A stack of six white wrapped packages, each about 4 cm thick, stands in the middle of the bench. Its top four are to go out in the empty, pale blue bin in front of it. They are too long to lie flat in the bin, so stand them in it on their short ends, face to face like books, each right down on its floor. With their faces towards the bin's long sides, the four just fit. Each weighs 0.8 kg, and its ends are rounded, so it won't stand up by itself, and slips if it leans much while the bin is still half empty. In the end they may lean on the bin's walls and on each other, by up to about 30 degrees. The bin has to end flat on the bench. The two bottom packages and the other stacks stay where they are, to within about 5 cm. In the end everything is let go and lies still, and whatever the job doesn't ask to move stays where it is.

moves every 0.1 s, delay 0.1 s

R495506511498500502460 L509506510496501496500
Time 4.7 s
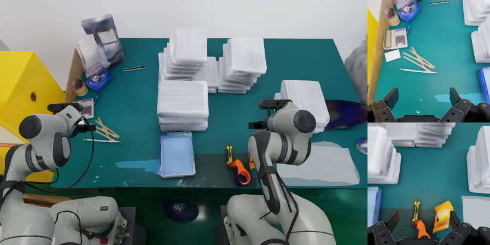C560 R594725375499589546600500501088e580674228 L395726371501588547600498503088e415673226

R490512522496499504460 L518512521492503491500
R489512525496499503460 L519512525491503491500
R490510524497499503460 L517509524492503492500
R489510521497499504460 L519509520492503491500
R490511521496499504460 L518510519493503491500
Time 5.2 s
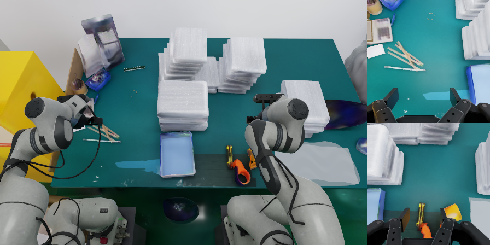C560 R589732385493591540600506503047e583664241 L404732381517593533598482500088e409661242

R491512524496500504460 L517510524492503492500
R489511524496499504463 L519510523492503491500
R490511521497499504473 L517509521492503491500
R491511523497499504483 L517510522493503491500
R490510523497499504493 L520510522493503490500
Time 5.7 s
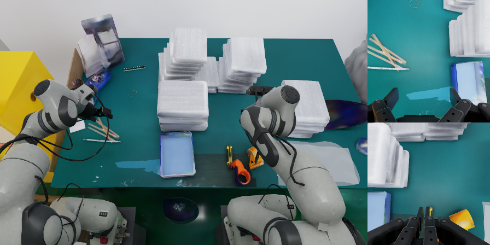C560 R584738397487593533599513503000e586655259 L413738392533593519594467499088e405652264

R489510522496499503500 L518510521494503491500
R490511524496499503500 L518511523494503490500
R490511524496499504500 L519509523495502488500
R491511522497499504500 L517510522495502489500
R490512523496499504500 L518512523496502489500
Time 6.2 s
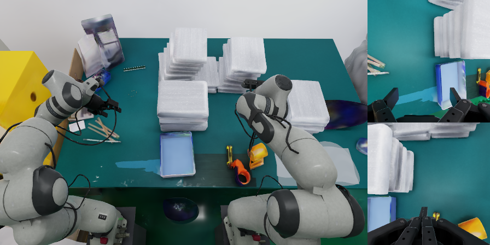C560 R578745409481595526598519504000e587651276 L423745404550586508586450500088e405650285

R489511524496499505500 L521510523496502487500
R490510521496499504500 L517509521497502489500
R490511523497499503500 L517510522498502489500
R488511523496499504500 L520508524498501486500
R490511521496499504500 L515509520498501488500
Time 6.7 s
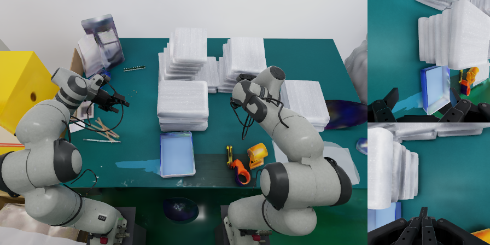C560 R572751420474595519597526503000e584650294 L433750415569573502573431501088e408653306

R492512524496499504500 L515512521499501489500
R489511525496499505500 L519508522500501486500
R490510521496499504500 L515508518500501488500
R488512521496499503500 L514511520500501489500
R484511521496499504500 L518506522500500486500
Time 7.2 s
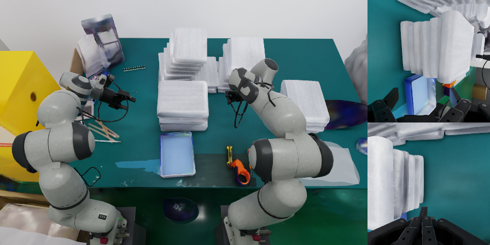C560 R567758431468594512595532502000e581654312 L440756425582557500557418500088e410661323

R486509519497499504500 L514507518500500488500
R485512516496499503500 L513512519500500490500
R482508510496499504500 L515504518500500489500
R479508511496499504500 L515507518500500489500
R490507508 L507507511500500493500
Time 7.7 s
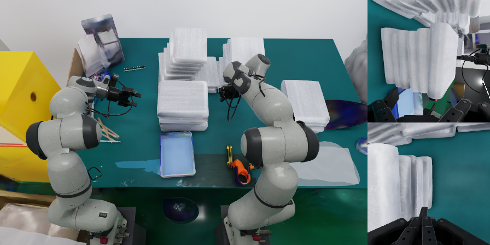C560 R557764438462592504592538502000e578658323 L448761435592538500538408501088e410669335

R492504504498500501500 L506501508500500495500
R490501503499500502500 L507499508500500495500
R488504504498500502500 L507505509500500494500
R492505504 L506506508500501495500
R493502504499499501500 L505501507500501496500
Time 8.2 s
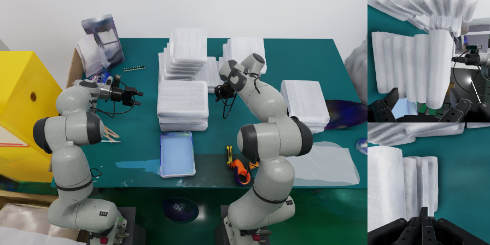C560 R553766440460592502592540501000e576661327 L451763438596529500529404501088e409675342

R493501503499499502500 L504500506500500497500
R493503503 L505502506500500496500
R494504503499500501500 L505503505500500496500
R494502502 L504502505500500497500
R497500502 L502501503
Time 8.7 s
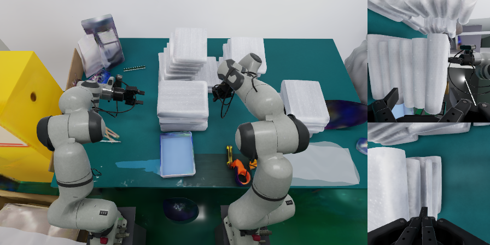C560 R549767441458591500591542501000e576662330 L453764441597524500524403501088e409678345

hold
hold
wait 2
R494500500 L502500500
R488500500 L505500500500500499500
R484501500 L507500500
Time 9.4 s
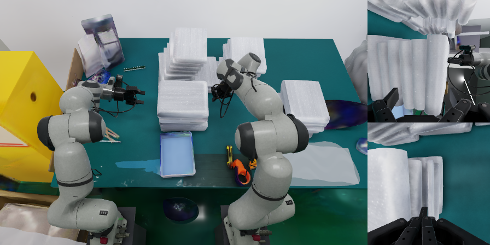C560 R547767441458591500591542501000e575662330 L454763441597523500523403501088e409679346

R485501501 L507501500500500499500
R490501500 L506501500
R492500501 L506501500500500499500
R493500501 L507501500500499499500
R490500501 L507502500500499498500
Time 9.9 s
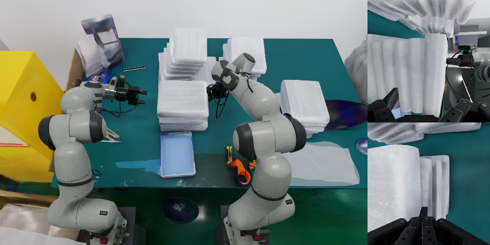C560 R542767441458591500591542501000e574663330 L458763441598521500521402501088e409679346

R487500501 L507501500
R485500500 L506501500
R487500500 L506501500501500500500
R489501500 L507501500
R488501500 L507501500500500499500
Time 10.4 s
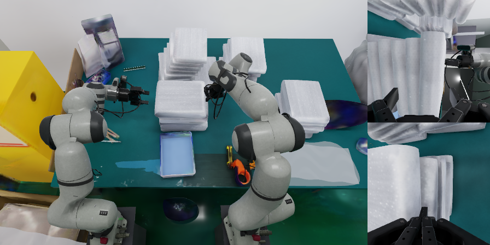C560 R539767441458591500591542501000e573663330 L461764441598520500520402500088e410680346

R486501500 L506501500
R485501500 L506501500500500499500
R485501500 L506501500
R486501500 L507501500500500499500
R486501500 L507501500500499499500
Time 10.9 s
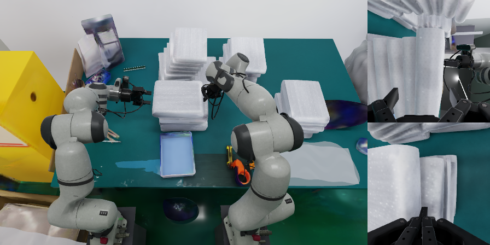C560 R535767441458591500591542501000e572663330 L464764441598518500518402501088e411680346

R486501500 L507501500
R486500500 L507501499501500499500
R486500500 L507501499
R486500500 L506501500500500499500
R487500500 L506501500
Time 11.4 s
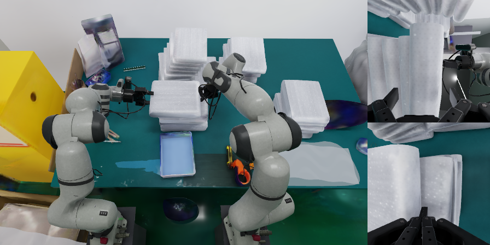C560 R531767441458591500591542501000e571663330 L467764441599516500516401500088e411681347

R487500500 L507501500500499499500
R489500500 L504501500
R489500500 L503502500
R489500500 L502501500
R487500500 L503500500
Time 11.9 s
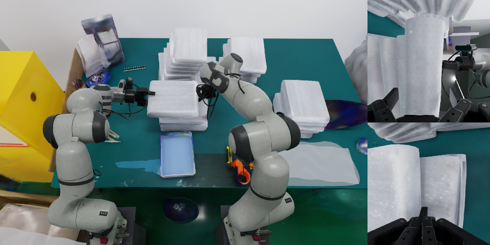C560 R528767441458591500591542501000e570663330 L469764441599515501515401501088e412681347

R486500500 L504500500500500499500
R489500500 L503500500
R492500500
R495500500
R495500500
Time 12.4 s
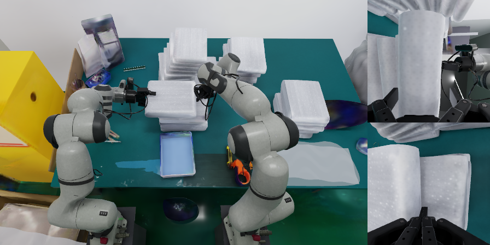C560 R525767441458591500591542501000e569664330 L470764441599514501514401501088e412681347

R496500500
R496500500
R497500500
hold
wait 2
R505500500 L499500500500500500460
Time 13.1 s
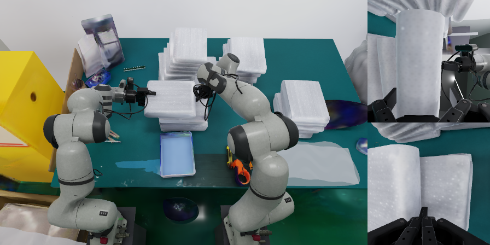C560 R525767441458591500591542501000e570664331 L470764441599514501514401501088e412681347

R512500500 L497500500500500500460
R518499500 L497499500500500500460
R522499499 L499499500500500500460
R521498499 L500499499500500500460
R520498499 L500498499500500500460
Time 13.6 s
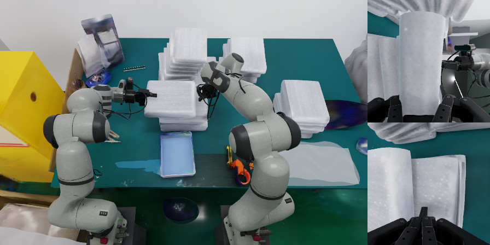C560 R531767441458591500591542500000e571663330 L469765441599514501514401501046e412679346

R520499499 L505482500500501507460
R520499498 L509469500500501514460
R514499498 L509471499500500513460
R515499498 L510475498499499511490
R517499498 L510481498499500514460
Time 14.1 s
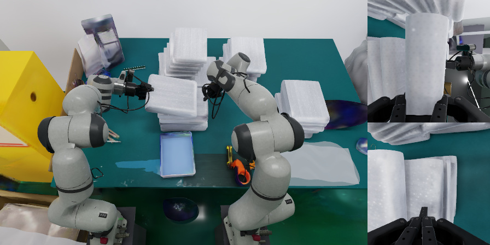C560 R537767441457590500590543501000e573663330 L471753441596529501529404501042e415671338

R517499498 L509482499500501514460
R516499498 L511480499500500514460
R516499498 L511481499499500513490
R515499498 L511482499499500513490
R516499498 L513480499500500514490
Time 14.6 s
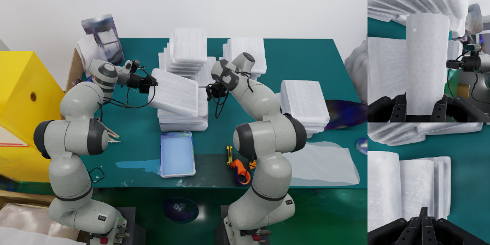C560 R543766441457590500590543500000e574662330 L478740441585552501552415500041e419665330

R515500498 L513480500499500514490
R515501498 L512482500499500513490
R512503498 L514480500500499513490
R508506498 L514479500500499513490
R508506499 L513480501500500513490
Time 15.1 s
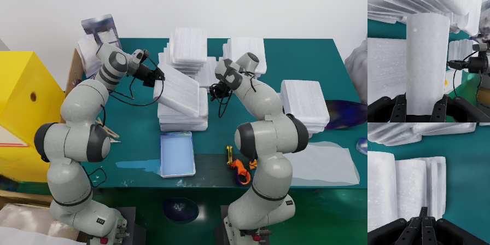C560 R546767441457590500590543501000e575662330 L486731441572570500570428501041e423662325

R507505500 L514480501500500513490
R505505500 L516478502499499513490
R504504499 L515479502500499512490
R504506500 L512475502500499512490
R503505500 L507471504500499514490
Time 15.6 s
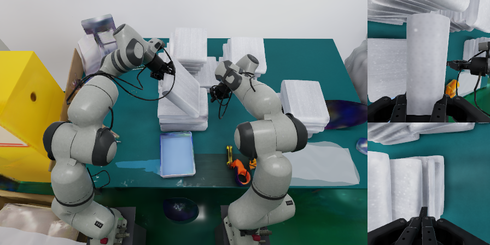C560 R547770441458591500591542501000e575663331 L493723441555584499584445501040e428664325

R504505500 L508471503501500511490
R504505499 L512471496500499511490
R504505499 L505474493500499514490
R503506499 L501474481501499514490
R503506500 L498481470501498507490
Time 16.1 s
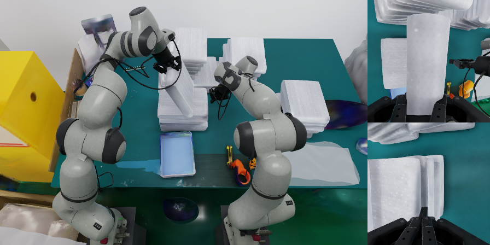C560 R546772441457591500591543500000e575664332 L498710437531595500595469501040e433666327

R504505500 L486496466500498504490
R505503500 L491496482
R504503500 L497493481501499502490
R504504500 L495495476501499504490
R504505499 L490493464501499505490
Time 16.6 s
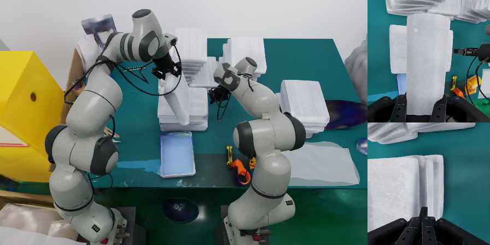C560 R546774441457591500591542501000e575664332 L493710422524597498597476503040e429659316

R504503499 L494490478
R504503500 L494494482502499502490
R504503500 L494498478501498503490
R504505500 L492494464501499505490
R504503500 L495490477
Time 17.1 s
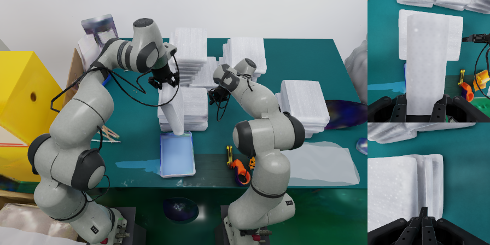C560 R546776441458591500591542500000e574665333 L490709407518598498598482504040e423654305

R504503499 L494494482502499503490
R504504499 L494498478501498503490
R504505499 L492495464501498504490
R504503500 L494491477
R504501500 L493499483502499503490
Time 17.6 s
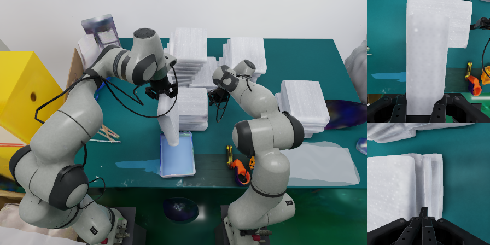C560 R545778441458591500591542500000e574665334 L486707393512599499599488506040e416651294

R504500500 L493508479501499504490
R504500500 L493508467501499504490
R504500499 L493511472502499502490
R503500499 L492520483503499502490
L495529487
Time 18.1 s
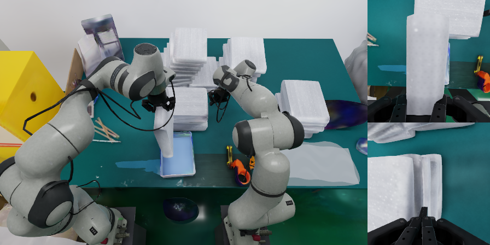C560 R546778441458591500591542501000e574665334 L482716381505600498600495507040e410650285

L497529490
L497526493
L497526497
L499515499
L500509500
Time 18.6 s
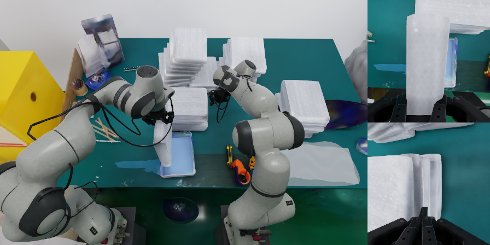C560 R546778441458591500591542501000e574665334 L481733376505600499600495507040e407650282

L499508500
L499512499
L500509500
L500503501
L500501501
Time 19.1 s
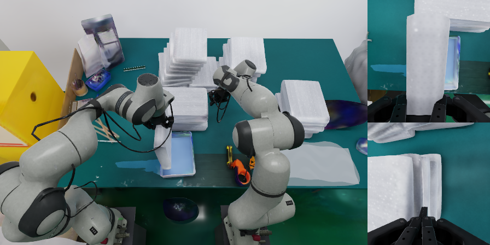C560 R546778441458591500591542501000e574665333 L480739375505600499600495507040e407650282

L500502501
L500502501
L500501501
L500501501
L501498502
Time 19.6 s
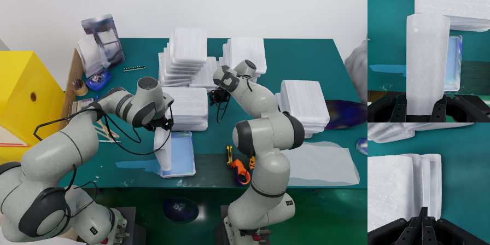C560 R546778441458591500591542501000e574665333 L480743375505600499600495507040e407650281

L501496502
L501494502
L501494502
L501494502
L501494502
L501496501
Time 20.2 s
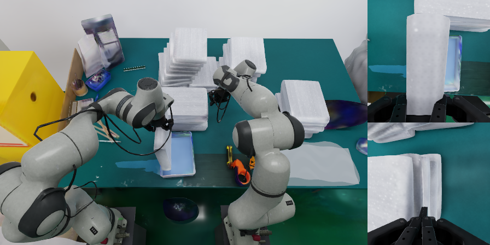C560 R546778441458591500591542501000e574665333 L480742375505600500600495507040e407650281

hold
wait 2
L496513499
L493527497499500499490
L495523498
L497518500
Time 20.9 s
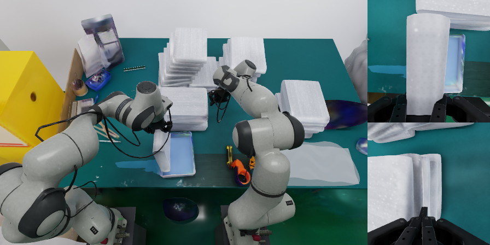C560 R546778441458591500591542501000e574665333 L477750374506600499600494507040e407650281

L497515501
L494522499
L495519500
L498512500
L499506500
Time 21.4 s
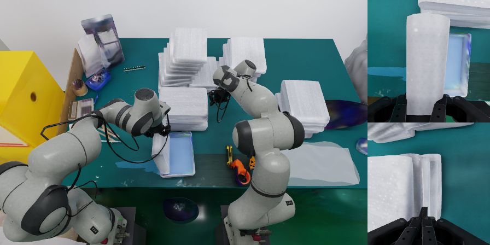C560 R546778441458591500591542501000e574665333 L476757374506600499600494507040e408650282

L499508500
L499508500
L499509500
L499509500
L499509500
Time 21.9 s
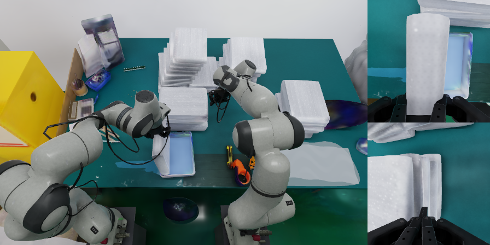C560 R546778441458591500591542501000e574665333 L476760374506600499600494507040e409650283

L499509500
L499507500
L499503500
L498501499
L498501499
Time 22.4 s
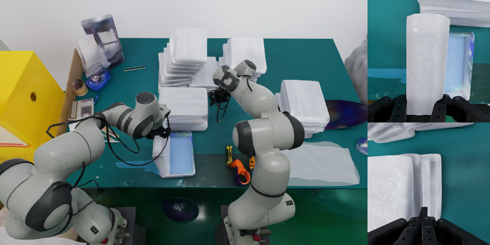C560 R546778441458591500591542501000e574665333 L476763374506600499600494507040e409650284

L499501499
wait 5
L499500500500500499540
L499500500500500499540
L500498500500500500540
L501498499500500500540
L501490500500499500531
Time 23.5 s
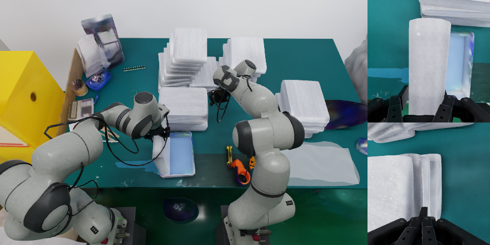C560 R546778441458591500591542501000e574665333 L475762374507600499600493507067e408650283

L499483501500499500522
L497478500500500500512
L496480500
L494468500
L492454501
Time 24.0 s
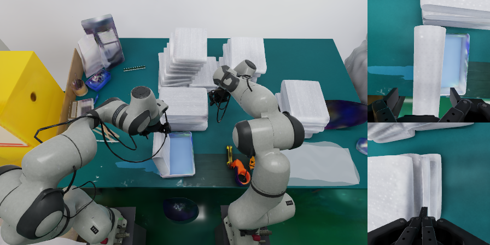C560 R546778441458591500591542501000e574665333 L474750374508600500599492508089e406650279

L494467500
L499493500
L503511502
L503505503
hold
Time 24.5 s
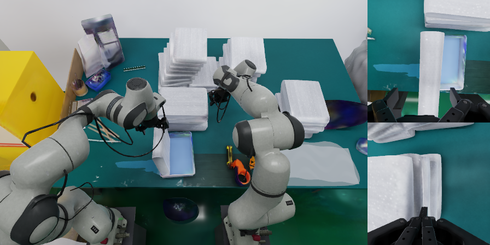C560 R546778441458591500591542501000e574665333 L472741374507600499599493507089e404650277

hold
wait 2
R496500500 L495501515500500498500
R491500500 L490500529499501497500
R488500501 L487499536498502496500
R493501501 L494499522499502497500
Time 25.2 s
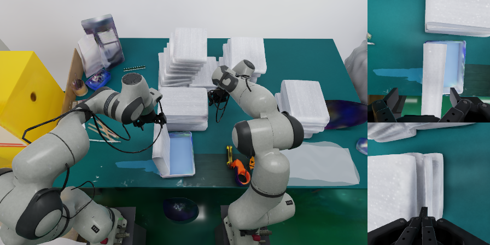C560 R543777441458591500591542501000e574665333 L469742383511599498599489507089e406650281

R497501501 L495498520499501497500
R498501501 L491498526499501496500
R496501501 L487499536499502496500
R497501501 L493501522
R497501501 L495499520499501498500
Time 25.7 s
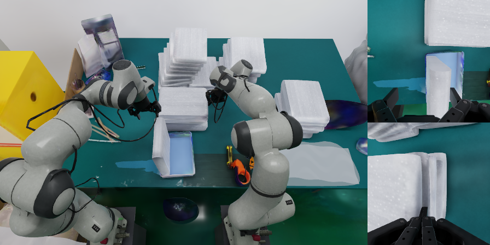C560 R542778441458591500591542501000e573665333 L464742396516599497599484505089e410650290

R496501501 L491497526499501496500
R494501501 L486499536498502495500
R494501501 L492500522499502497500
R493501501 L495499520499501497500
R491501501 L492498525499501496500
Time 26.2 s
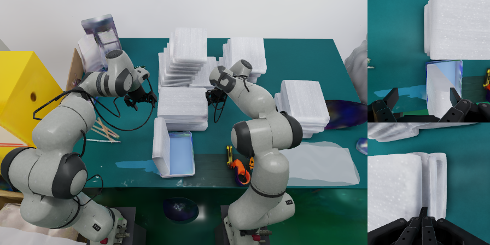C560 R542777441458591500591542501000e573665333 L460741408523597496597478503089e415652300

R491501501 L486500536498502495500
R492501501 L494501523499502497500
R493501501 L497504520500501493500
R492501501 L494507524500501489500
R492501501 L488512529500500488500
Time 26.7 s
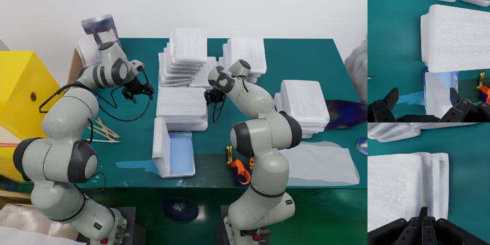C560 R540778441458591500591542501000e572665333 L455743423535594494594465502089e418655310

R492501500 L495516524500500486500
R491501500 L501515520501500483500
R489501500 L496521519501500481500
R489501500 L497523517501500481500
R491501500 L502521512501500481500
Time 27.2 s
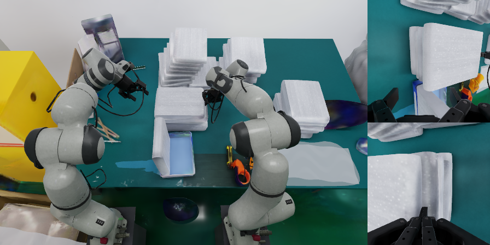C560 R537778441458591500591542501000e572665333 L452753433562579496579438502089e418661323

R491501501 L501521510501500481500
R490501501 L501522509501499481500
R489501501 L501522510502499481500
R490501500 L502521510502499481500
R491501500 L501521510501499481500
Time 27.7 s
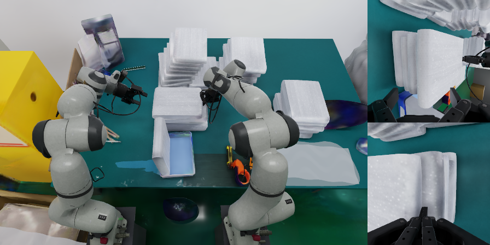C560 R534778441458591500591542501000e571665334 L453765438585552499552415502089e414670336

R491501500 L504521509501500482500
R490501500 L507520508502500482500
R489501500 L517514506501500484500
R490501500 L522509503500500486500
R493501501 L517502502501500493500
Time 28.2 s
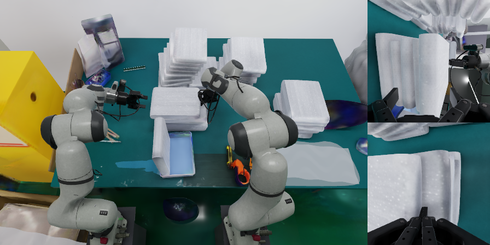C560 R531778441458591500591542501000e570666334 L458774441597523500523403501089e409682348

R493501501 L513501501501500496500
R493500501 L512499500500500497500
R492501500 L516501499500500497500
R493501500 L513503500500500498500
R494501500 L509501500
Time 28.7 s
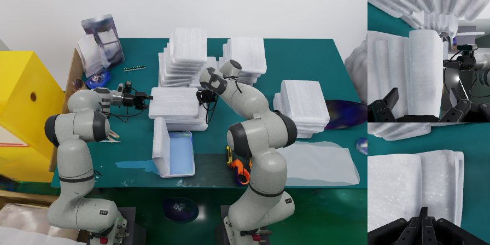C560 R529778441458591500591542501000e570666334 L466775441598517501517402501089e410685350

R494500500 L507501500500500498500
R494500500 L507501501
R494500500 L508502500500500498500
R495501500 L508501500
R495501501 L506501500
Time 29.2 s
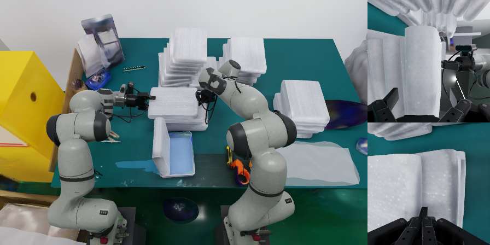C560 R528778441458591500591542501000e569666334 L469775441599514501514401501089e411686351

R496501501 L502501501
R496501501
R496501500
R496500500
R497500500
hold
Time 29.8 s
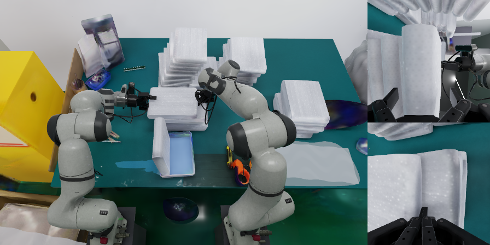C560 R527778441458591500591542501000e569666334 L470775441599514501514401501089e411686351

hold
hold
R506500500 L501500499500500500460
R513499500 L500500499500500499460
R519499500 L500499500500500499460
R523498499 L500498500501500500460
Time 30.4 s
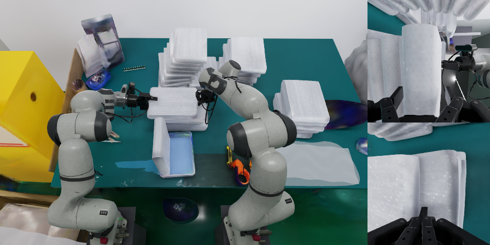C560 R530778441458591500591542500000e570666334 L470775441599514501514401501065e411686351

R521497498 L500498500501500500460
R520497498 L500499499500500500460
R520498498 L504485499500500506460
R520499498 L507470499500500513460
R515499498 L508469499500500513460
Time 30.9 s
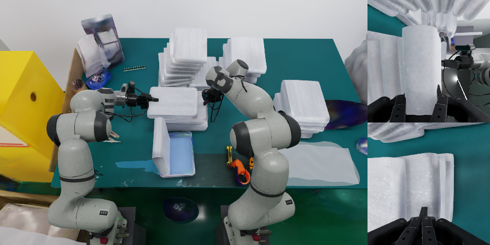C560 R538777441457590500590543500000e573665334 L470770442597523501523403500043e412682348

R515498498 L510472498499500512460
R517498498 L510480497499500513460
R517498498 L509481498499500513460
R515499498 L512478497500500514461
R515500498 L513478498499500513490
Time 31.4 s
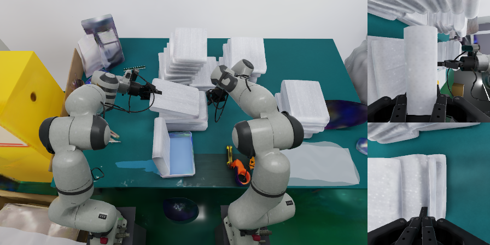C560 R543777441457590500590543501000e574665333 L475756442590543501543410500040e418669336

R515500498 L512480498500500512490
R512503498 L514479498500500512490
R507505498 L515480498499500513490
R506505499 L513481499499500513490
R505505500 L515480499500500513490
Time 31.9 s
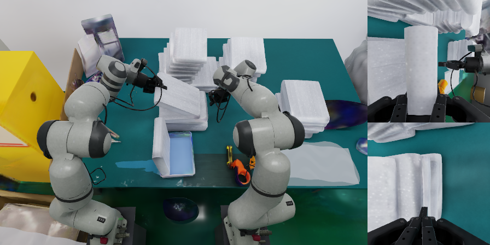C560 R546779441458591500591542501000e575665334 L484743441577563501563423500038e422664328

R504504500 L515481499499500514490
R504504500 L514481499499500513490
R504505500 L515481499499499512490
R504505499 L516479500500499513490
R504504499 L516480500500500512490
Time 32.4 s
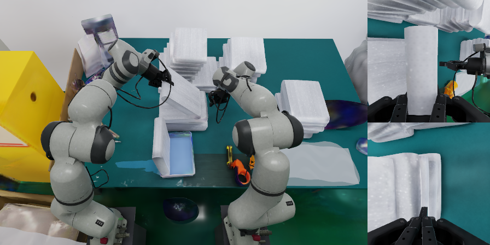C560 R546781441457591500591543501000e574666335 L492735441561580500580439501038e426664326

R504504500 L515475501500500512490
R504504500 L508472502499499513490
R504505500 L508471502500499511490
R504505500 L512471493500500511490
R504505500 L508475491500500514490
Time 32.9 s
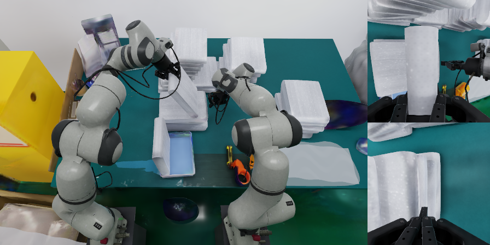C560 R546783441457591500591543501000e574667336 L498724440542591500591458501038e432665326

R504504500 L507477493500499511490
R504503500 L505484482500499505490
R504503500 L493498474500499504490
R504504499 L494495463501499505490
R504503499 L501489476
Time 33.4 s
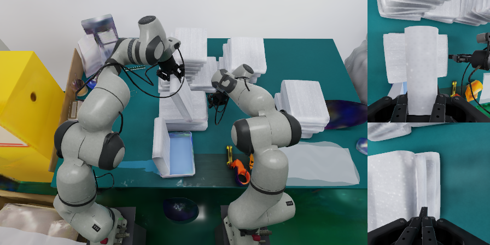C560 R545786441457591500591543501000e574667337 L499718429527596500596473502038e433663321

R504502500 L497494479500499503490
R504503500 L495498476500498504490
R504504500 L498494462500499505490
R504503500 L500491475
R505500500 L496495480501499503490
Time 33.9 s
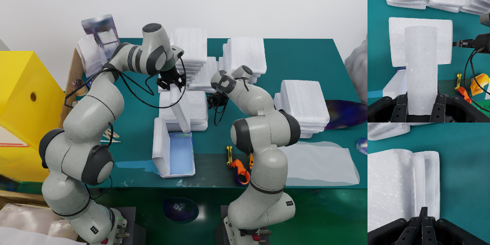C560 R545787441458591500591542501000e574668337 L498716414521598499598479503038e428656310

R505499500 L496498476501498504490
R505499500 L498494461501499505490
R504500499 L499492475
R502500499 L495496480501499503490
L496498476501499504490
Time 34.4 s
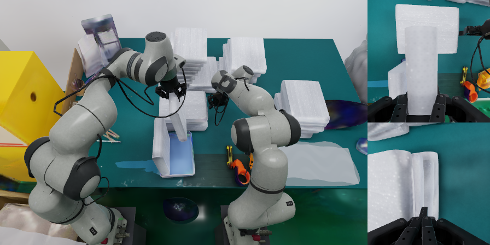C560 R546787441458591500591542501000e574668337 L496717403514599500599486505038e423652301

L498495462501499505490
L499493475
L495501481500499503490
L496508477500499504490
L497508464501499505490
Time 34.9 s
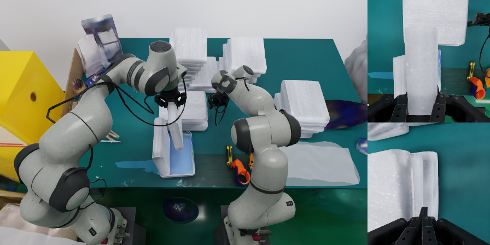C560 R546787441458591500591542501000e574668337 L495719388505600499600495506038e418651294

L496513471
L494523484
L494530491500500500490
L499516493
L500507494
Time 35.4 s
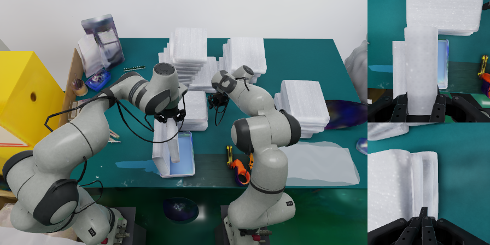C560 R546787441458591500591542501000e574668337 L493731378502600499600498507038e414650288

L499508496
L497514496
L499511498
L500504498
L499502498
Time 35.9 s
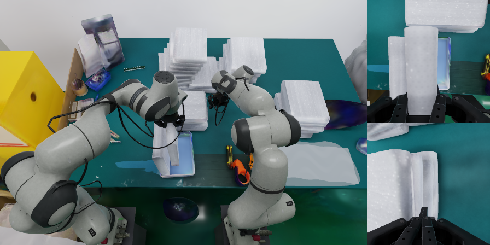C560 R546787441458591500591542501000e574668337 L492737376503600499600498507038e414650288

L499503498
L499503499
L500503498
L500502498
hold
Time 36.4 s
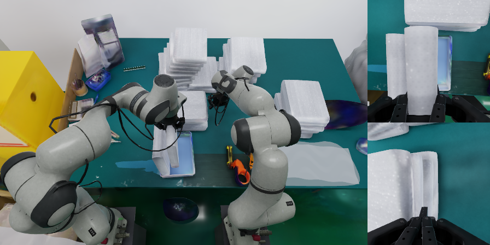C560 R546787441458591500591542501000e574668337 L492741375502600499600498507038e414650287

L500497500
L500495500
L500495500
L500495500
L500496500
L500497500
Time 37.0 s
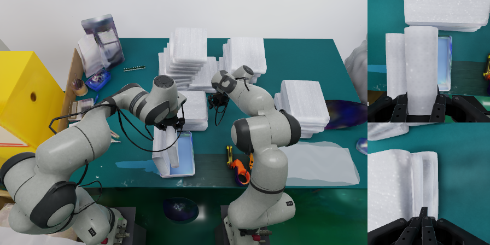C560 R546787441458591500591542501000e574668337 L492740376503600500600497507038e413650287

hold
hold
L498514499
L495528499
L496527499
L497520501
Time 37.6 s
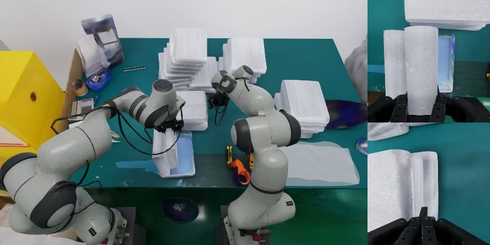C560 R546787441458591500591542501000e574668337 L490749375502600499600498507038e414650287

L497515501
L495520500499500499490
L496519501
L498512501
L499506501
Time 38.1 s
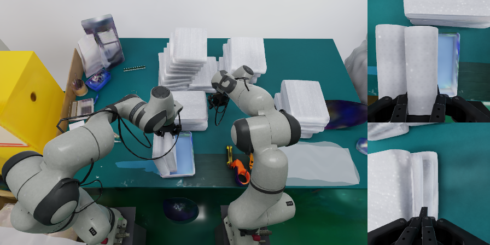C560 R546787441458591500591542501000e574668337 L488756375503600499600497507038e414650289

L499507500
L500507501
L500509501
L501509501
L500508500
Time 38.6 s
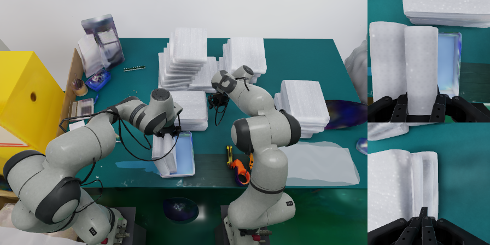C560 R546787441458591500591542501000e574668337 L488760375503600499600497507038e415650289

L500506500
L500504500
L501502501
hold
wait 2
L500501501500500500514
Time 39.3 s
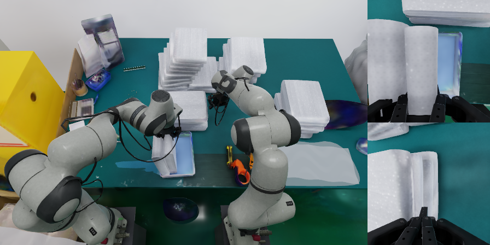C560 R546787441458591500591542501000e574668337 L488761375504600499600497507038e416650290

L500501500500500500509
L500499500500500500509
L499498500
L498490499
L497482498
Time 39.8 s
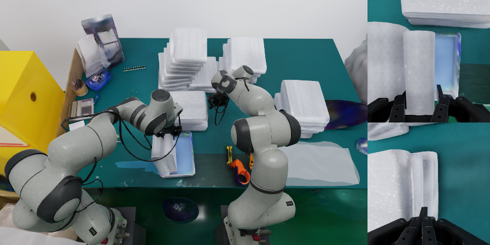C560 R546787441458591500591542501000e574668337 L488759376504600499600496507046e415650289

L495478497
L494480497
L492469498
L491454498
L492468498
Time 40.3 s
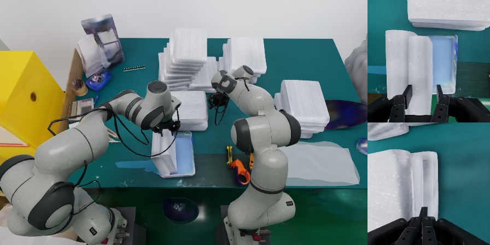C560 R546787441458591500591542501000e574668337 L486742375505600499600495507046e411650285

L496494498
L500512500
L501505500
hold
L499501499
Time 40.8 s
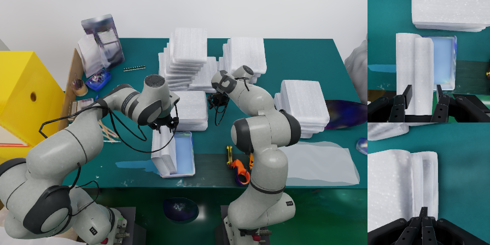C560 R546787441458591500591542501000e574668337 L485739375504600499600496507046e410650284

L500503500
hold
hold
hold
hold
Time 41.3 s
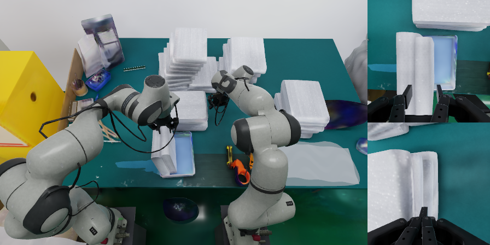C560 R546787441458591500591542501000e574668337 L485740375504600499600497507046e410650284

R496500500 L492500513500501498540
R492500500 L485499526499501496540
R490500500 L480499533498501495540
R493500501 L484499530498502495530
R496501501 L486499528499502496520
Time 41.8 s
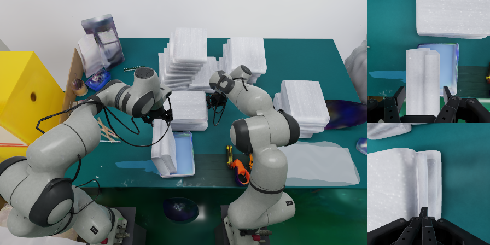C560 R543787441458591500591542501000e573668337 L478740387509600498599491505078e411650288

R496500501 L484499530499501495511
R495500500 L483499530499501495500
R496500501 L484499529498502495500
R494500501 L485498529498502495500
R493500501 L484498530498502495500
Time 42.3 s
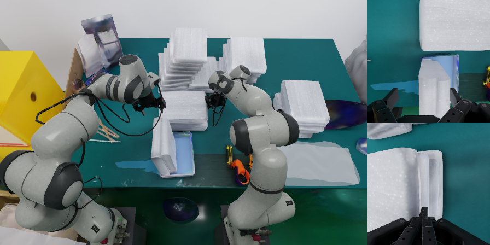C560 R542787441458591500591542501000e573668337 L468740402517598496598483504089e414651296

R491500501 L484498530499502495500
R490500501 L484499529499501495500
R490500500 L485502529499501493500
R490500500 L485505529498502492500
R490500500 L486506527499502492500
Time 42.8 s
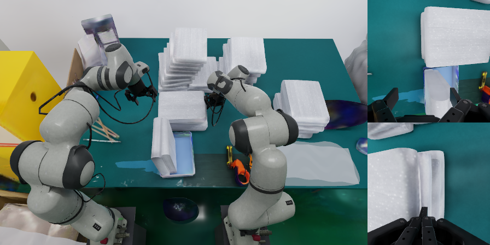C560 R541787441458591500591542501000e572668337 L459741418528596494596472502089e417653306

R490500500 L490510526499501489500
R490501500 L492514525500500485500
R491501500 L491514519500501488500
R490501500 L494517517501501487500
R489501500 L500518516501500484500
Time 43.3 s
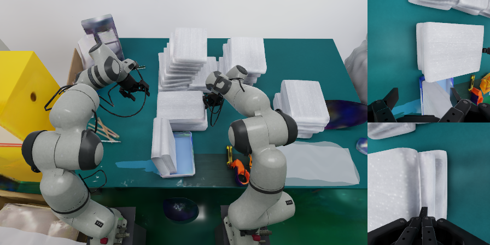C560 R539787441458591500591542501000e572668337 L454748429547588494588453501089e419659319

R488501500 L496528517500499481500
R488501501 L498529513501500481500
R488500501 L504525511502500481500
R488500500 L502526510502499481500
R488500500 L501527509501499481500
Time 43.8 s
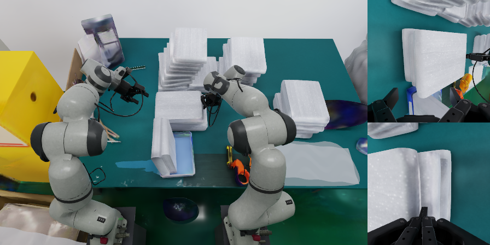C560 R536787441459591500591541501000e571668337 L452764436574567497567426502089e416666331

R488500500 L502527509501499482500
R485500500 L502526510502499482500
R483500500 L502526510502499481500
R481500500 L504525509502499481500
R482501500 L507523509502500482500
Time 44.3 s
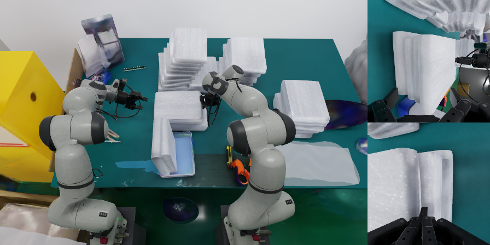C560 R533787441459591500591541501000e570668337 L453779439592539500539408501089e412678344

R500500500500500500500 L500500500500500500500
L500500500500500500500
L503492500
L502510499500500496500
L499505502
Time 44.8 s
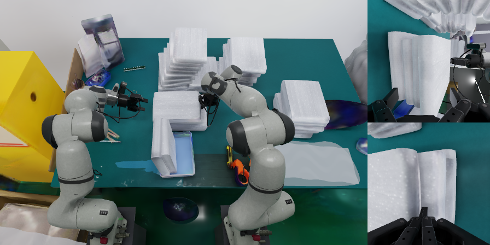C560 R533787441459591500591541501000e570669338 L454785439594533500533406502089e409683348

L501490503
L501496500
L500502499
hold
L500497501
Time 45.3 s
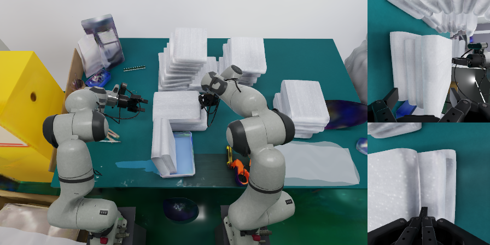C560 R533787441459591500591541501000e570669338 L454782440594534500534406501089e409684349

hold
hold
hold
R498500500 L506500500500500497500
R496500500500500501500 L513501501500500495500
R494500500 L516504502500500494500
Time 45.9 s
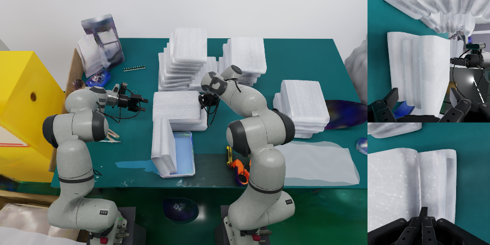C560 R533787441459591500591541501000e570669337 L456782440595530500530405501089e409685350

R492500500 L515504502500499494500
R490499500 L513502502500500494500
R488499500 L513502502501500494500
R488499501 L513502502501500495500
R490500501 L511503502500500496500
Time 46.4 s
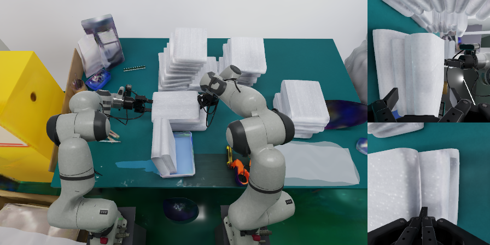C560 R531787441458591500591542501000e570669337 L464783440598520500520402501089e409688352

R491500501 L509502501500500497500
R493500501 L504501502
R491500501 L504501501500500498500
R490500501 L505500502500500497500
R489500501 L508501502500500496500
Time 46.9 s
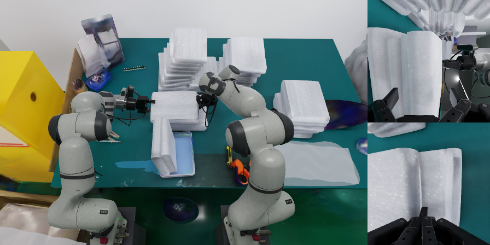C560 R529787441458591500591542501000e569669337 L467784440599516500516401501089e409690353

R490500501 L507502502501500497500
R492500501 L504501501
R493500501
R494500501
R494500501
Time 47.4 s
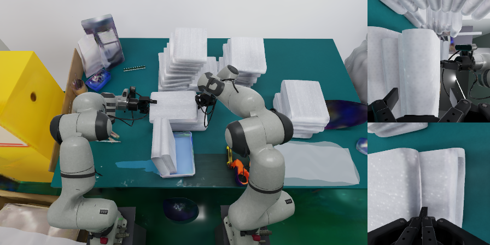C560 R528787441458591500591542501000e569669337 L469784441599514500514401501089e409692354

R496500501
R498500501
hold
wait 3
R506500501 L499500500500500500460
R513499501 L499500500500500500460
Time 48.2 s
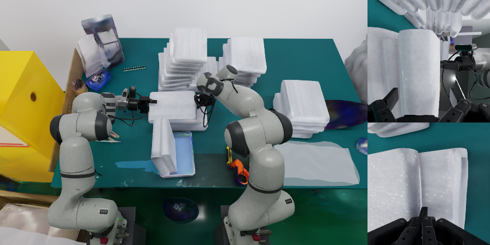C560 R527786441458591500591542501000e569669338 L469784441599514501514401500086e409692354

R520499500 L499499500500500500460
R523499499 L500499500500500500460
R522498498 L500499500500500500460
R521498498 L499499500500500500460
R521499497 L503485499500500507460
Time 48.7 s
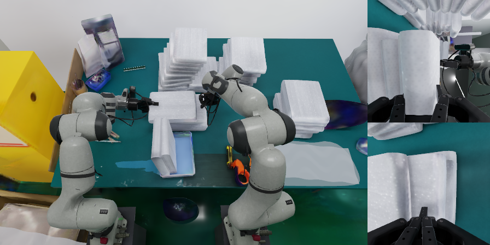C560 R535786442457590500590543501000e571668338 L469784441599514501514401500040e410690353

R520499497 L506470499500500513461
R515499497 L507469499500500513461
R515499498 L510473498499499512462
R517499498 L510480498499500513463
R517499498 L510480499499500514464
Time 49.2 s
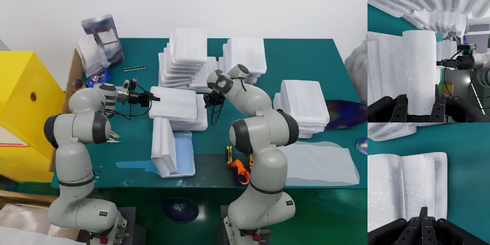C560 R541786442457590500590543501000e573668337 L472770441594534500534406500037e414678344

R515500497 L513478498500500514464
R515502497 L514479498499500514490
R514502497 L513480498499500513490
R511504498 L515479498500500513490
R506506498499500500500 L515480499500499513490
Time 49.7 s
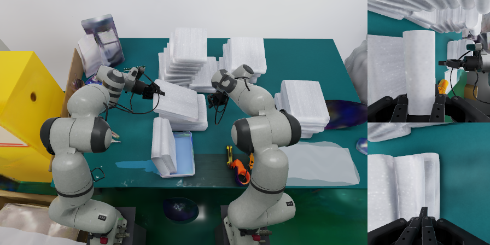C560 R546786442457590500590543501000e574668338 L479757441584555500555416500036e420668333

R505506498 L514482499500499513490
R505505499 L516480499500499513490
R505505500 L517481499499500514490
R504505500 L515482500499500512490
R504506500 L516481500499500513490
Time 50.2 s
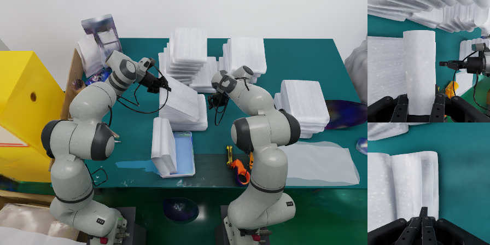C560 R546789441457590499590543500000e574669339 L489747441567574500574433500035e425665328

R504505500 L517479500499499513490
R504504499 L516479500500499513490
R504505499 L513475500500499512490
R504505499 L507471501499500513490
R504505499 L508470502500500511490
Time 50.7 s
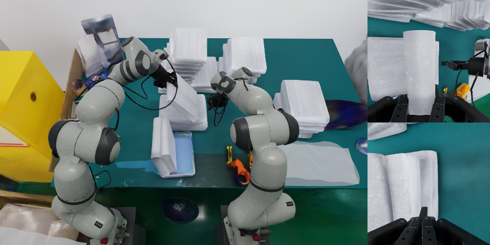C560 R545791441457590499590543500000e574670340 L495737441547588500588453501035e430665326

R504506499 L513473492500499510490
R504506499 L510478485500499513490
R504505499 L508479486500499511490
R504504499 L506482479500499505490
R504503499 L497496473500499504490
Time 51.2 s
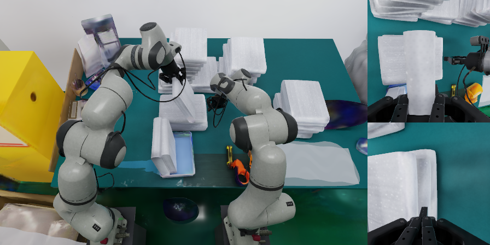C560 R544794441457590499590543500000e574671341 L500728435531595500595469501035e434664324

R505505499 L499496463500499506490
R505504499 L505491475501499503490
R504504499 L502493478501498502490
R504504499 L499497475500498504490
R504505499 L503494462500499505490
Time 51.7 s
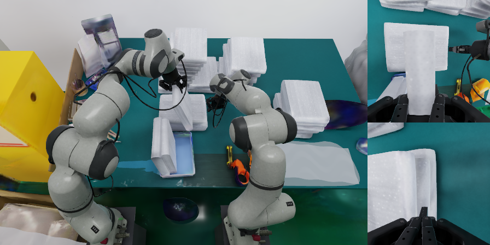C560 R544795441457590499590543500000e574671341 L500728420522598500598478503035e431659314

R505504500 L504492474
R505501500 L500495479501499503490
R505500500 L499497475501498504490
R504500499 L504494462501499505490
R504500499 L503492474
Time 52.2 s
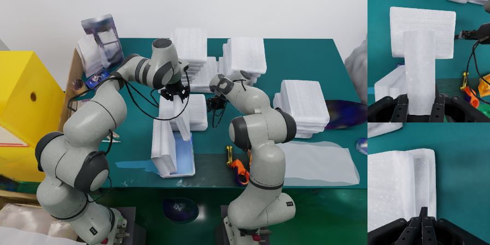C560 R544796441457590500590543500000e574672342 L502726403514599500599486504035e427655305

R504500499 L499495479500499503490
R502500499 L500498475500498504490
L503495461500498506490
L502493474501499503490
L497501481500499502490
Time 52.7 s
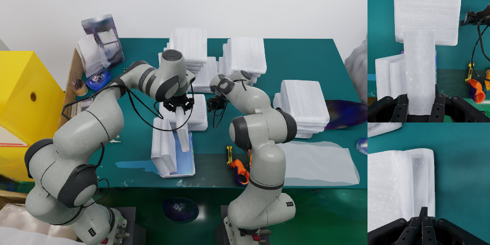C560 R545796441457590499590543500000e574672342 L503725389506600500600494506035e423652298

L498510478500499503490
L500512468500499504490
L502503479
L497506493
L494511498
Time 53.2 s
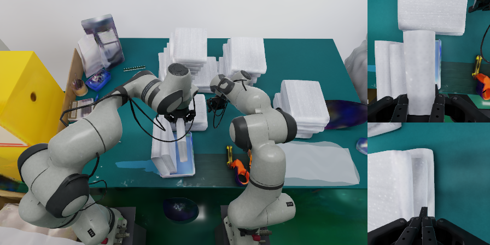C560 R545796441457590499590543500000e574672342 L502731380502600499600498507035e420651293

L497514494
L499508494
L499504496
L498503496
L499503497
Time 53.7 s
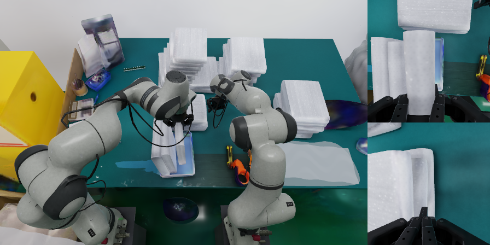C560 R545796441457590499590543500000e574672342 L501738378502600499600499507035e419650292

L500502497
L499502497
L499502497
L499500498
L500497499
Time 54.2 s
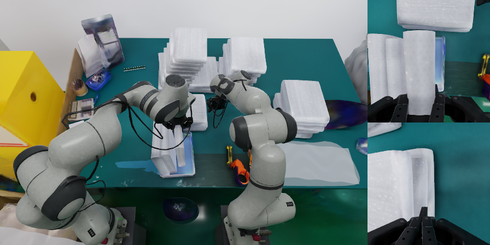C560 R545796441457590499590543500000e574672342 L500741376502600499600498507035e419650292

L501495499
L501495499
L501496500
L500496500
L500497500
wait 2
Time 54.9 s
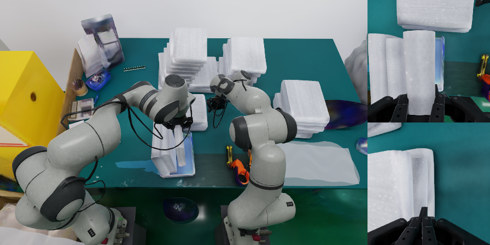C560 R545796441457590499590543500000e574672342 L500740376502600500600498507035e419650291

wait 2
L498514499
L496528497500501500490
L497526498
L497520500
L496515502
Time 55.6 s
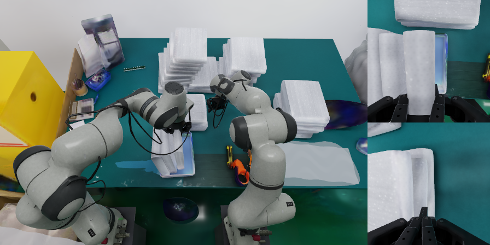C560 R545796441457590499590543500000e574672342 L499749375502600500600498507035e419650292

L494520500
L496519501
L498512501
L498506501
L499506500
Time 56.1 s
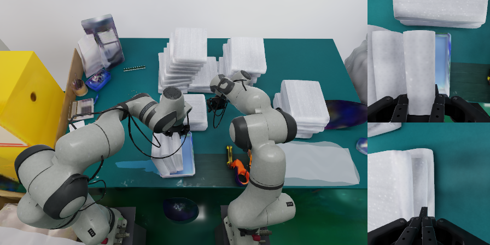C560 R545796441457590499590543500000e574672342 L497757375502600500600498507035e420651293

L500507501
L500509500
L500509500
L500508500
L501506501
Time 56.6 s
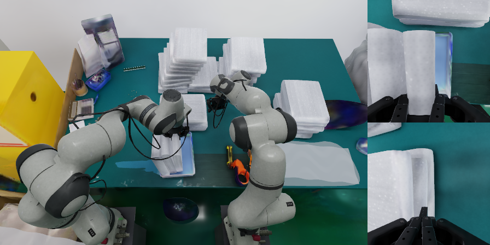C560 R545796441457590499590543500000e574672342 L497760375502600500600498507035e420651293

L501504501
hold
hold
hold
L500500500500500499514
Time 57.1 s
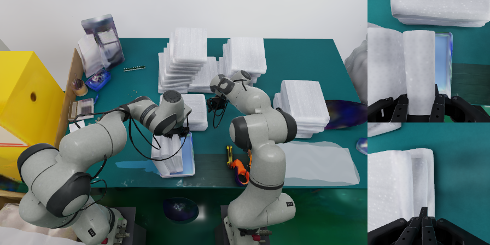C560 R545796441457590499590543500000e574672342 L497761375502600500600498507035e421651294

L500500500500500499509
L499498500500500500509
L498498499
L498492499
L498485500
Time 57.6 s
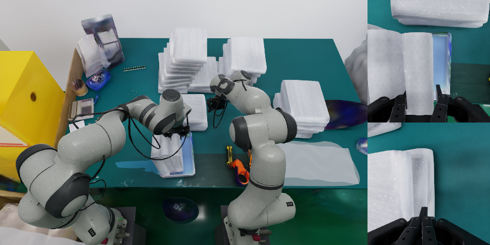C560 R545796441457590499590543500000e574672342 L497759376503600500600497507044e419651292

L495479499
L494481499
L492470499
L491456499
L492469499
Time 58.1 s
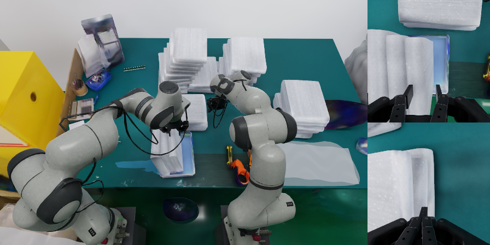C560 R545796441457590499590543500000e574672342 L495741375503600500600497507044e416650289

L497495499
L502513501
L501507502
hold
L498503499
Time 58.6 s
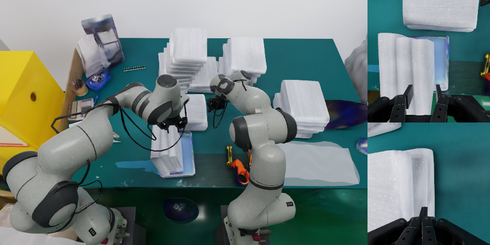C560 R545796441457590499590543500000e574672342 L494739375503600500600497507044e415650288

L500503500
L501502501
hold
hold
hold
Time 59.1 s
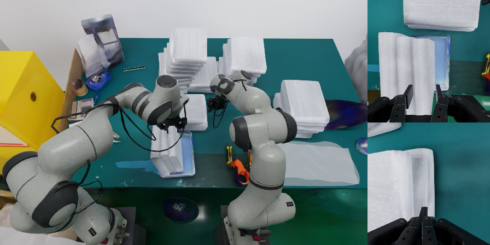C560 R545796441457590499590543500000e574672342 L494740375503600500600498507044e414650288

hold
hold
R496499500 L491500512499501498540
R492499500 L482499524499501496540
R489499501 L476499531499501495540
R493500501 L487500516499501497533
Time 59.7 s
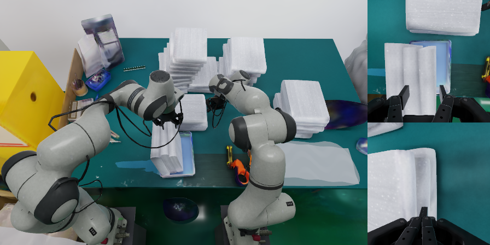C560 R542796441457590499590543500000e573672342 L487740384507600499600493506066e414650289

R497500501 L491500514499501497523
R498501501 L486500521499501496513
R497501501 L477499531498501495500
R497501501 L486500518499501497500
R496501501 L491499515499501497500
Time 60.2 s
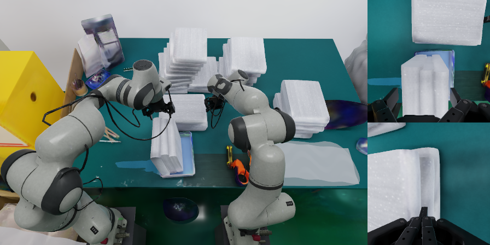C560 R542796441457590499590543500000e573672342 L479740395512599497599488505089e415650293

R495501501 L486499520499501496500
R493501501 L476499530498501495500
R493501501 L486500518499501497500
R492501501 L492498515499501497500
R492501501 L486498521499501496500
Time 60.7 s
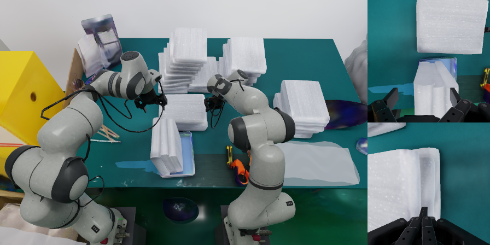C560 R541796441458591499591542500000e572672342 L472739404518598496598482504089e416651299

R492501501 L476500530498501495500
R492501501 L487500517499501497500
R492501501 L492500515499502496500
R492501501 L487502521499502493500
R491501501 L477505530499501492500
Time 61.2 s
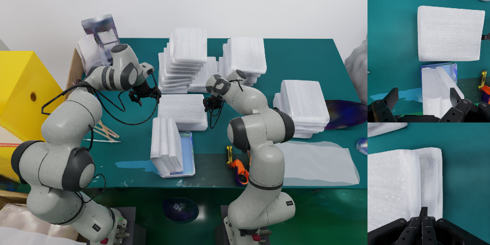C560 R540796441458591499591542500000e572672342 L462740416526596495597474502089e418653306

R491501501 L482511527499501490500
R491501501 L489514523500501488500
R492501501 L487516522500500488500
R491501501 L489520520500500487500
R490501501 L496523517500500484500
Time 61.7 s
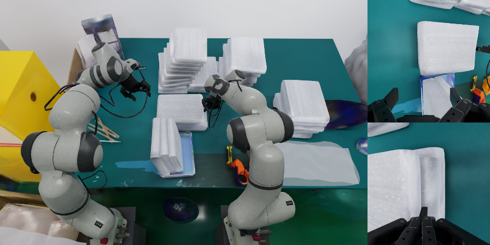C560 R538796441458591499591542500000e571672342 L454748429544590494590456502089e419658317

R490501500 L497521512500500487500
R491500500 L497522510501500487500
R490500500 L503522509502499485500
R491500500 L499522507501499488500
R491500501 L499525506501499488500
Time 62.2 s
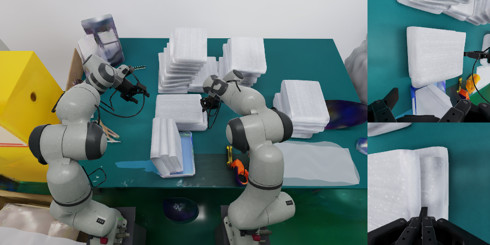C560 R535796441458591499591542500000e571672342 L451762434564577496577436503089e418663327

R492500501 L505522507502499485500
R492500501 L500523506501499487500
R491500501 L498525506501500488500
R491500501 L504520508502500485500
R491500501 L501521507501499487500
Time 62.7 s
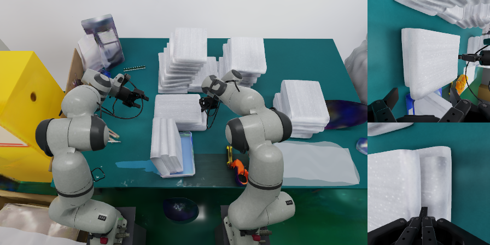C560 R534796441458591499591542500000e570672342 L453773437580559498559420502089e415671337

R491501501 L498525507501499487500
R491501501 L503520509502499485500
R491501501 L501520506501499488500
R490501500 L501525507501499487500
R490501500 L508518509502499484500
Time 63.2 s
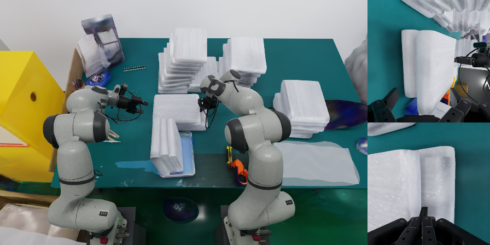C560 R532796441458591499591542500000e569672342 L453787439591540500540409501089e410684349

R489500500 L516521506501499482500
R489500500 L520515504501499485500
R491501501 L517498505501500493500
R492501501 L514495503501500497500
R492501501 L511499501500499496500
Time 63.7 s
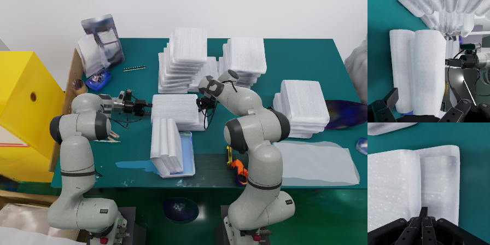C560 R530796441458591499591542500000e569672342 L461793441598521500521402501089e407695356

R491501501 L514500501500499495500
R491501501 L512500502501499496500
R492501500 L508498503
R492501500 L506498502500499498500
R493501500 L506499501
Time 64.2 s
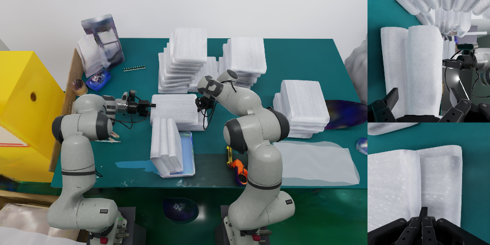C560 R529796441458591499591542500000e568673342 L467794441599516500516401501089e408697357

R492501500 L507499501500500497500
R492501500 L507499502
R492501500 L505499503
R494501500 L501499502
R495501501 L500498502
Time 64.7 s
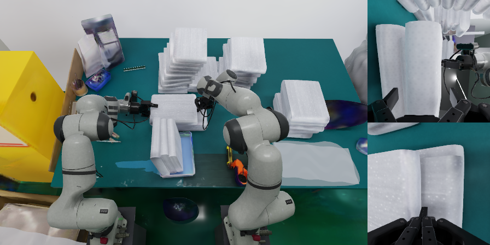C560 R528796441458591499591542500000e568673342 L470794441599514500514401501089e409698357

R495501501 L500498501
R495501500 L500498501
R496501500 L500498501
R496501500 L500498501
R496501500
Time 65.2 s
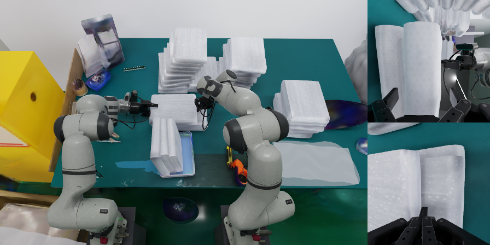C560 R527796441458591499591542500000e568673342 L470794441599514500514401501089e409698357

R496501500
R496501500
R496501500
R496501500
R496501500
R496501500
R507498500 L500500500500499499460
R518496500 L501499500500500500460
R528493499 L501499500500500500460
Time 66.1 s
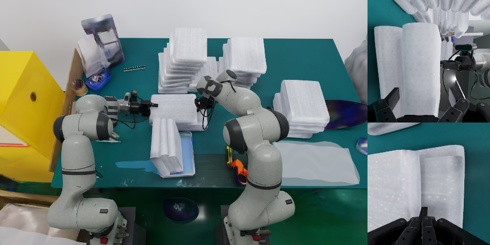C560 R529795442457591500591543500000e569672341 L470794441599513501513401501075e408698357

R531491497 L501499500500500500460
R525485495 L500500500500500500460
R523481494 L500500500500500500460
R522475492 L504483500500500508460
R521474491 L508466500500500516460
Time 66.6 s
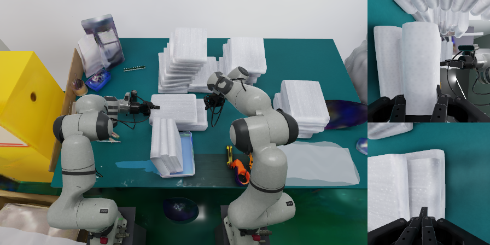C560 R543786440457590500590543500000e574668337 L470792441599516501516401501043e410693354

R519474490 L514455500500500521460
R519475491 L516458499500500519460
R520475491 L517469498499500517460
R520474491 L518469498499500518460
R519474490 L522467498499500519460
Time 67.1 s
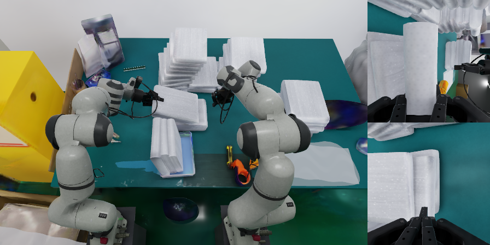C560 R552772436457590500590543500000e577662329 L478771441586550501550414500040e419674340

R519474490 L523466498499500519490
R512486494 L522472499499500517490
R505497497 L521475500499500516490
R501504499 L513483500500500511490
R502502500 L515481500500500512490
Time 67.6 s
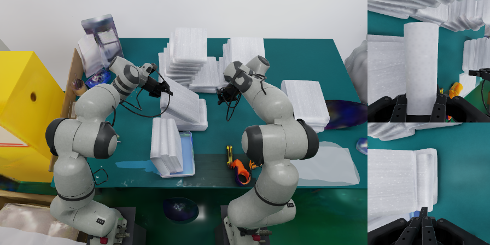C560 R556766434457590499590543500000e579659324 L489756441568574501574432500039e426666330

R503500500 L518477500499499514490
R503500500 L518478501499500512490
R502500500 L514475501500500511490
L507472502499500513490
L508472502500499512490
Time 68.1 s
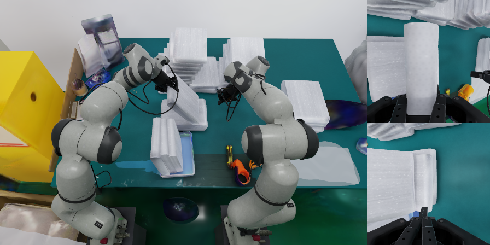C560 R556766434457590499590543500000e579659324 L495746441548588500588452500038e431666327

L515473493499499510490
L510479487500499513490
L509478488500500512490
L510481481500499506490
L503493474499498504490
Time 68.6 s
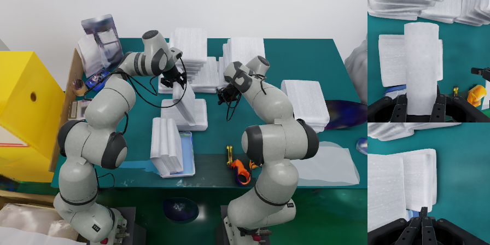C560 R556766434457590499590543500000e579659324 L502736435531595500595469501038e435665324

L504494465500498505490
L507490476
L504491479501499502490
L502494477500499504490
L508491465500499505490
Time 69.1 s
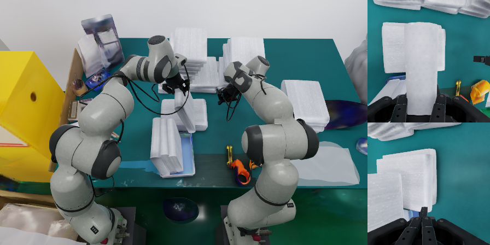C560 R556766434457590499590543500000e579659324 L504735421523597500597477503038e433660315

L508490476
L503494480500498503490
L502495477500498504490
L508491464500499505490
L506490475
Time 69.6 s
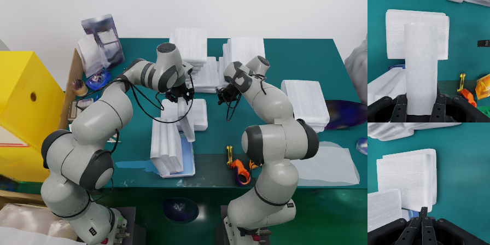C560 R556766434457590499590543500000e579659324 L508732405516599500599484504038e430656308

L501494481501499503490
L503495477501498504490
L509492463500499505490
L506491475500499503490
L501497482500499503490
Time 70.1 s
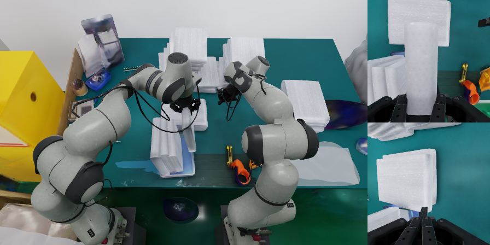C560 R556766434457590499590543500000e579659324 L511729391510600500599490505038e427653300

L501501477500499504490
L506500465500499504490
L504496477
L497504493
L494512498500499501490
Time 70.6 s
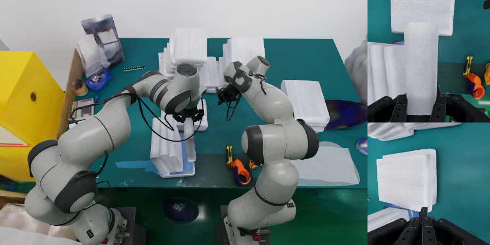C560 R556766434457590499590543500000e579659324 L512731381505600500600495507038e425652296

L497514493
L500507493
L499503496
L497503497
L498503497
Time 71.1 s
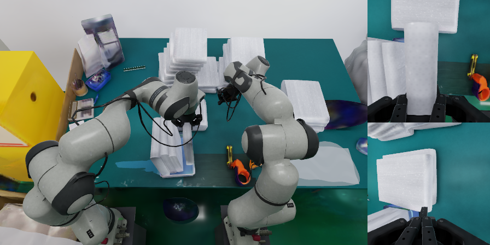C560 R556766434457590499590543500000e579659324 L511738378503600500600497507038e424652295

L500502497
L499502497
L499502497
hold
L500496500
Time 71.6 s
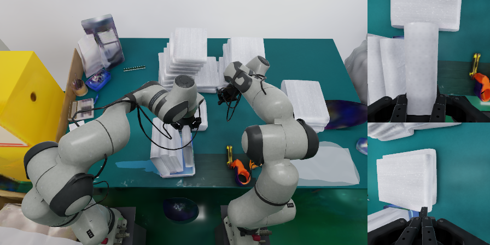C560 R556766434457590499590543500000e579659324 L510741376504600500600496507038e423651295

L501495501
L501496501
L500498500
hold
hold
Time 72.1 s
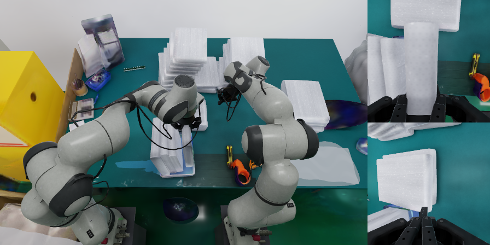C560 R556766434457590499590543500000e579659324 L510740376504600500600496507038e423651295

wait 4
L497514500
L494529499
L496526500
L497520501
L496515501500500498490
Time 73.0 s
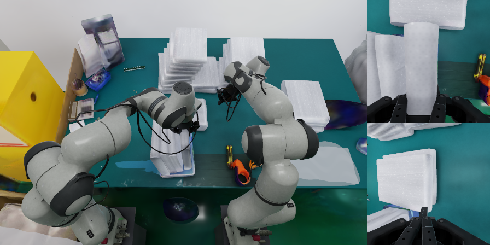C560 R556766434457590499590543500000e579659324 L508749376504600500600496507038e423651295

L494521500
L495519500
L498511500
L500506500
L500507500
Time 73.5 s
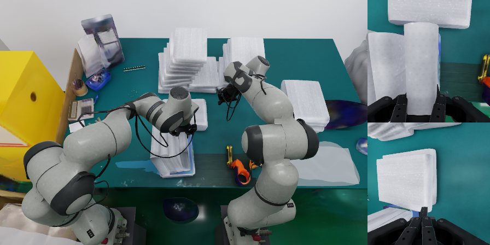C560 R556766434457590499590543500000e579659324 L506757375504600500600496507038e423651295

L501508501
L501509501
L501509501
L500508500
L500507500
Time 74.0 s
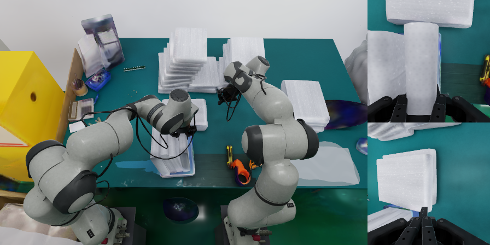C560 R556766434457590499590543500000e579659324 L506760376504600500600496507038e424652296

L501505500
L501503500
hold
hold
hold
L500500500500501500514
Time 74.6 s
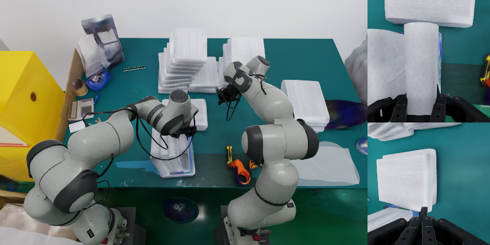C560 R556766434457590499590543500000e579659324 L506761376505600500600495507038e425652296

L500500500500501500509
L500498500500500500509
L499498500
L498492499
L498484498
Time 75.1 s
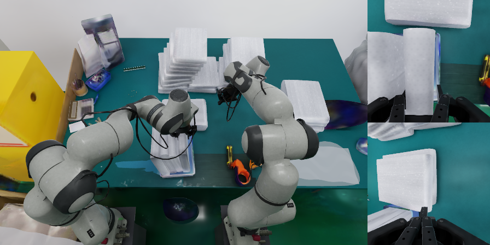C560 R556766434457590499590543500000e579659324 L506759376505600500600495507047e424652296

L496479498
L494480498
L492470499
L490455499
L491446498
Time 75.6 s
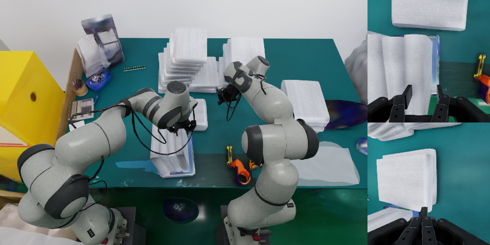C560 R556766434457590499590543500000e579659324 L504741376506600500600494507047e420651292

L494450499
L499477500
L499497500
L499509500
L500505501
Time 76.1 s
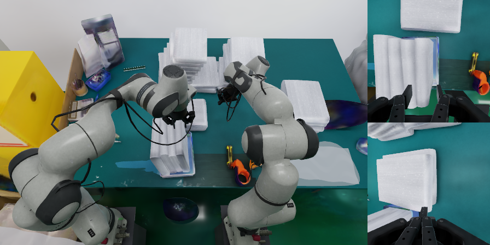C560 R556766434457590499590543500000e579659324 L503728375505600500600495507047e417650290

L499502501
L499503500
L499503500
hold
hold
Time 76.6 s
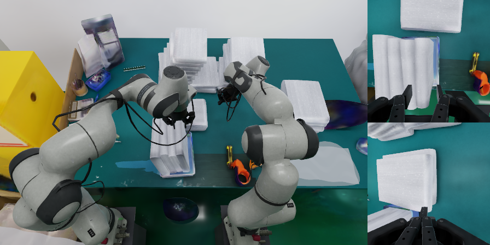C560 R556766434457590499590543500000e579659324 L503729375505600500600495507047e417650290

hold
hold
hold
hold
hold
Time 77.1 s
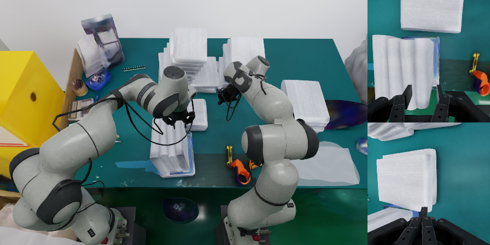C560 R556766434457590499590543500000e579659324 L503729375505600500600495507047e417650290

hold
hold
hold
hold
hold
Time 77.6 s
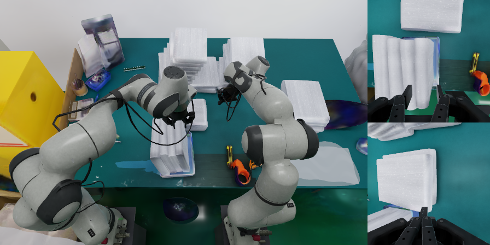C560 R556766434457590499590543500000e579659324 L503729375505600500600495507047e417650290

hold
hold
hold
hold
hold
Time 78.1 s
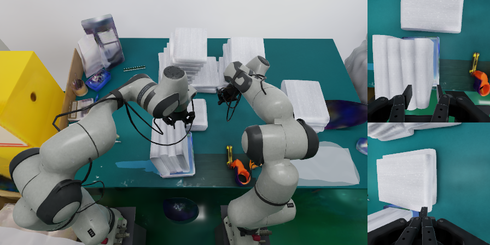C560 R556766434457590499590543500000e579659324 L503729375505600500600495507047e417650290

done
